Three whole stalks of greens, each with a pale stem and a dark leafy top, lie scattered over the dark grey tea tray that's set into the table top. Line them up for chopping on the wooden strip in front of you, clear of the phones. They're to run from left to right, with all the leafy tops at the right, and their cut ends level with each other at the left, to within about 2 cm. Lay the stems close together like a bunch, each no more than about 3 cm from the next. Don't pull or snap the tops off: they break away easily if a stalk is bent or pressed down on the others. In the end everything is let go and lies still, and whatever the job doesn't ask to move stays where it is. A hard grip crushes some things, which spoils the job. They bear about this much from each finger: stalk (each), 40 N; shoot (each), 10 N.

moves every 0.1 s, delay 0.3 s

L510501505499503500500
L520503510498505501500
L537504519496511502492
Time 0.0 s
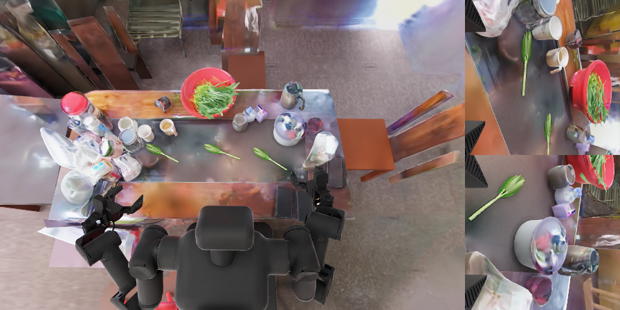C571 R587782327484562577598498522108e575764203 L388783304534558574591498459108e418761193

L550506525494516502492e462492513
L559506529493521503489e450490526
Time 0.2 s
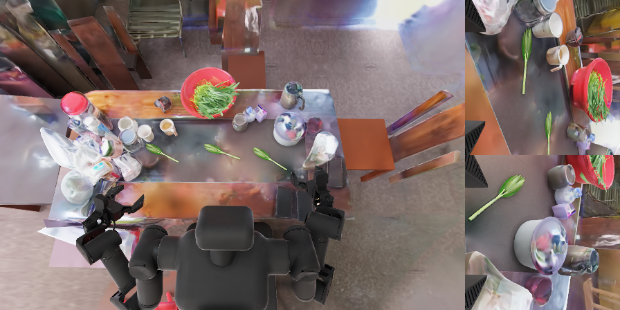C571 R587782327484562577598498522108e575764203 L390784305536559573591497458108e417761194

L562509527491524505492
L561508528492525507492
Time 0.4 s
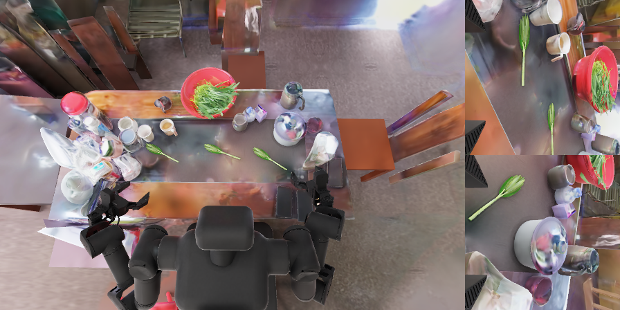C571 R587782327484562577598498522108e575764203 L400785312542562566585497448104e409760197

L560507528493526507495
L553508524493524508493
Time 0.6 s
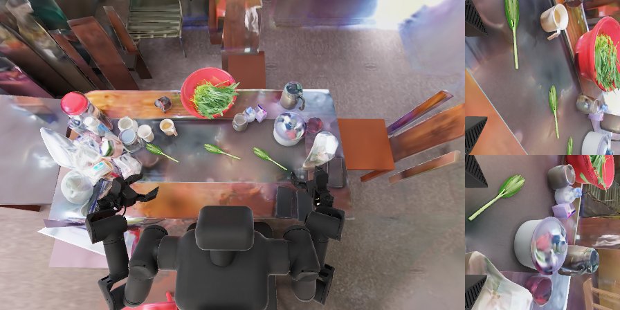C571 R587782327484562577598498522108e575764203 L412787317550568553576495435097e398758204

L547507522494522509494
L540506519496519508492
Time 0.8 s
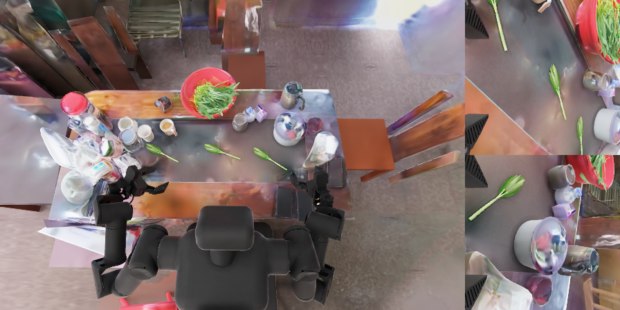C571 R587782327484562577598498522108e575764203 L424789323555573540563495422094e388756217

L535505517497517508494
L531505514497515508492
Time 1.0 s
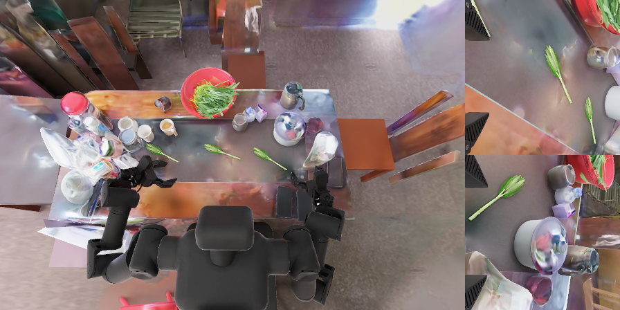C571 R587782327484562577598498522108e575764203 L434790327556578527550494414090e382753230

L529503514498514508494
L529503514498514509492
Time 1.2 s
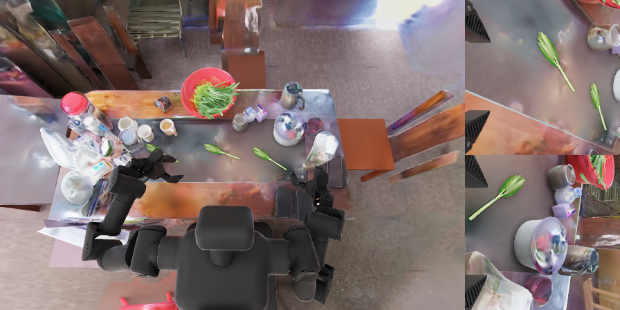C571 R587782327484562577598498522108e575764203 L441792331555582519540494408086e379749243

L530504515499515510494
L534504517500516511492
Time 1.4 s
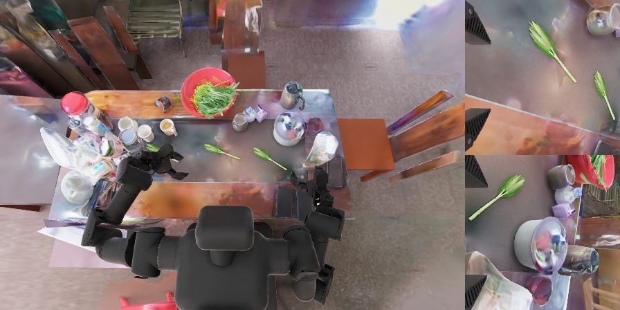C571 R587782327484562577598498522108e575764203 L447792333552585512530495405082e380747253

L537505517500517511494
L544505520501520513492
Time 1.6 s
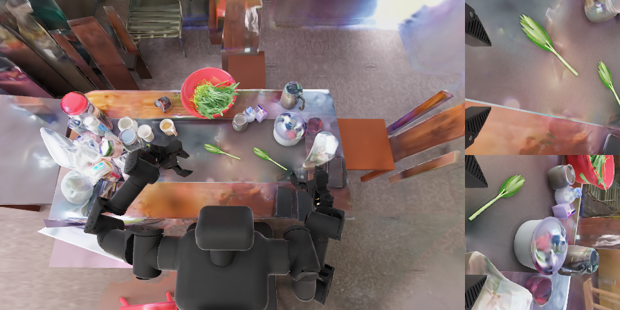C571 R587782327484562577598498522108e575764203 L451793336548588507523495403079e381746261

L548506523502521516494
L554506525504522518492
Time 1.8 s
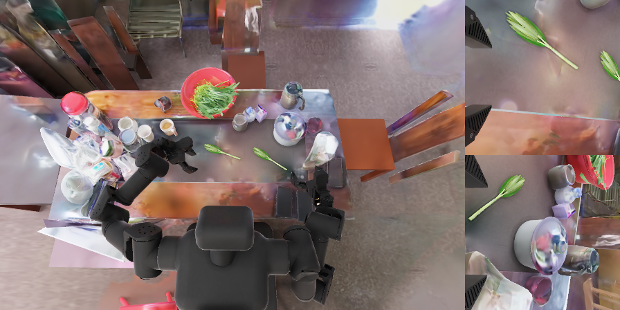C571 R587782327484562577598498522108e575764203 L460794340539592500509496401074e388745274

L555507526505522518494
L551507524505518516492e564472541
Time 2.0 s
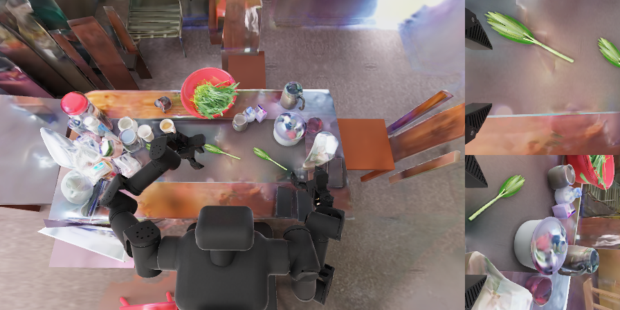C571 R587782327484562577598498522108e575764203 L467796343532595497498497400071e395743283

L546507523505515514494e561471531
L531504519505510510500
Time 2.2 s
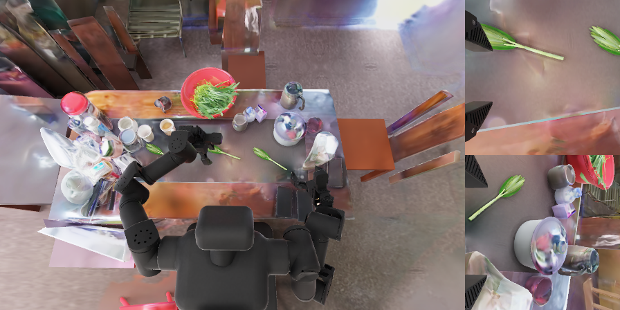C571 R587782327484562577598498522108e575764203 L482797350516599495478499402065e411739296

L521503513503506507500
L507503508502502504500
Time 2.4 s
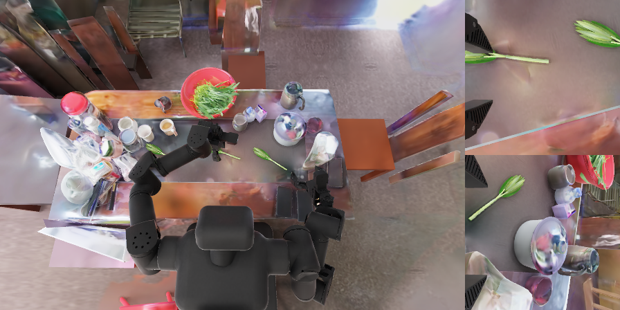C571 R587782327484562577598498522108e575764203 L491799354506600497467499405061e423734303

L502500503
L498500502
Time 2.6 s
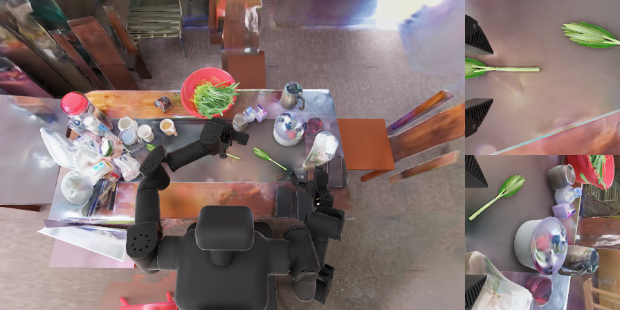C571 R587782327484562577598498522108e575764203 L496800357501600499463499407060e431732305

L498500502
hold
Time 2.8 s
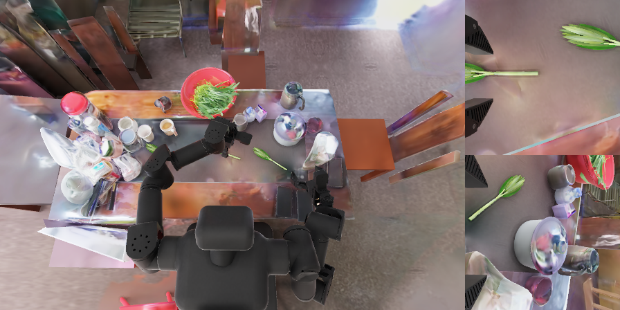C571 R587782327484562577598498522108e575764203 L497800357500600500462500407060e432731306

hold
L501507501500499500495
L504513501500499500495
L506530499499500500482
L507543498499500500484
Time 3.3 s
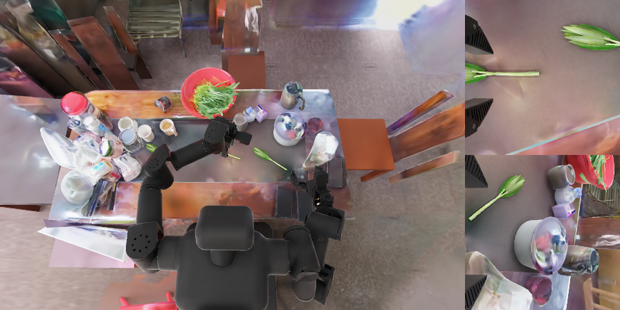C571 R587782327484562577598498522108e575764203 L497800358500600501463500407059e433731306

L503545496499499500478
L502539496499500500485
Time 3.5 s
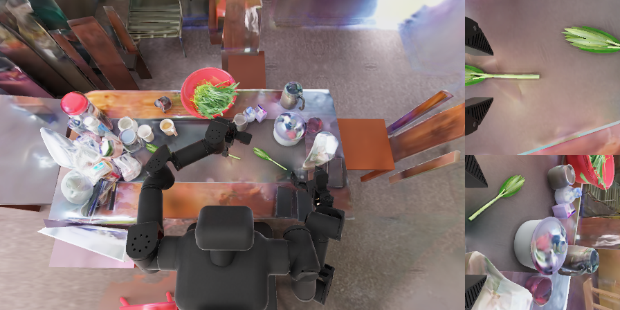C571 R587782327484562577598498522108e575764203 L498804359500600501463501407053e435733305

L501528497499500500490
L501520496
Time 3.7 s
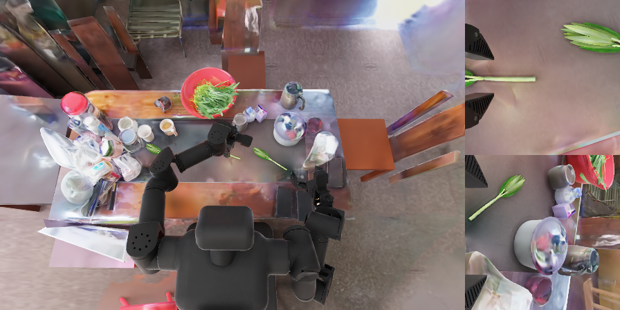C571 R587782327484562577598498522108e575764203 L499814359500600501463501407040e437736304

L501512497
L501508497e503498501
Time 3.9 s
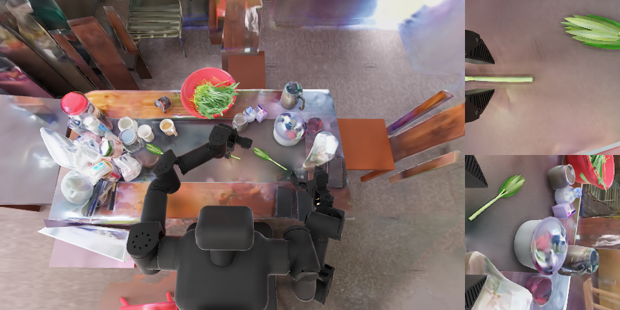C571 R587782327484562577598498522108e575764203 L499820359500600501463501407032e439738302

L501505498499500500475e502497502
L500501500500500500476
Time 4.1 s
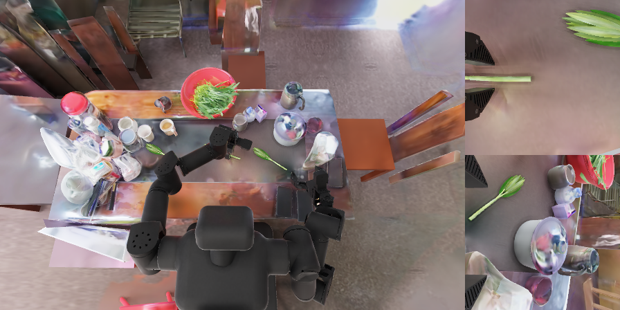C571 R587782327484562577598498522108e575764203 L499822359500600501464501407031e440739302

L501500500500500500483
L502500499
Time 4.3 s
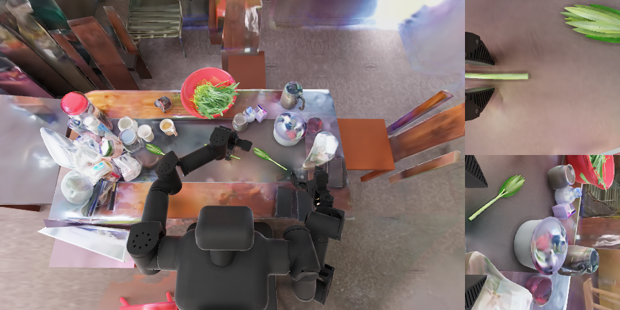C571 R587782327484562577598498522108e575764203 L499823358500600500464500407024e440739302

L501497498
L501494498
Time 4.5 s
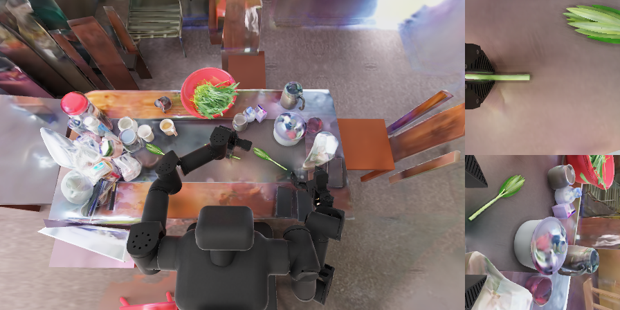C571 R587782327484562577598498522108e575764203 L499823358500600500464500407008e440738302

L501485499
L500478500
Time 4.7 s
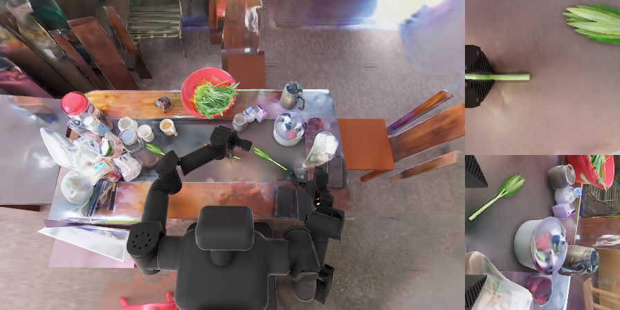C571 R587782327484562577598498522108e575764203 L499823358500600500464500407007e440738302

L501475501
L501475502
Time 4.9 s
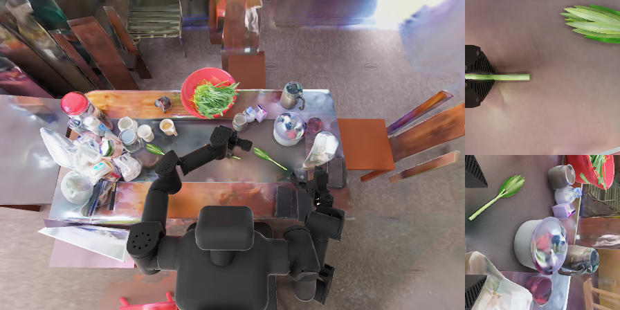C571 R587782327484562577598498522108e575764203 L499821358500600500464500407007e439737303

L501485502
L501494501
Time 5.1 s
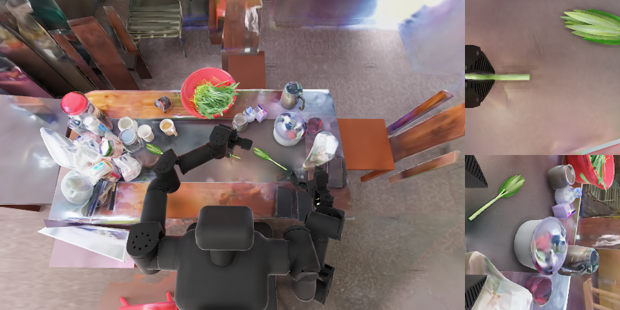C571 R587782327484562577598498522108e575764203 L499817357500600500464500407007e438736303

hold
hold
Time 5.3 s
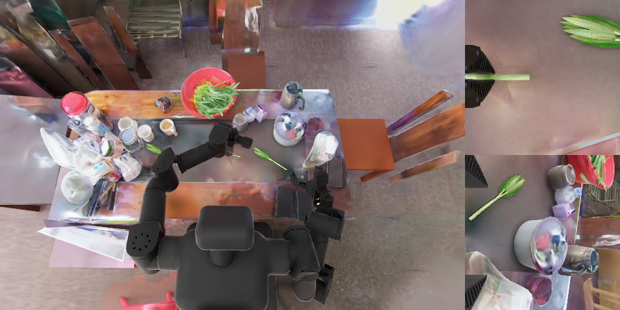C571 R587782327484562577598498522108e575764203 L499812358500600500463500407007e437735304

hold
hold
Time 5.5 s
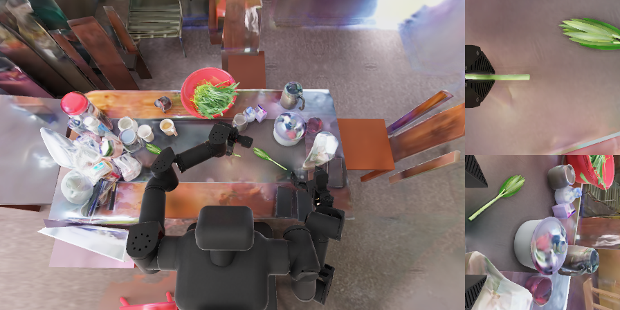C571 R587782327484562577598498522108e575764203 L499812358500600500463500407007e437734304

L500499493500505500500
L500497486501510500500
L500496476503518500500
L501495468504525500500
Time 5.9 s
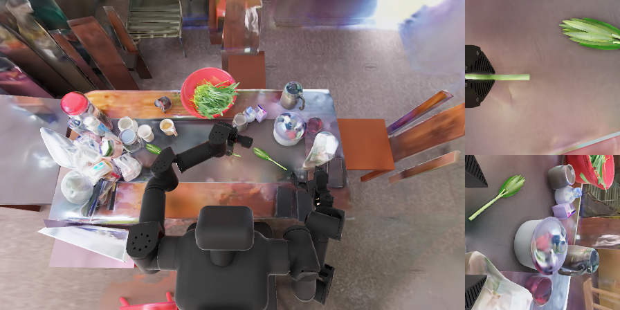C571 R587782327484562577598498522108e575764203 L499812357500600500461500408007e436734304

L502496464504528501500
L502495465505529501500
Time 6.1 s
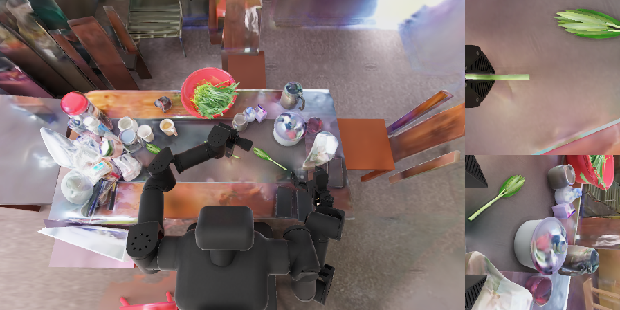C571 R587782327484562577598498522108e575764203 L499811353500600503451502413007e431735304

L501494467504529501500
L500495469504529501500
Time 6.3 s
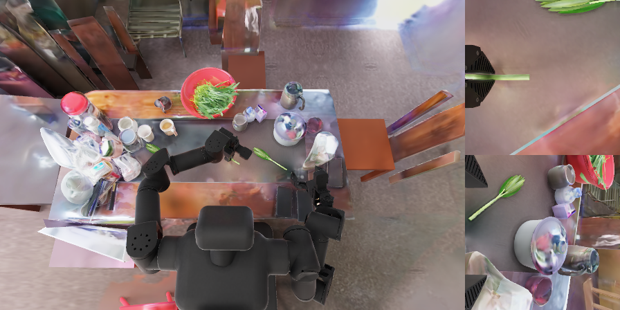C571 R587782327484562577598498522108e575764203 L499810346500600505435504424007e426734303

L501496471504529502500
L501496472503529502506
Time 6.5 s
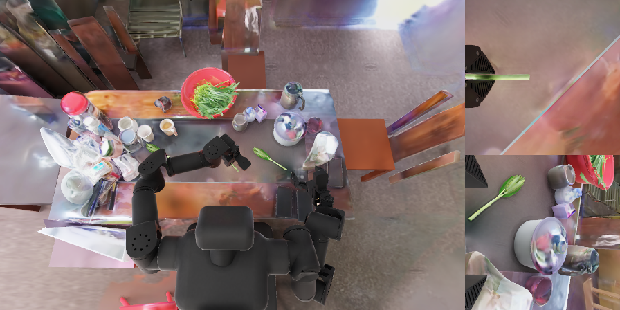C571 R587782327484562577598498522108e575764203 L500809339501600508421506440007e422733303

L501496473502529502500
L499497474502529503500
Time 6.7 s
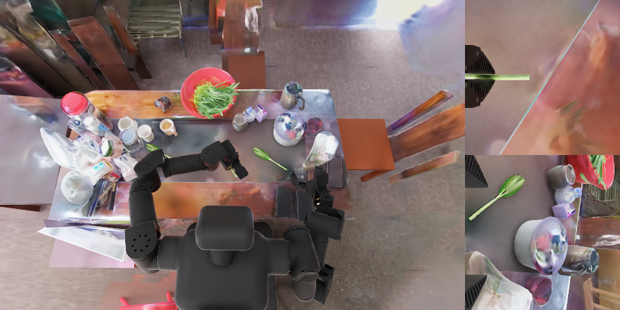C571 R587782327484562577598498522108e575764203 L500808333502599511410506458007e420732303

L500498475502529503500
L500498476502529503500
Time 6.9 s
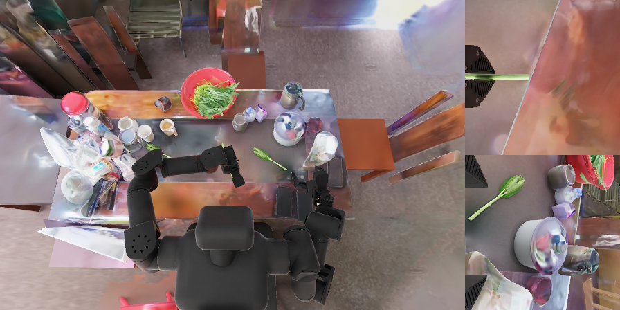C571 R587782327484562577598498522108e575764203 L500808329502599512404505473007e419730303

L501498476501529503500
L502499475500529503500
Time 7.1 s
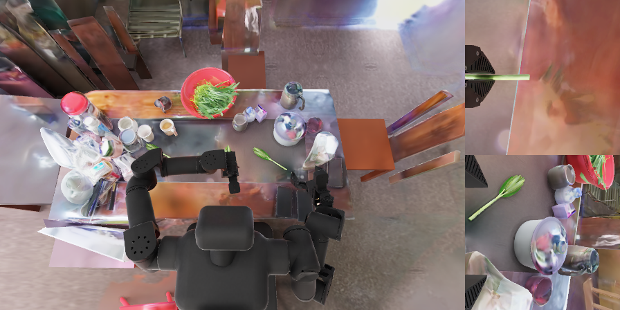C571 R587782327484562577598498522108e575764203 L500807322503599512400503499007e418728304

L501500477499529503500
L501500478499529503500e512498503
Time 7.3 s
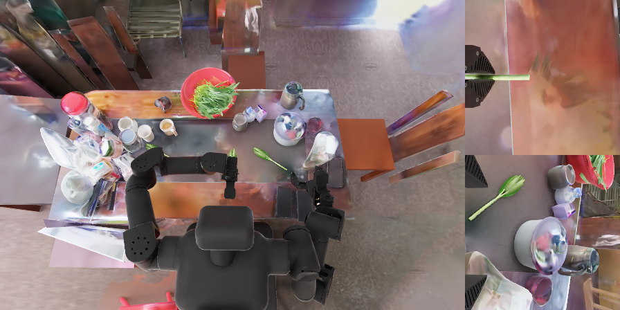C571 R587782327484562577598498522108e575764203 L500807317503599512402501519007e419726305

L500501480499529502500e513500502
L501503479498528502500
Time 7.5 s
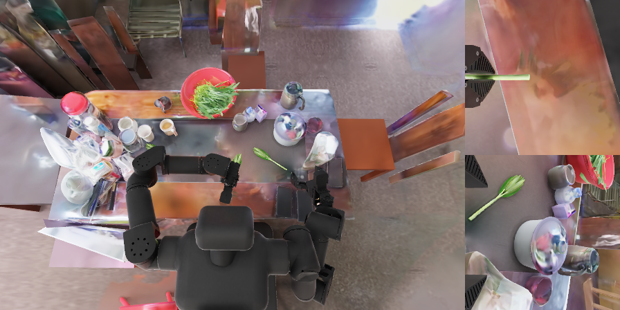C571 R587782327484562577598498522108e575764203 L501807312504599511408499540007e421724306

L501504480497528502500
L501504482497528502500
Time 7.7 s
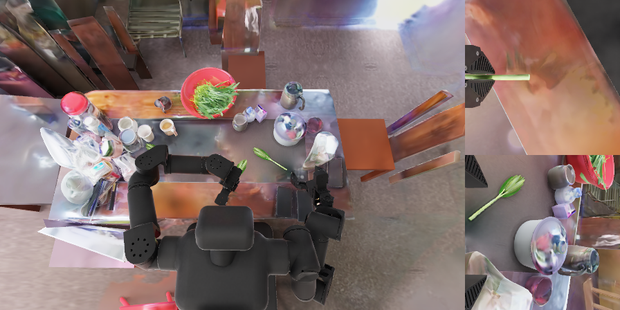C571 R587782327484562577598498522108e575764203 L501807308504599509419498559007e424724307

L500506483497528503500
L500507483497529502500e521508499
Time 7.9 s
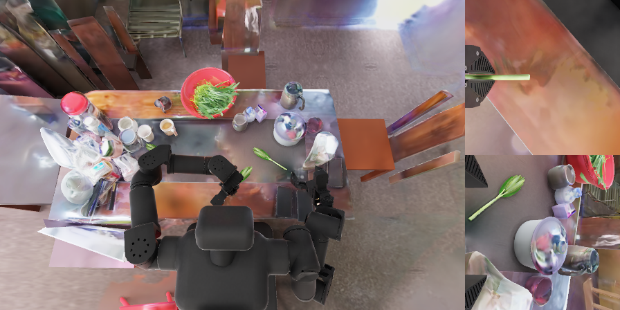C571 R587782327484562577598498522108e575764203 L501808303505600506433499574007e427723308

L500509484497529501500e520514496
L502512481496527501500
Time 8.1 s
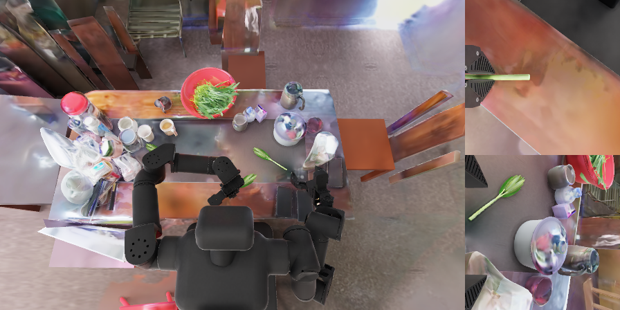C571 R587782327484562577598498522108e575764203 L501809299504600503450500586007e431722308

L503514483496526501500
L502516486496525500500
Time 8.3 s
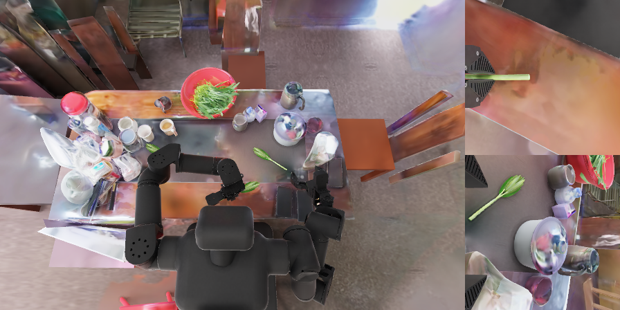C571 R587782327484562577598498522108e575764203 L500811297503600501469501595007e435724308

L501517489497514500500
L502517490497504500500e505502499
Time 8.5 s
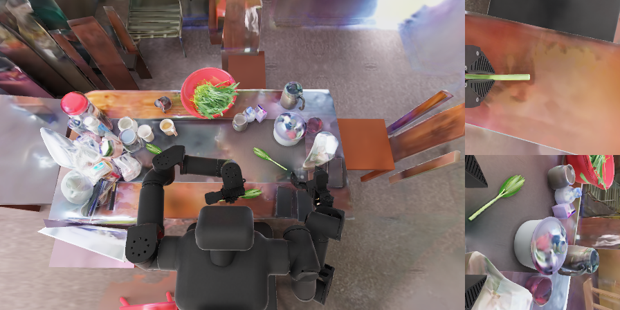C571 R587782327484562577598498522108e575764203 L501814294502600498489502599007e439728307

L501513494e504491503
L499507500
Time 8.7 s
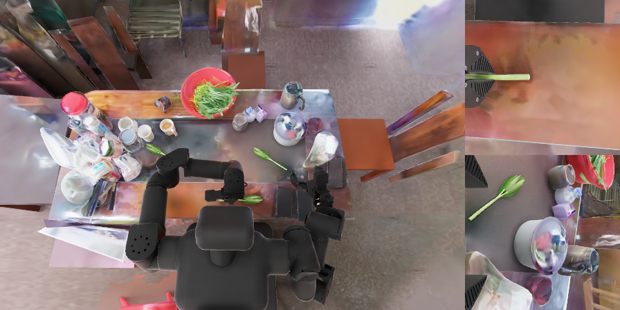C571 R587782327484562577598498522108e575764203 L501817292502600496501504600007e441731306

L499504500501501500514
L500502498500501500510e504488504
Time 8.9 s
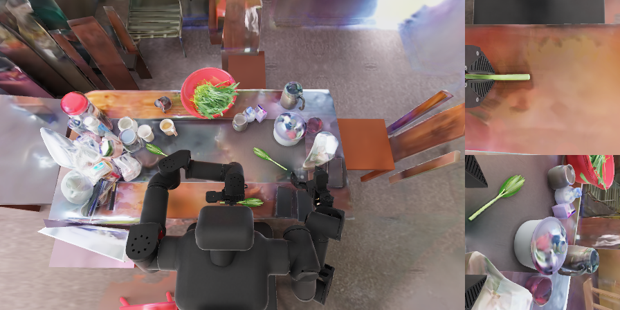C571 R587782327484562577598498522108e575764203 L501820291502600494501506600007e442731306

L500501498500500500508e504487504
L499499502
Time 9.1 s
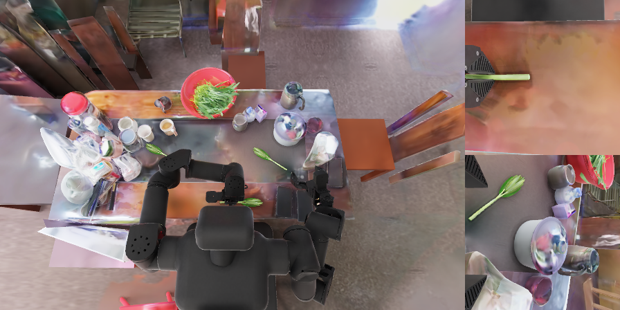C571 R587782327484562577598498522108e575764203 L501821291502600495501505600009e442729306

hold
hold
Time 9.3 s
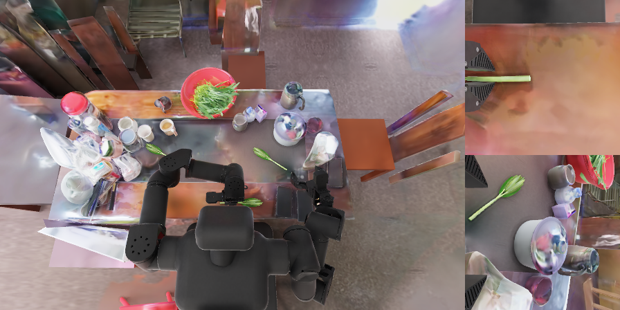C571 R587782327484562577598498522108e575764203 L501821291503600495501505600016e442728307

hold
hold
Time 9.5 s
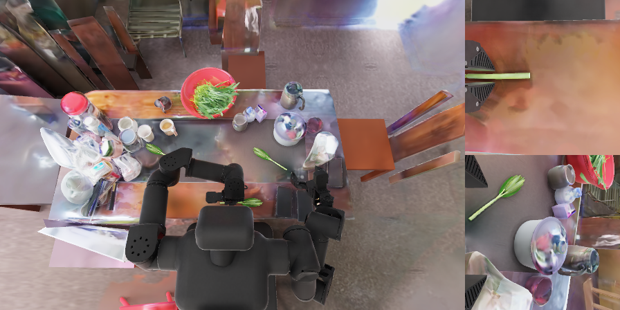C571 R587782327484562577598498522108e575764203 L501821291502600495501505600016e442727307

L499492501
L497484503
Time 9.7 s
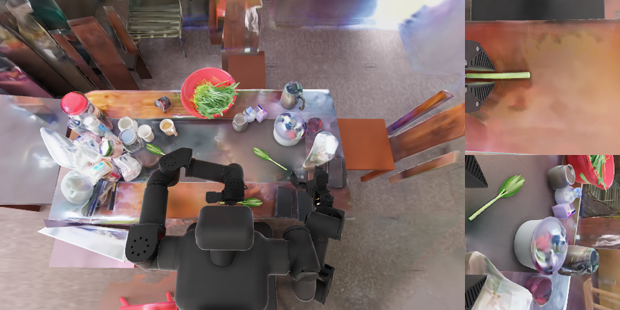C571 R587782327484562577598498522108e575764203 L501821291502600495501505600016e442727307

L490477512501488500500
L484475517501476501500e473473508
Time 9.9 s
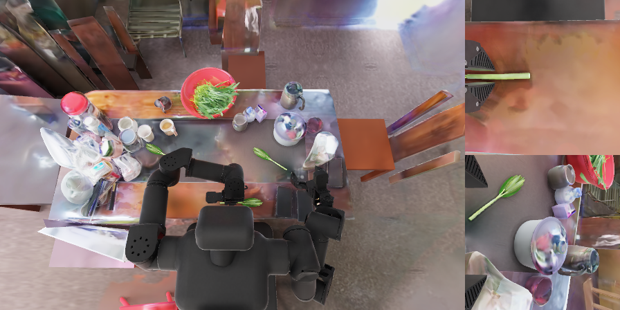C571 R587782327484562577598498522108e575764203 L501821290502600495501505600016e442727307

L476479525502471501511e462476505
L472482526502471501511
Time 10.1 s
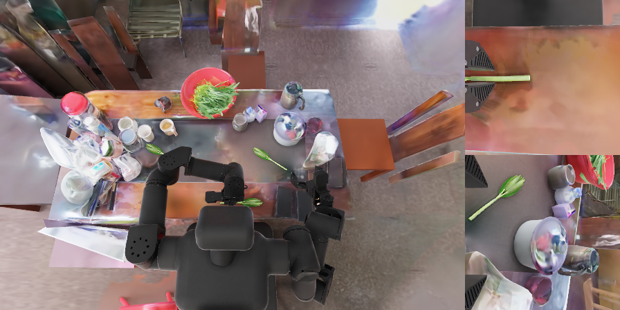C571 R587782327484562577598498522108e575764203 L500815290503600493495507600016e439723309

L469485526501470501519
L469487525501470501514
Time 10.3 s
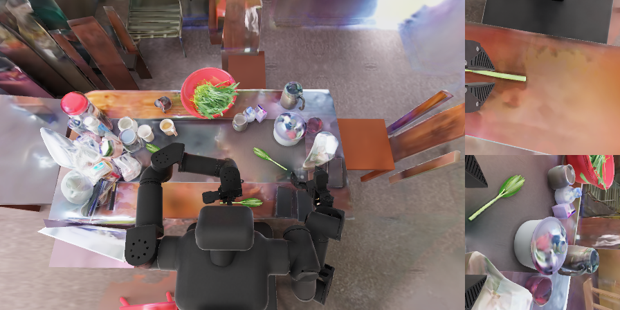C571 R587782327484562577598498522108e575764203 L496811295503600495474506596019e432718309

L467489526501470501520
L466491526501470501515
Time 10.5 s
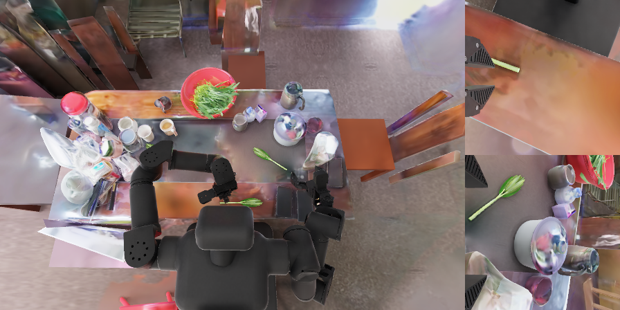C571 R587782327484562577598498522108e575764203 L490808299504600496454505588028e423715309

L465492528501470501520e457503483
L464493527501470501514e459505480
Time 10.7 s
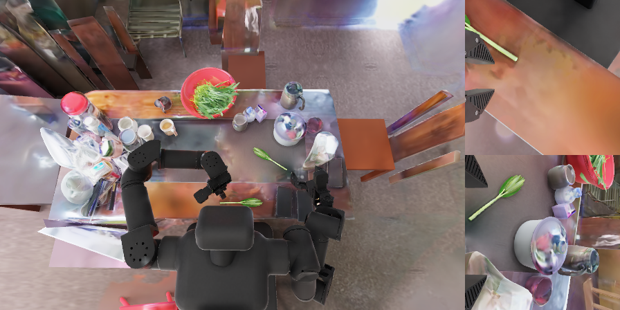C571 R587782327484562577598498522108e575764203 L485806303504600497440505580037e416714307

L466494526500470500509
L465494527500470501500
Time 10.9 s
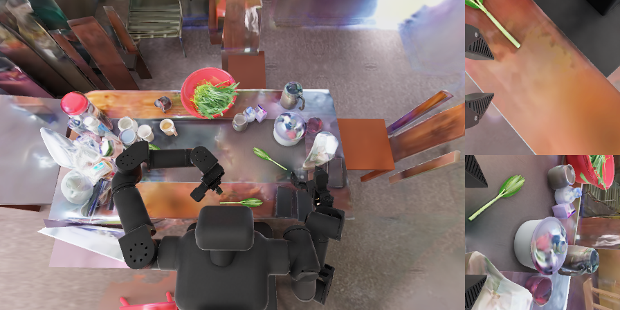C571 R587782327484562577598498522108e575764203 L476803310503600499421503561050e405713303

L463495529500470501500
L462496531501469501500
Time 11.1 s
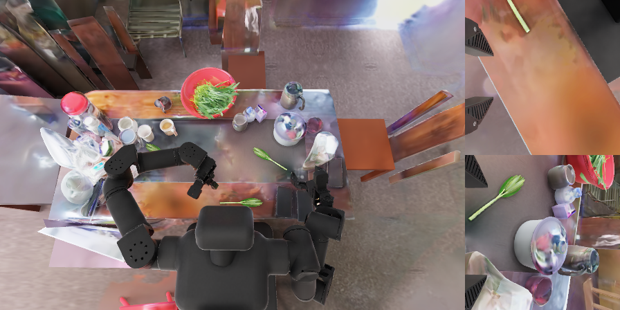C571 R587782327484562577598498522108e575764203 L469802315504600499409504542058e398714299

L460496531501469501500
L461496530500470501500e479505480
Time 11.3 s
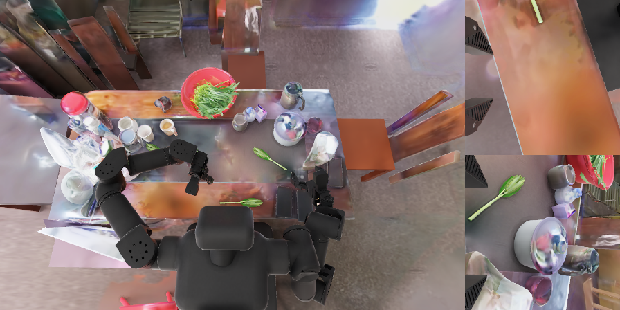C571 R587782327484562577598498522108e575764203 L462802319503600499403503522058e392713295

L459497532500469501500e482506482
L460499531500469500500
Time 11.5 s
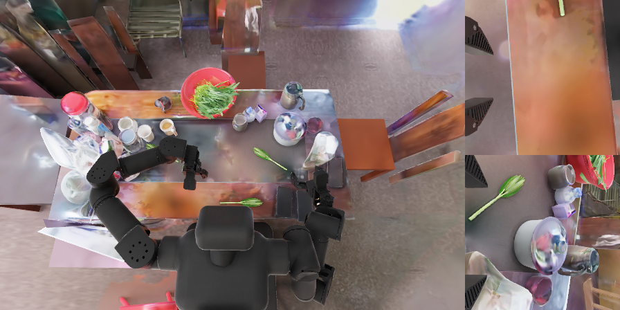C571 R587782327484562577598498522108e575764203 L454801325503600500400503500058e387713291

L457499532500469501500
L456499532499469501500
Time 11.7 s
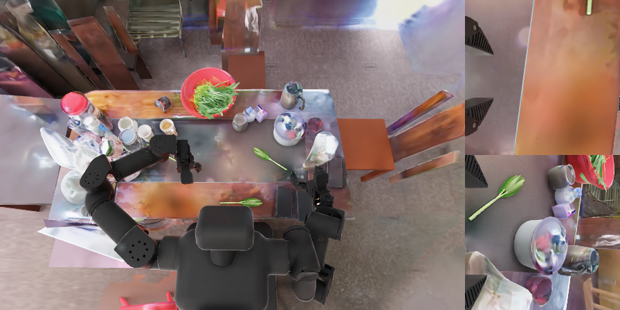C571 R587782327484562577598498522108e575764203 L446800331502600501402502478058e383714287

L455499532499469501500
L454499533500469501500
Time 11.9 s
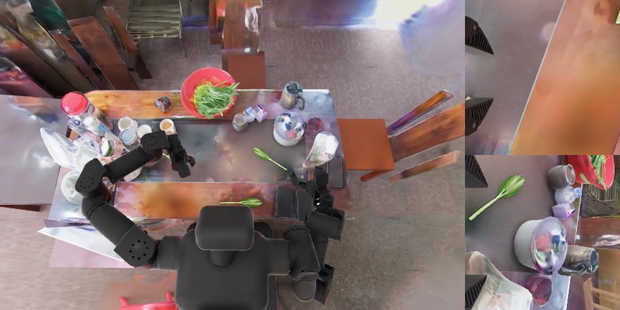C571 R587782327484562577598498522108e575764203 L440800336502600501407502463058e381714285

L456500532500471501500e499507497
L458500530499473501500e502509500
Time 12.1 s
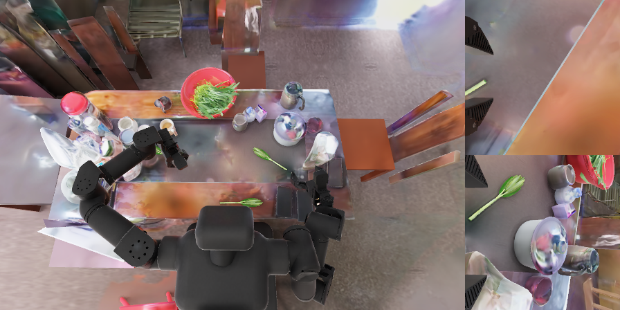C571 R587782327484562577598498522108e575764203 L429800344501600500421501439058e380713283

L468501522499480500500
L478500517500487500500
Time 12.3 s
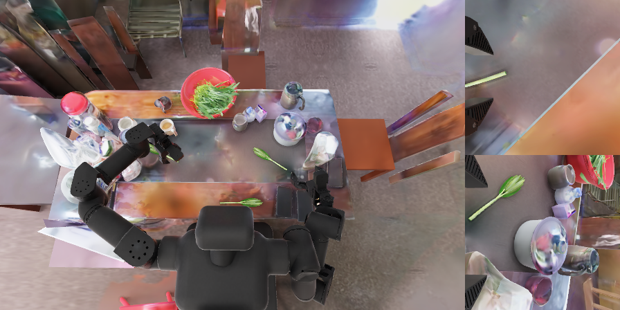C571 R587782327484562577598498522108e575764203 L420799350500600501435501424058e379714282

L489501508500493500500
L496500503
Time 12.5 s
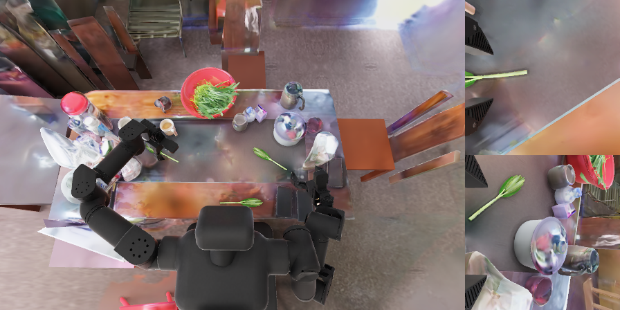C571 R587782327484562577598498522108e575764203 L413799355500600500448500415058e380715283

hold
hold
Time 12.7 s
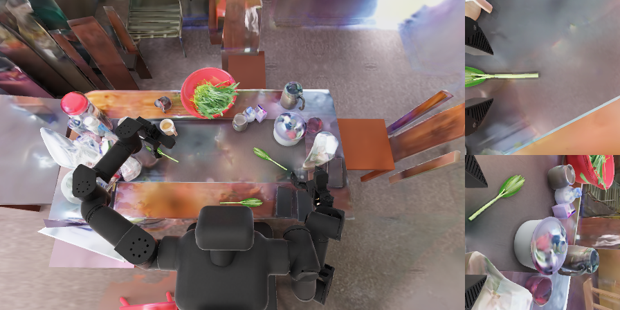C571 R587782327484562577598498522108e575764203 L410799357500600500452500412058e380716283

L501507499
L503514498
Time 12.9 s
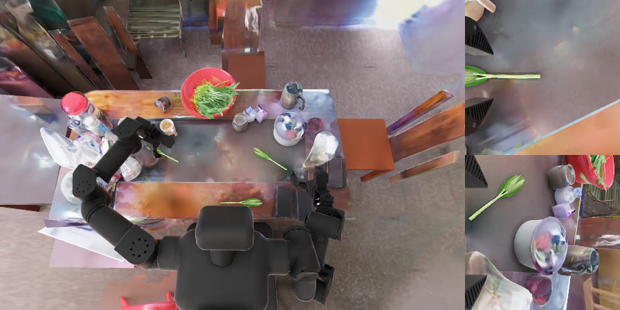C571 R587782327484562577598498522108e575764203 L410800357500600500452500412058e380716283

L505530497499500500483
L504543496499500501483
L501544495499500501476
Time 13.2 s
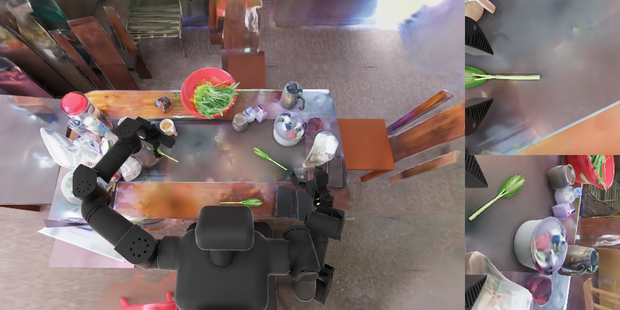C571 R587782327484562577598498522108e575764203 L411802357501600500453501412058e381717283

L499539495499499501484
L498527498499499501490
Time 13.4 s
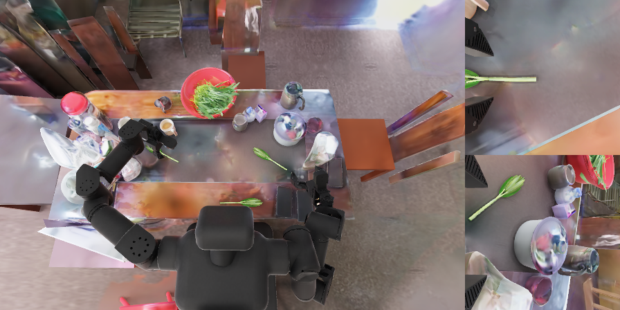C571 R587782327484562577598498522108e575764203 L413810357501600501453501412047e382719284

L498519498
L498511500e502509499
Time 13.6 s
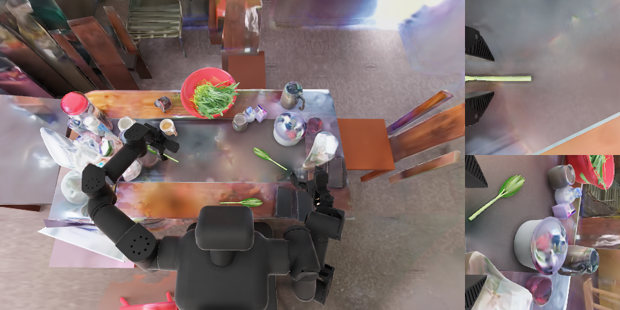C571 R587782327484562577598498522108e575764203 L413816356501600500453501412038e384721285

L498508499e501508498
L500504499500500499475
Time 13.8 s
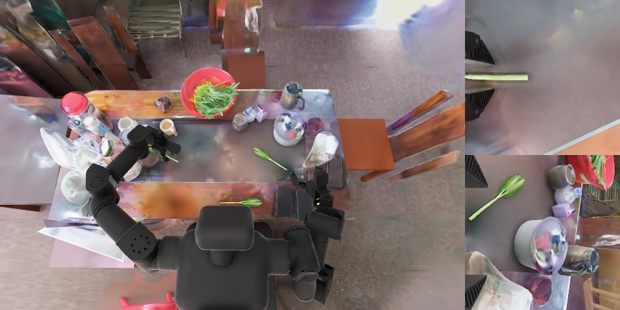C571 R587782327484562577598498522108e575764203 L413821356500600500453500412032e385724286

L499502500500500500475
L498500500500500500482
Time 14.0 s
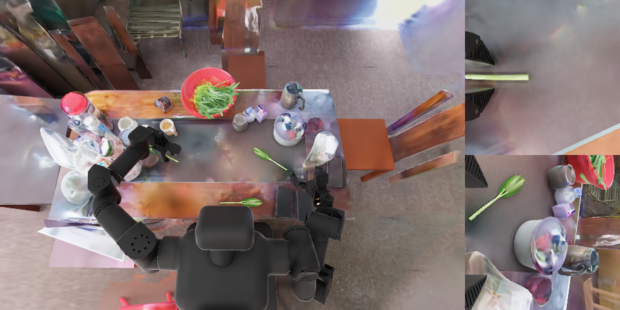C571 R587782327484562577598498522108e575764203 L413823356500600499453499412031e386725286

L498500500
L499497499
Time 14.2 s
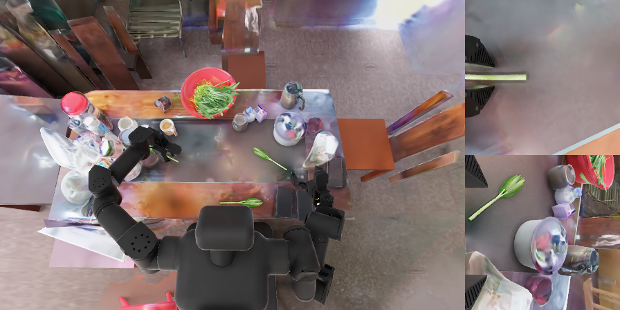C571 R587782327484562577598498522108e575764203 L413823356500600500453500412010e386726286

L500495499
L506485494
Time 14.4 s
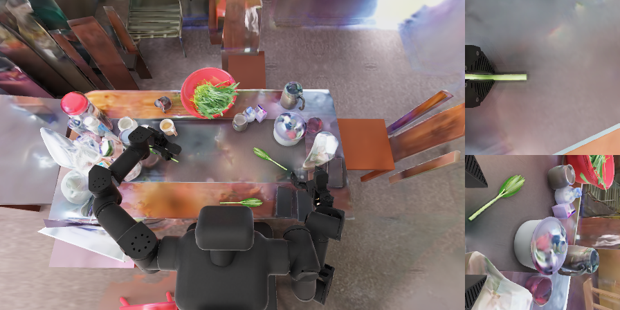C571 R587782327484562577598498522108e575764203 L413823356501600499453500412006e386726286

L512476490500500500506
L515473490
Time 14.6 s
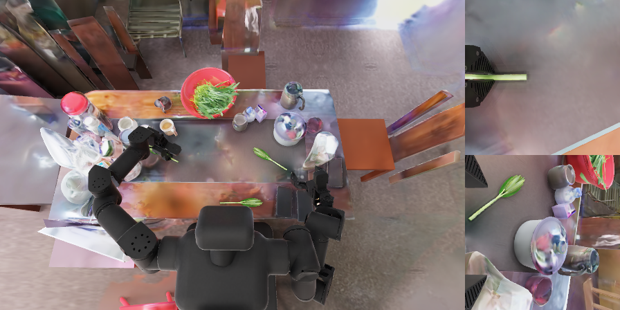C571 R587782327484562577598498522108e575764203 L413823355500600499453500412006e385725285

L515475491
L508485495
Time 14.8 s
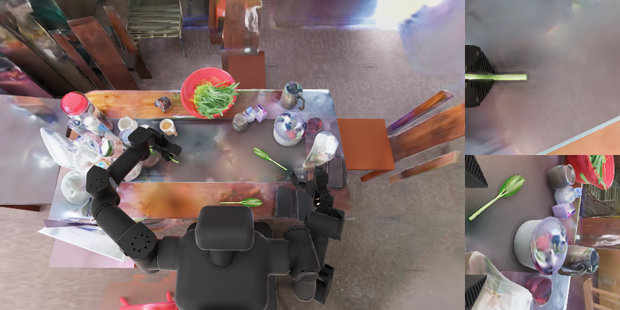C571 R587782327484562577598498522108e575764203 L414820354500600499453499412006e384724284

L503494499
hold
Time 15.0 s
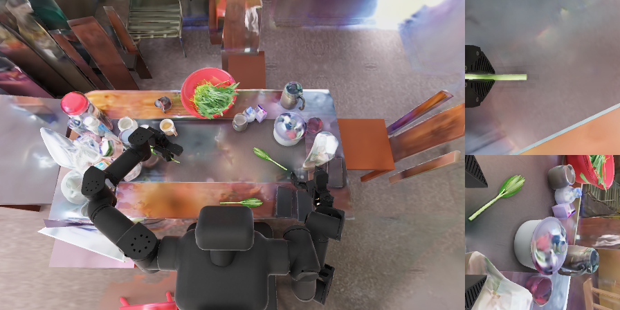C571 R587782327484562577598498522108e575764203 L418814351500600499453499412006e382722283

hold
hold
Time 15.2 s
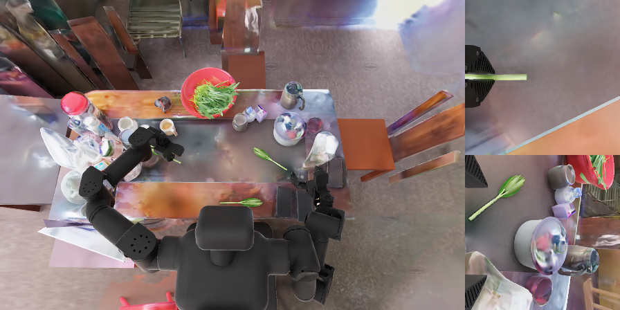C571 R587782327484562577598498522108e575764203 L419813351500600499453500412007e381722282

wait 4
L510498498502505499500
L519497495504509497500
L533496490507517495500
L540496486508523493500
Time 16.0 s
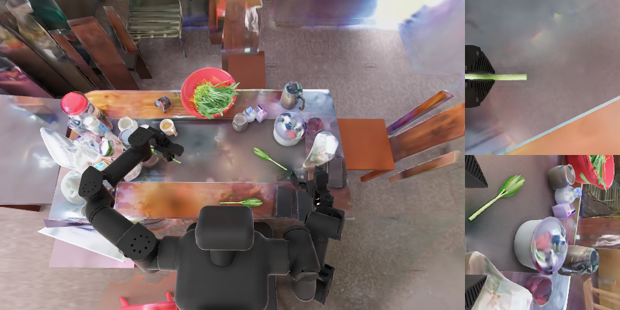C571 R587782327484562577598498522108e575764203 L420812351501600500451500413007e381722282

L545497481509527493500
L541497479510527494500
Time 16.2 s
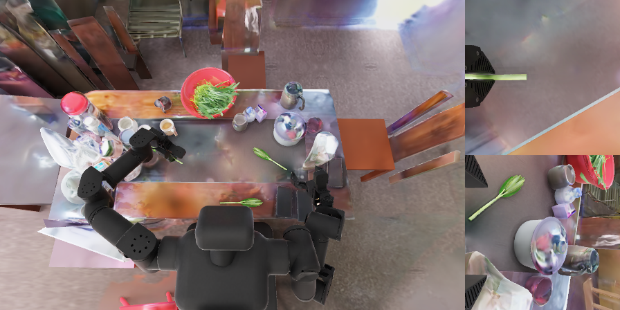C571 R587782327484562577598498522108e575764203 L424811350503600504445505417007e380721281

L539497476510527494500
L537497476510527494500e496506492
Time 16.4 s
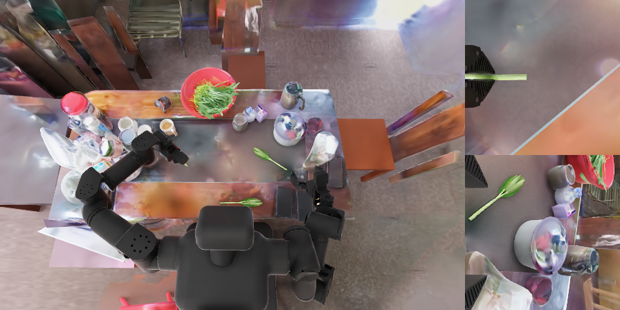C571 R587782327484562577598498522108e575764203 L435810347511599511428516432007e379721279

L535498476509527496500e499508494
L536497476510527496500
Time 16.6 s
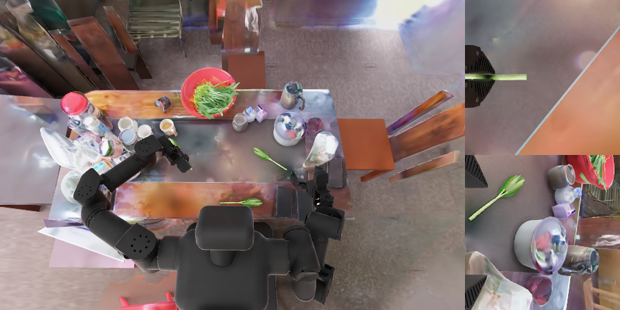C571 R587782327484562577598498522108e575764203 L443809343518597516417524449007e377721278

L536496476510528497500
L535497474509528499500
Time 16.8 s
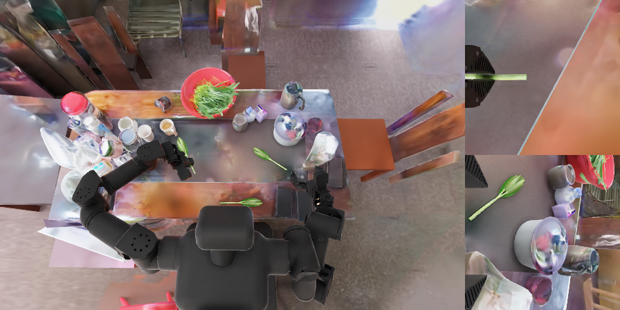C571 R587782327484562577598498522108e575764203 L450808339523595519410529467007e377722277

L534498474509528500500
L534498474508528501500
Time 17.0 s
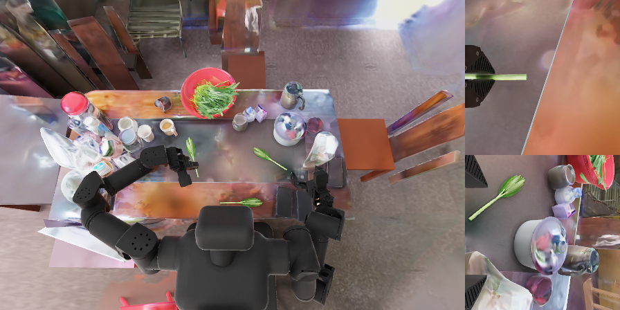C571 R587782327484562577598498522108e575764203 L457807334529593521406532488007e377723277

L532498474507529502500
L531498474507529503500
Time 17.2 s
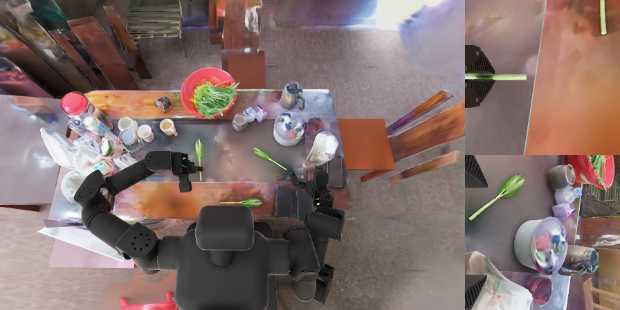C571 R587782327484562577598498522108e575764203 L464807330533592521406532509007e378723278

L529499475506529504500e522510519
L529500474504529505500e528511522
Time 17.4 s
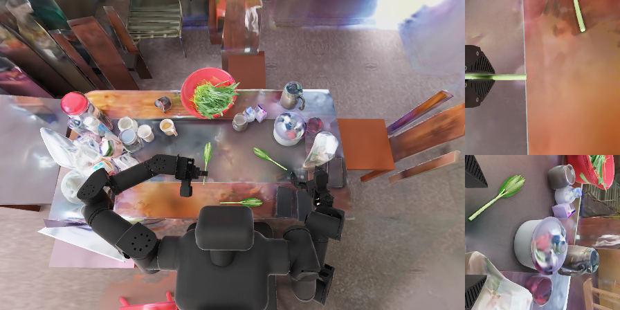C571 R587782327484562577598498522108e575764203 L470807325536591519409529530007e381724281

L528502476502528506500
L526503478502528507500
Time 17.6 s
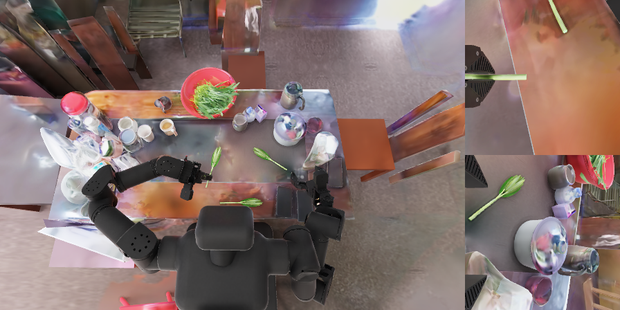C571 R587782327484562577598498522108e575764203 L476806320536592516417524550006e385725285

L524504479501528508500
L522505478499528509500
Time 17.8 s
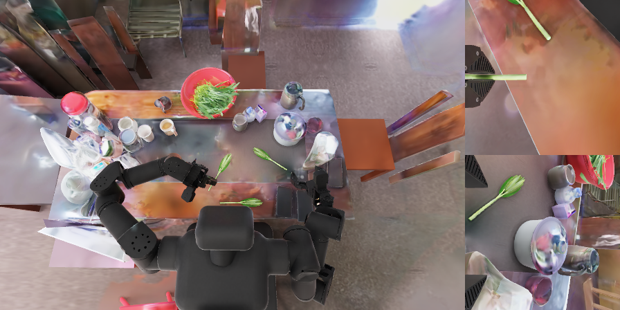C571 R587782327484562577598498522108e575764203 L482807314535593509428520566007e391726291

L521507480498528509500
L520508482497528509500e556498521
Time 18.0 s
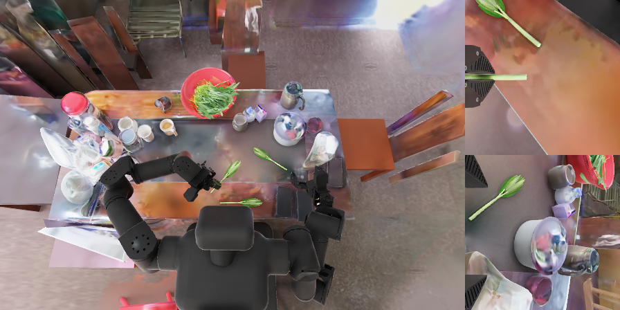C571 R587782327484562577598498522108e575764203 L487807309531595503442516580007e400726297

L517511483496527509500
L516513483495526509500
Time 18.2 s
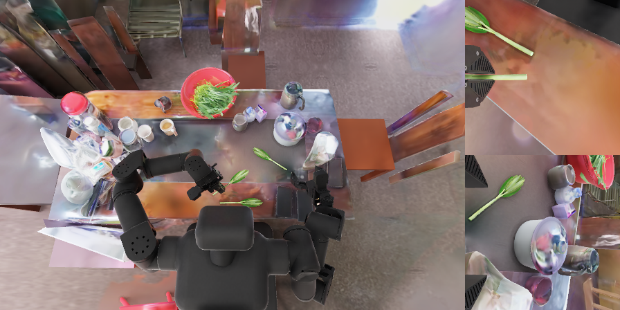C571 R587782327484562577598498522108e575764203 L492808305525597496459515590006e411726302

L512515486495522507500
L511515488495518506500e538495503
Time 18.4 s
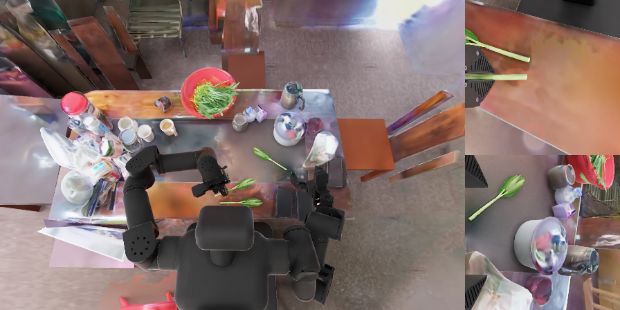C571 R587782327484562577598498522108e575764203 L495810301517598489477515596007e422726306

L508516489496510503500e523488504
L504516496500504502500
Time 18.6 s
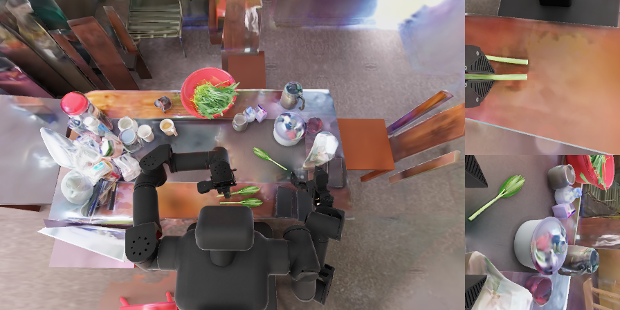C571 R587782327484562577598498522108e575764203 L498813299510598483493517598007e432727307

L498514499
L501510499
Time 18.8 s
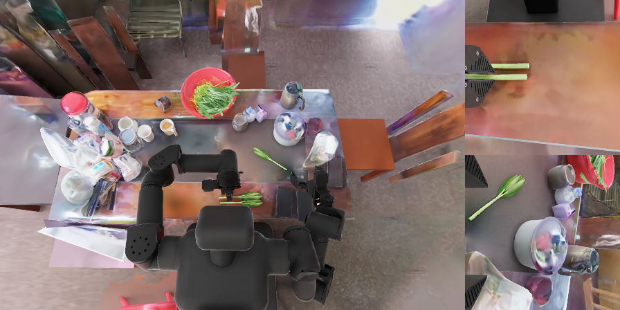C571 R587782327484562577598498522108e575764203 L501816296506597479501521598007e437726308

L500506499500500500514e504485504
L500503498500500500510e505480505
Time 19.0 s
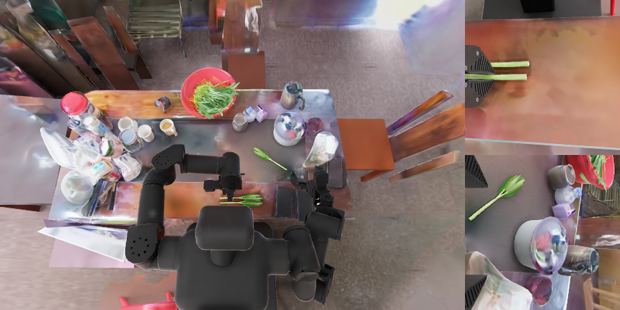C571 R587782327484562577598498522108e575764203 L500818296505598479501521598007e438725308

L497501504501501501508
L498501501
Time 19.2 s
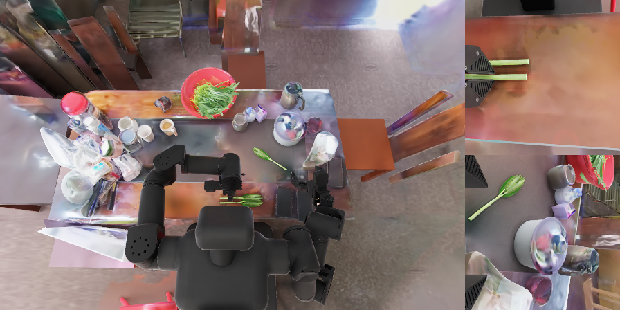C571 R587782327484562577598498522108e575764203 L501821295506597478501522598009e439724308

hold
hold
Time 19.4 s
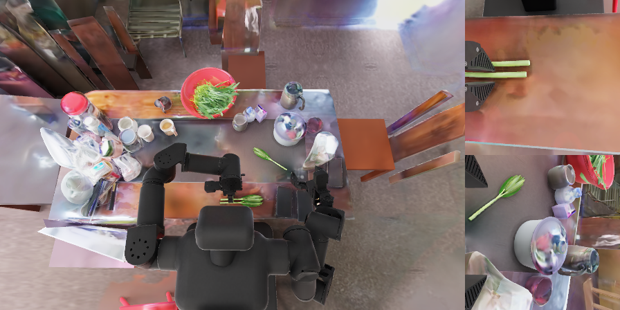C571 R587782327484562577598498522108e575764203 L500820296505598479501521598016e439721309

hold
hold
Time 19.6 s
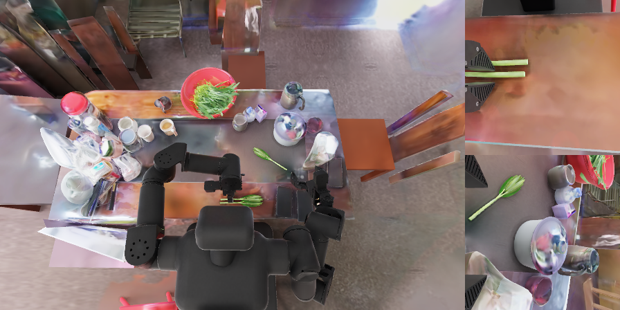C571 R587782327484562577598498522108e575764203 L500821296505598479501521598016e440721309

hold
R494503505499496500494 L499492501
R487506510497491500494 L498484503
R480511516491484498490 L489469507504500500500
R478514519487479495492 L478459510508500500500e477461506
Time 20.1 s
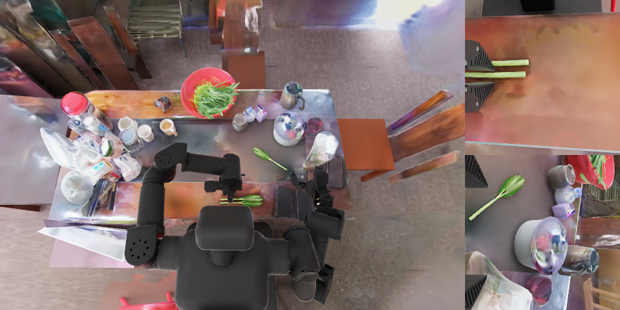C571 R586782328483562577597498523108e576764203 L500820296505598479501521598016e440720309

R480512520484478492489 L464460508512500499515e463456504
R483513517481479490492 L451466507516501499515
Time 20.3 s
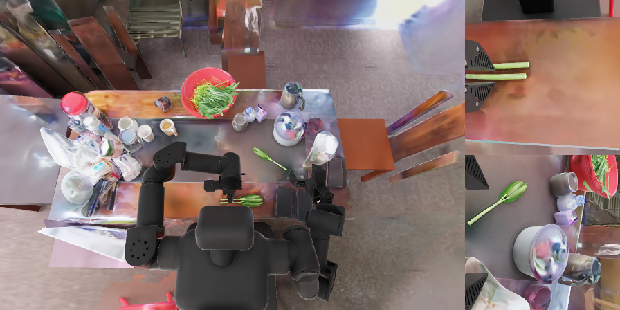C571 R582785330475567570594500533102e585763209 L498814296504598481501519598016e437716310

R486509516482482488489 L441477501515501500526
R489509514483484487492 L439484498514501500519
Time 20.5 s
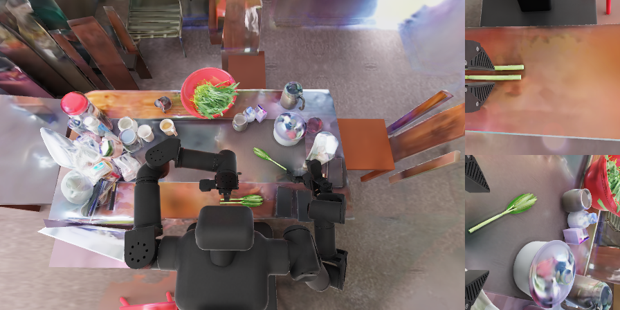C571 R577788333469576557588500548097e597759221 L492806298505599489501511599019e430709311

R491507511487487489489 L443492496512500500528
R495505510489490489492 L450495495510500499520
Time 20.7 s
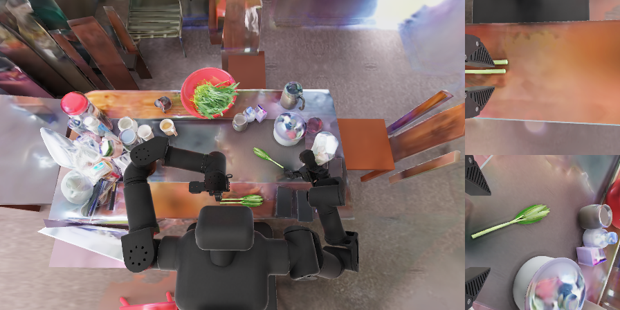C571 R575790335468583546582500557093e606754232 L483802299505600498501502600030e422704310

R494505508491492491490e517454545 L465498496506501499528
R500502509493494490493 L476499497504500500520
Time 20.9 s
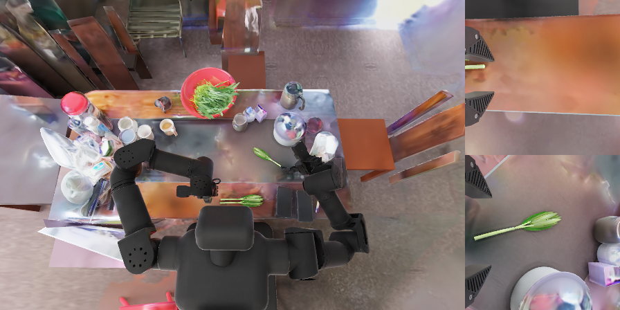C571 R572793338472591531575500567086e613744248 L469799299505599510501490599048e409701306

R501500509494495491490 L489500498502500500513
R498502507493494492492 L496500498500500500505
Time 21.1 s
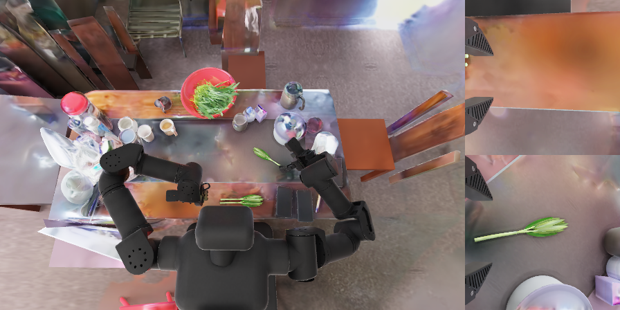C571 R569795338476595522570501571080e615736257 L461798298506599515501484599063e401701302

R498503507493494491489 Le501492501
R497504508494495491492 Le502491501
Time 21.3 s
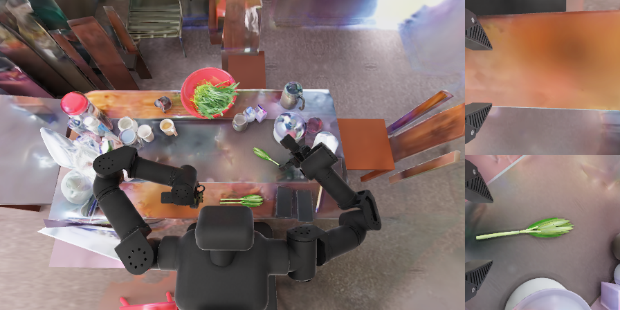C571 R569795339480596518568501573077e617731263 L458798298505598517501483599073e398701300

R496505509494495491489
R495505508493495491492
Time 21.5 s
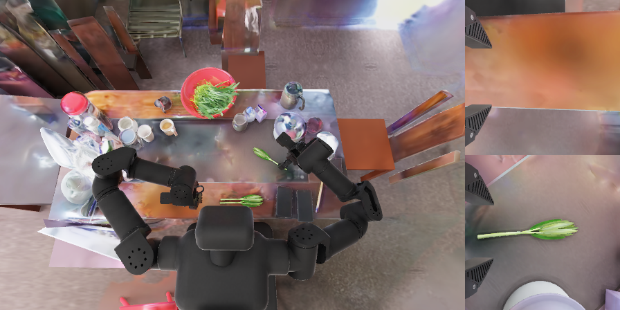C571 R569797340486598511564501577070e615724271 L458798297506598517501483599075e398700300

R495504506495495493495
R497502507497496494500
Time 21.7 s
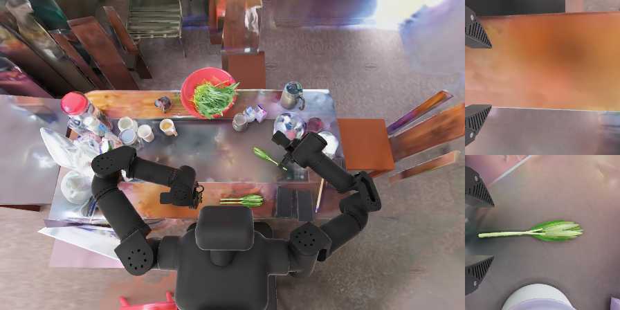C571 R568798342492599506562500579065e612719278 L458798297505598517501483599075e398699300

R499502504498499496500
R499501502
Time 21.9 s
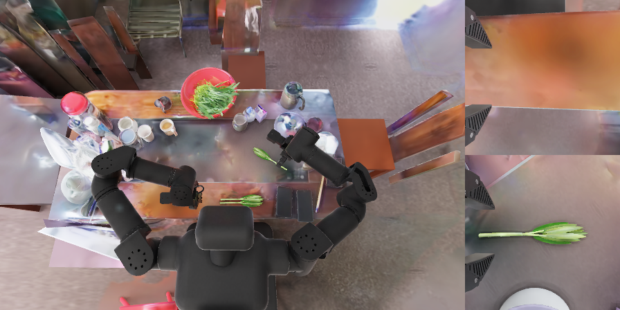C571 R566799343497600502559500581060e609716283 L458798297505598517501483598075e398699300

hold
hold
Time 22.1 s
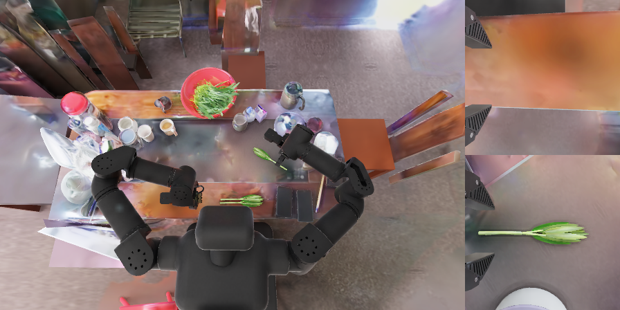C571 R565800343500600500557500582060e607715286 L458798297505598517501483599075e398699300

hold
R501510500500499500491
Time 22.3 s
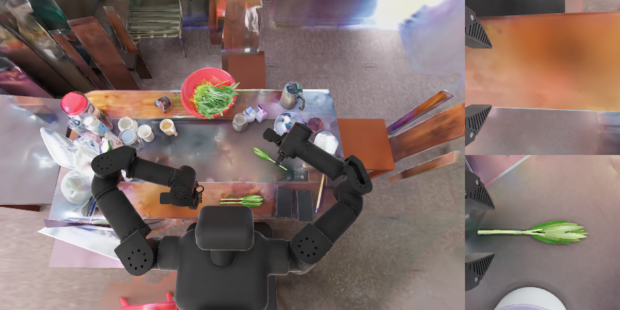C571 R566800344500600500558500582060e606714287 L458798297505598517501483599075e398699300

R501521500500499500491
R501541498499500500476
R501555498499500500480
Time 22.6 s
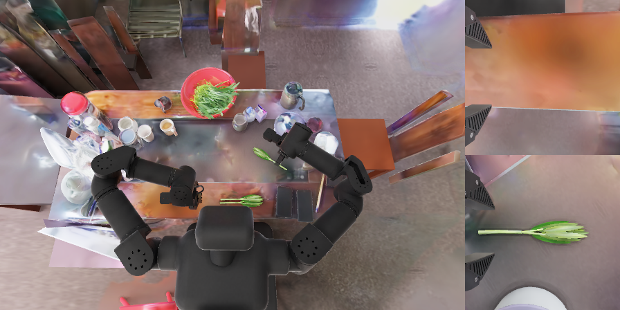C571 R566801344500600501557499582058e606715286 L458798297505598517501483599075e398699300

R500548494499499500481e495514500
R501534494499500500490e496507501
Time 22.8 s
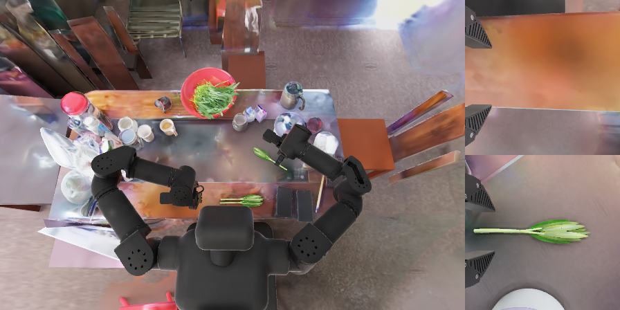C571 R566805345500600501557499582052e606716286 L458798297505598517501483599075e398699300

R501517499500500500495
R500510500
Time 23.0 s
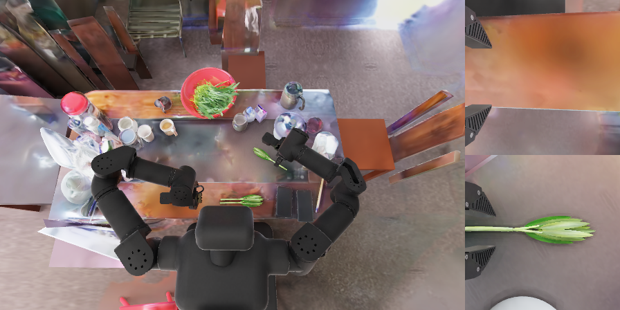C571 R566818344500600500557500582035e605720286 L458798297505598517501483599075e398699300

R500506499499500500474
R500504500500500500475
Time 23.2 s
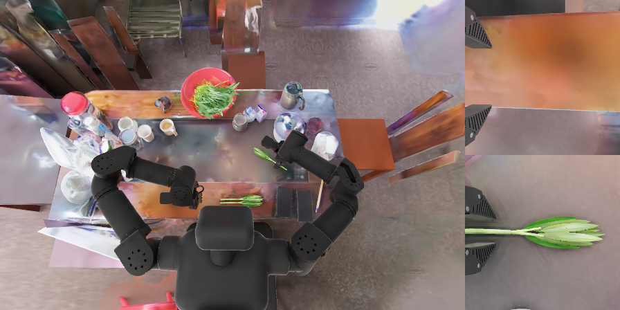C571 R566822344500600501557500582031e604721286 L458798297505598517501483599075e398699300

R500501501500500500481
R499500500500500500495
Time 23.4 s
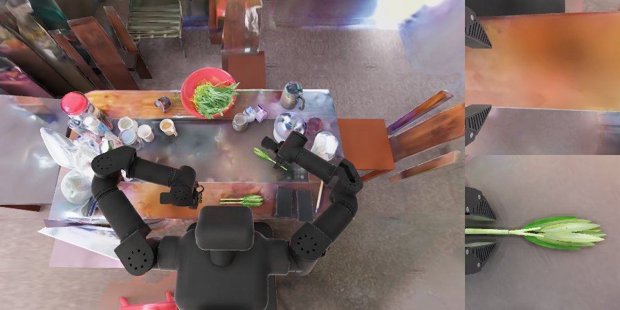C571 R566823344500600500557500582025e604722286 L458798297505598517501483599075e398699300

R499497500
R499495500e501490503
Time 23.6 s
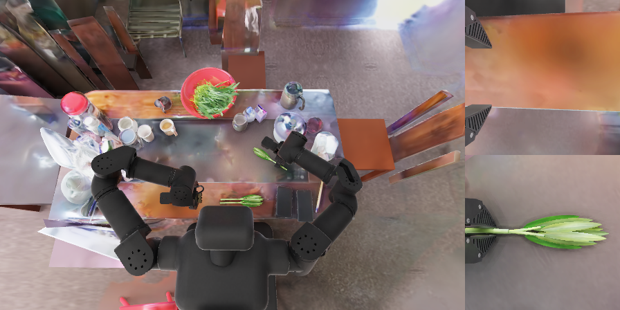C571 R566823344500600500557500582007e604722286 L458798297505598517501483599075e398699300

R499485500e503485503
R503476502
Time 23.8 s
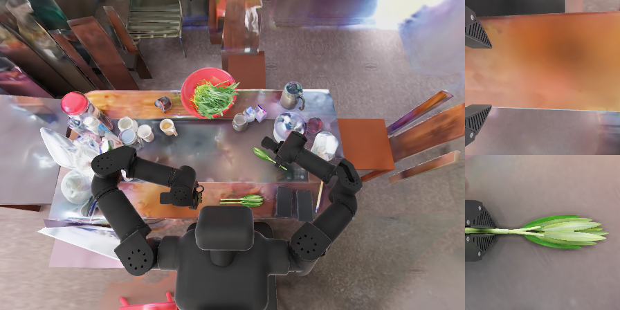C571 R566823344500600500557500582007e604721287 L458798297505598517501483599075e398699300

R503473503
R499475502
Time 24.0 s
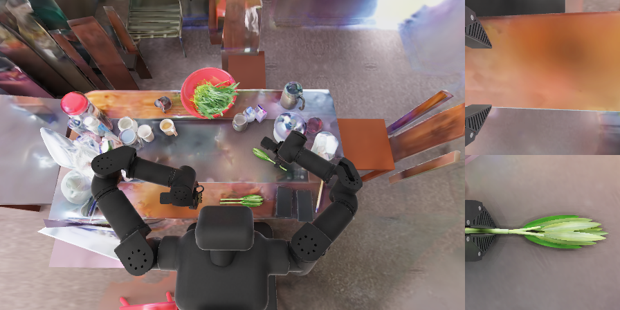C571 R565822343500600500557501582007e604720287 L458798297505598517501483599075e398699300

R499485502
R499494502
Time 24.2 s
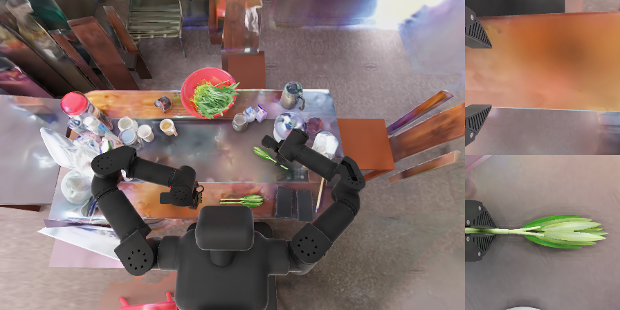C571 R566816343500600500557500582007e605717287 L458798297505598517501483599075e398699300

hold
hold
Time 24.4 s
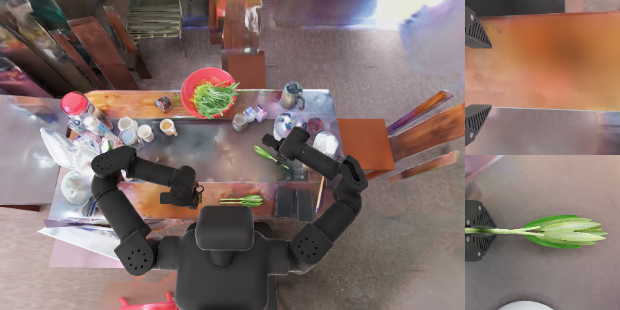C571 R566812344500600500557500582007e605715287 L458798297505598517501483599075e398699300

R497498498500494500500
R494498496500488500500
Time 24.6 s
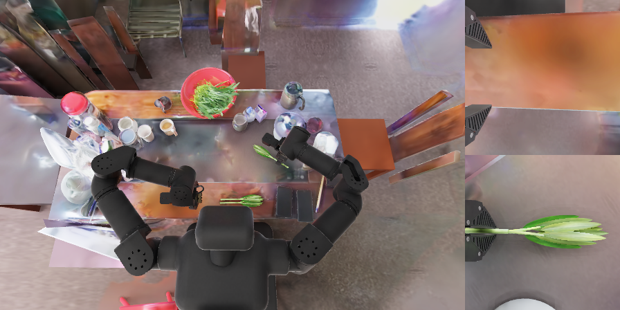C571 R566812344500600500557500582007e606715287 L458798297505598517501483599075e398699300

R490498493501479500500
R487497491501473500500
R486497489501471500500
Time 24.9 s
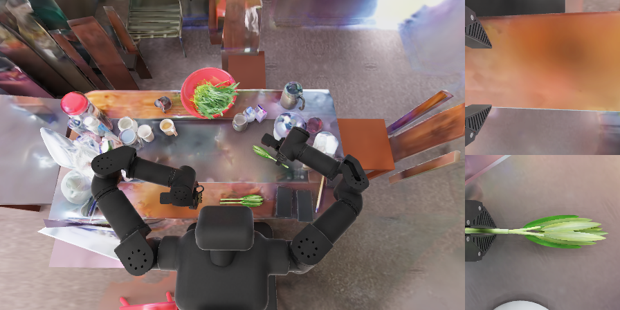C571 R565812343500600500552500585007e606714287 L458798297505598517501483599075e398699300

R487497490501471500500
R487498489501470500500
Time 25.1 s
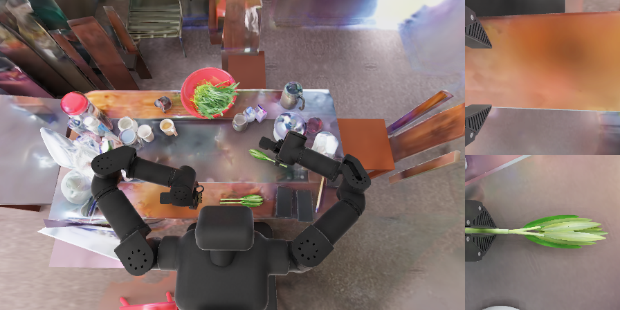C571 R561811342499600501532500595007e608710286 L458798297505598517501483599075e398699300

R487497490501470501500
R487497489501471501500
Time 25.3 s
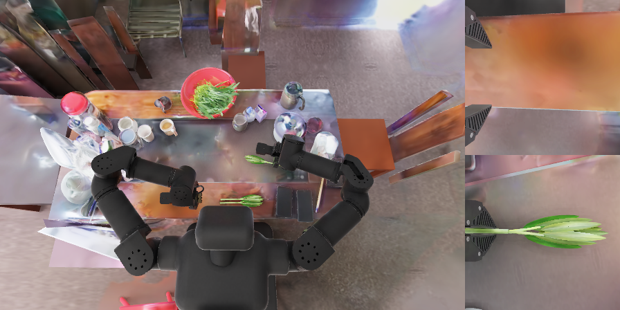C571 R558811340498600501512499599007e609707286 L458798297505598517501483599075e398699300

R488498490501471500500
R487498489501471501500
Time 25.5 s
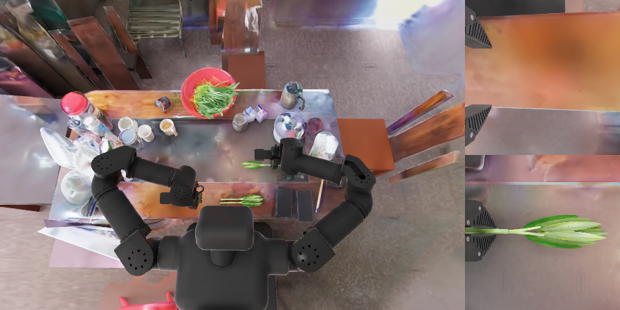C571 R555810338497600502489498599007e610705284 L458798297505598517501483599075e398699300

R487498490501471501500e506502493
R488498490501471501500e504504494
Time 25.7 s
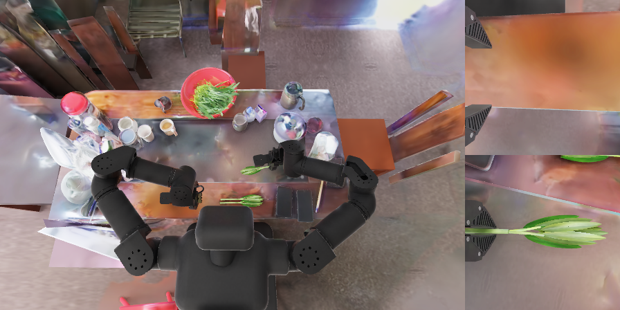C571 R552810336496600502468497595007e611703284 L458798297505598517501483599075e398699300

R486499491501472502500
R487498492502472502500
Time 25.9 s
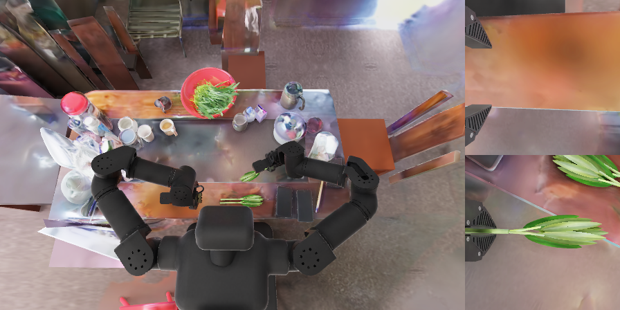C571 R550809334495600502453496588007e612702283 L458798297505598517501483599075e398699300

R487498492502471501500
R486498491501470501500
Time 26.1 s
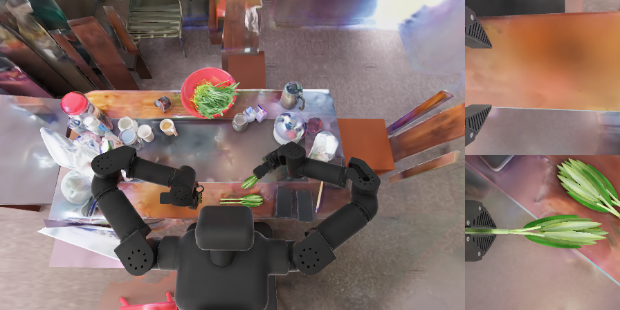C571 R546809331493600501432494573007e613703282 L458798297505598517501483599075e398699300

R486498492501471502500
R486498493502471502500e491503510
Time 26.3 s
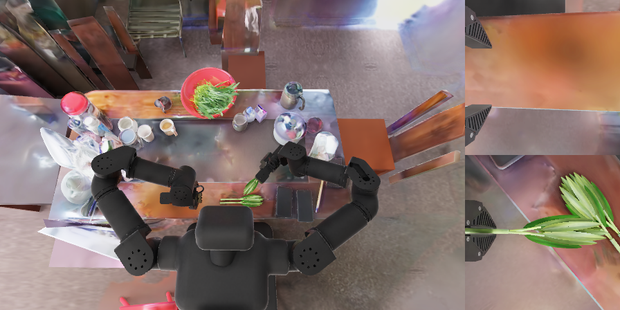C571 R543808329492600501418492557007e612702283 L458798297505598517501483599075e398699300

R485498492502471501500e489504512
R483498491501471502500
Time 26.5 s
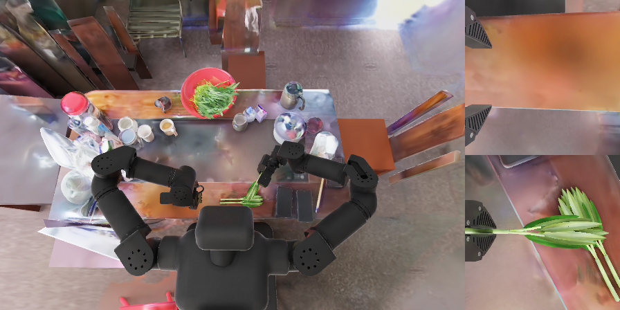C571 R540808328490600500410491542007e611702284 L458798297505598517501483599075e398699300

R482498492501471502500
R483498493501471502500
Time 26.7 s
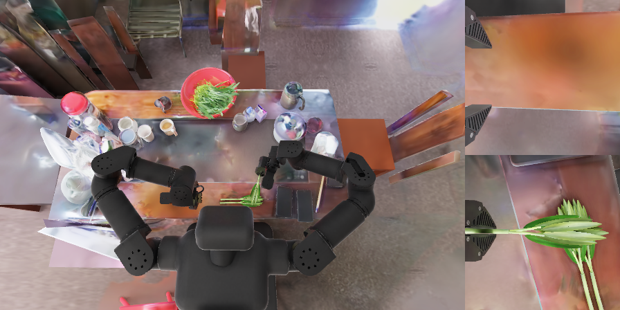C571 R537807325489599499402490517007e608702287 L458798297505598517501483599075e398699300

R482497492501471502500
R482498492501471501500
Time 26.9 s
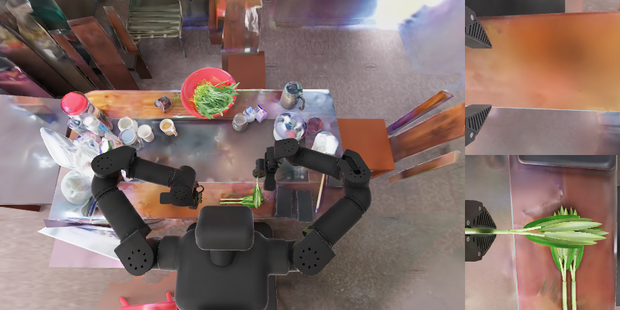C571 R534807322488599497401488496007e605702290 L458798297505598517501483599075e398699300

R481498491501471501500e476505517
R479498490501470502500e475507516
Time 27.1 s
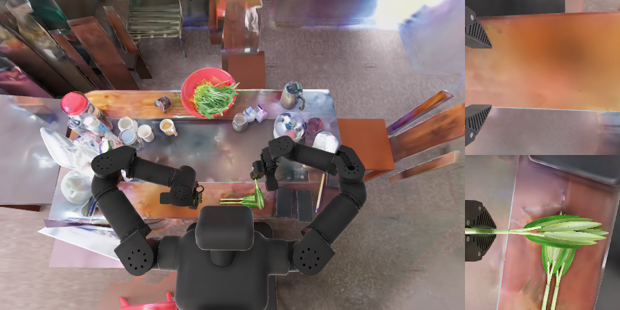C571 R530807320487599494404486475007e600701294 L458798297505598517501483599075e398699300

R477499488500470502500
R477499488500471501500
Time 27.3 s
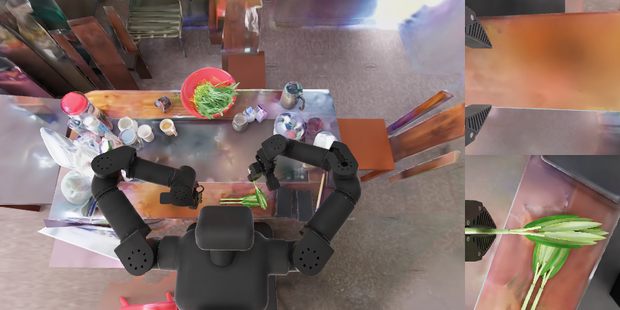C571 R527806318489599493412486454007e595702297 L458798297505598517501483599075e398699300

R477500488499471501500
R476502486499470501500
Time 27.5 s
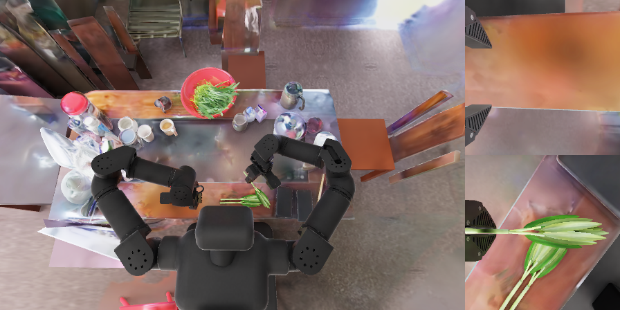C571 R523806315489599490424485437007e590702301 L458798297505598517501483599075e398699300

R474502485499470501500
R470505481498470500500
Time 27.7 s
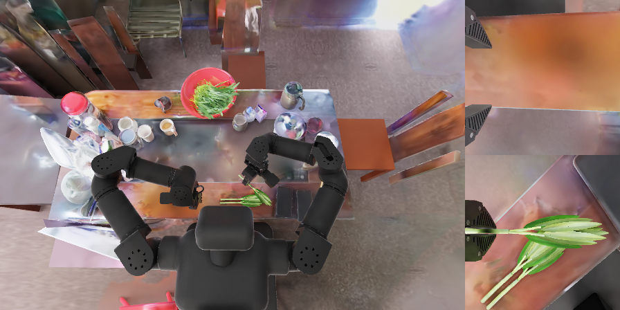C571 R520806314490599488435485425007e585703303 L458798297505598517501483599075e398699300

R468507479497470499500
R468516478497472498500e448500509
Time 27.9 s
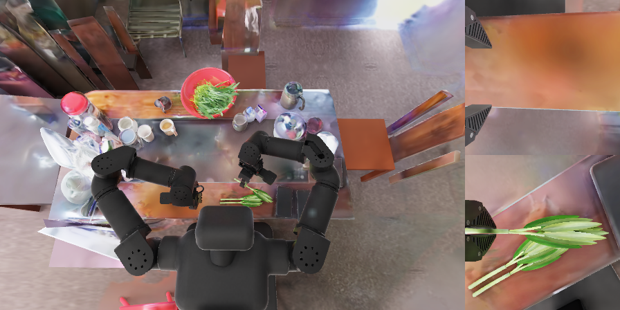C571 R514807310494599485457484411007e576705306 L458798297505598517501483599075e398699300

R470524479497475498500e446499506
R485525487498485497500
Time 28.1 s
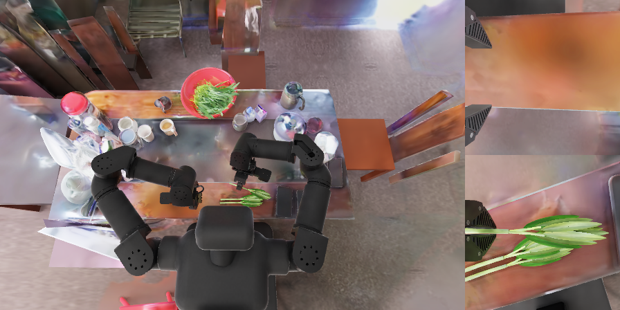C571 R509809306498598482477482404007e567706308 L458798297505598517501483599075e398699300

R494522494499495498500
R499516499
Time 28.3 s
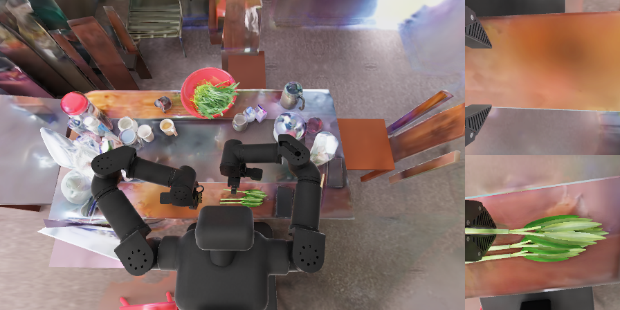C571 R502813302502598480495480402007e557706309 L458798297505598517501483599075e398699300

R499511498
R500506499500500500510
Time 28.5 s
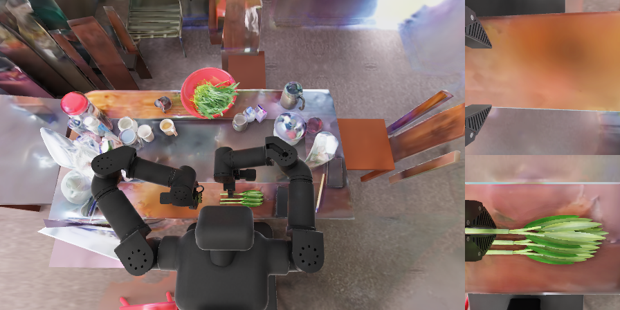C571 R500816301504598479498479402007e553707309 L458798297505598517501483599075e398699300

R500503499500500500510
R500501500500500500508
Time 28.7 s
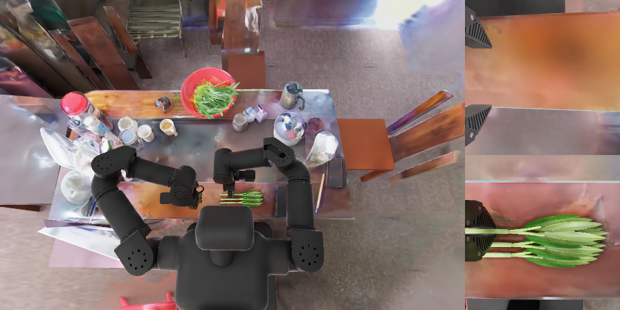C571 R500820300505598479498479402007e551709309 L458798297505598517501483599075e398699300

hold
hold
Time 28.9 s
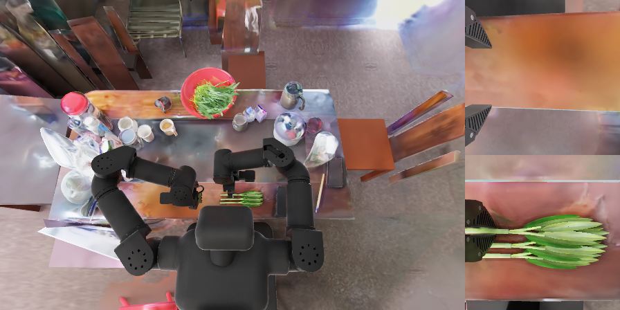C571 R500820300505598479498479402012e551709309 L458798297505598517501483599075e398699300

hold
hold
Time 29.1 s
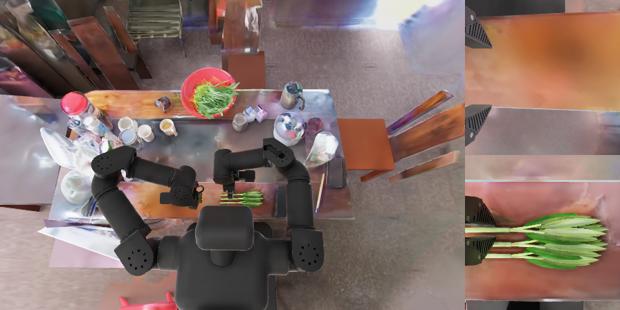C571 R500820300505598479498479402015e551709309 L458798297505598517501483599075e398699300

R500493501
R500486503
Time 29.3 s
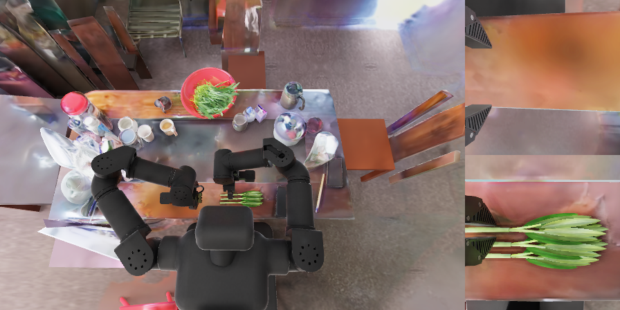C571 R500820300505598479498479402015e551709309 L458798297505598517501483599075e398699300

R504468505
R509455506
R524454504501500500520
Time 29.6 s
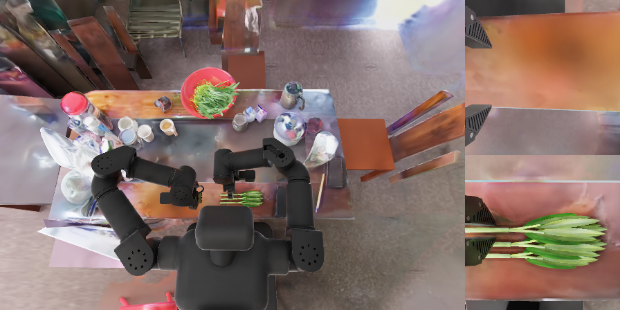C571 R500818301505598479498479402015e552707309 L458798297505598517501483599075e398699300

R537459500501500501520e538458496
R543473497501500500536e541464493
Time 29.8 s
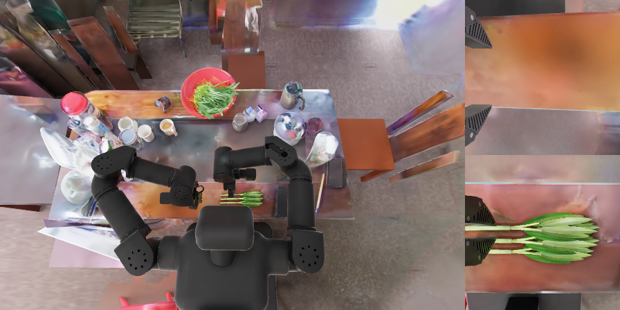C571 R502812301505597478498478402015e554704309 L458798297505598517501483599075e398699300

R543485497501500499526
R531494495500500500537
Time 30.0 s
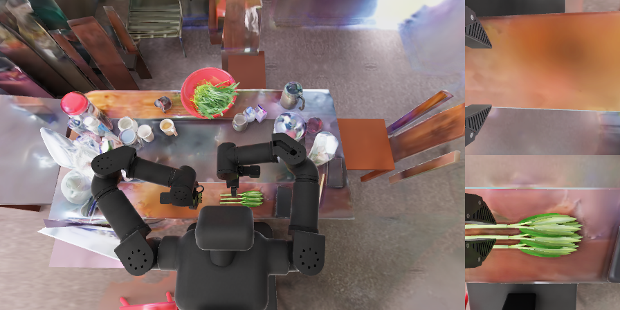C571 R509802301504597478498478402029e561696309 L458798297505598517501483599075e398699300

R521497497500500500527
R510499499500500500518e505488497
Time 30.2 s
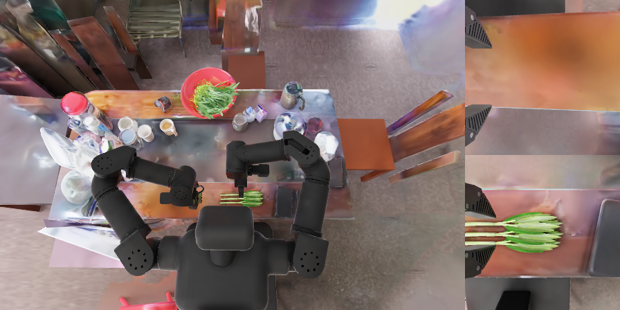C571 R517798300505598479498479402048e569691308 L458798297505598517501483599075e398699300

R504499500500500500507e500489499
R502499500
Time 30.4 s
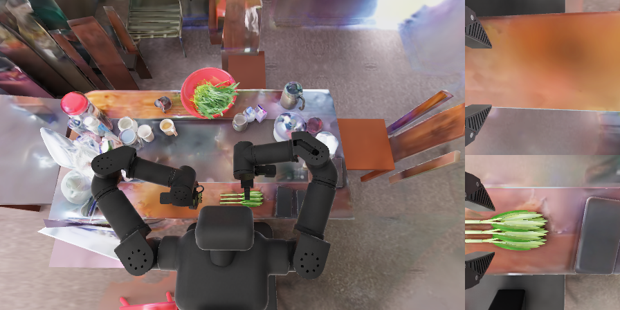C571 R522798300505598479498479402068e573689307 L458798297505598517501483599075e398699300

hold
hold
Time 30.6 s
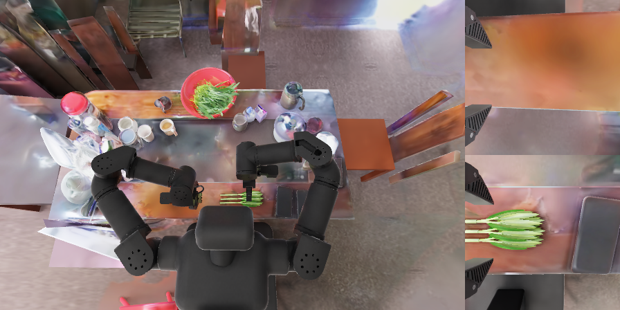C571 R522798300504598479498479402074e574688306 L458798297505598517501483599075e398699300

hold
hold
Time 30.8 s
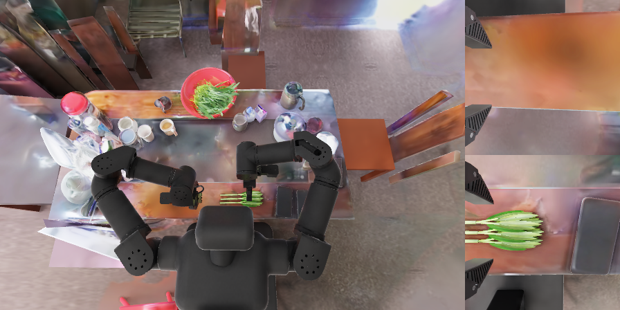C571 R523798300504598479498479402074e574687306 L458798297505598517501483599075e398699300

hold
hold
hold
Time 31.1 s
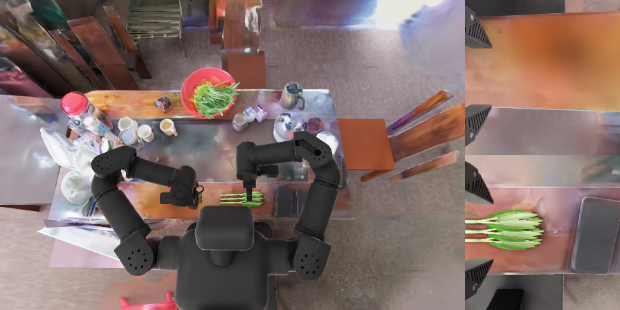C571 R523798300505598479498479402074e574687306 L458798297505598517501483599075e398699300

hold
hold
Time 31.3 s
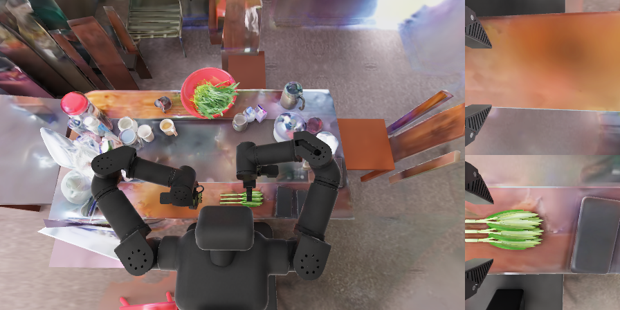C571 R523798300505598479498479402074e574687306 L458798297505598517501483599075e398699300

hold
hold
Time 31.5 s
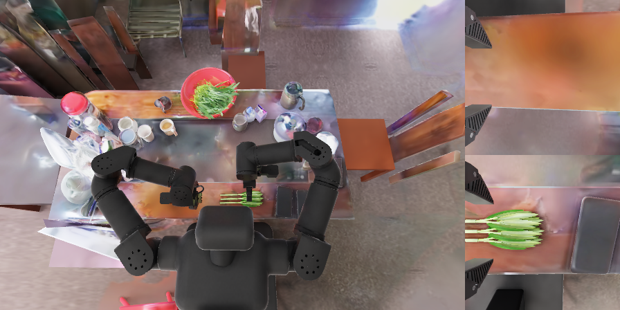C571 R523798300505598479498479402074e574687306 L458798297505598517501483599075e398699300

hold
hold
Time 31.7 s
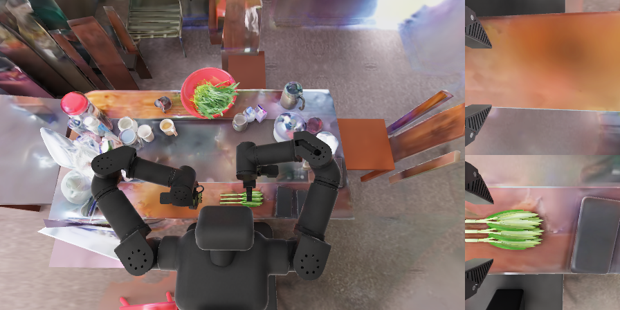C571 R523798300505598479498479402074e574687306 L458798297505598517501483599075e398699300

hold
hold
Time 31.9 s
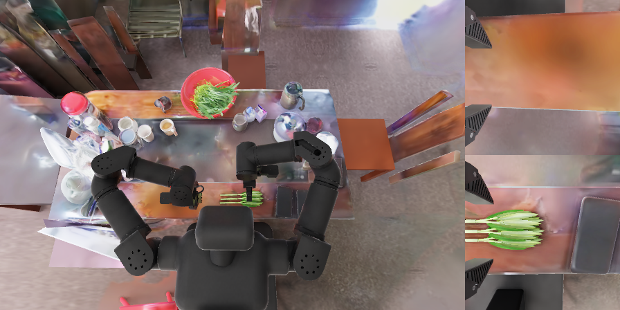C571 R523798300505598479498479402074e574687306 L458798297505598517501483599075e398699300

hold
hold
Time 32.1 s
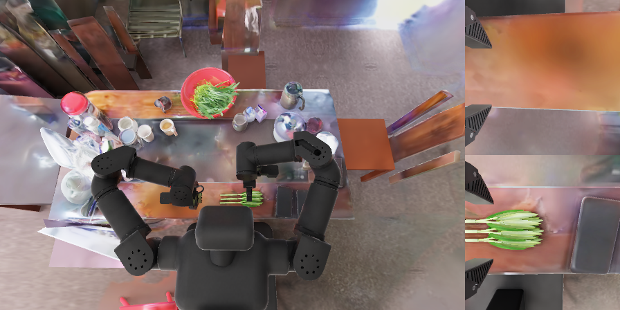C571 R523798300505598479498479402074e573687306 L458798297505598517501483599075e398699300

done
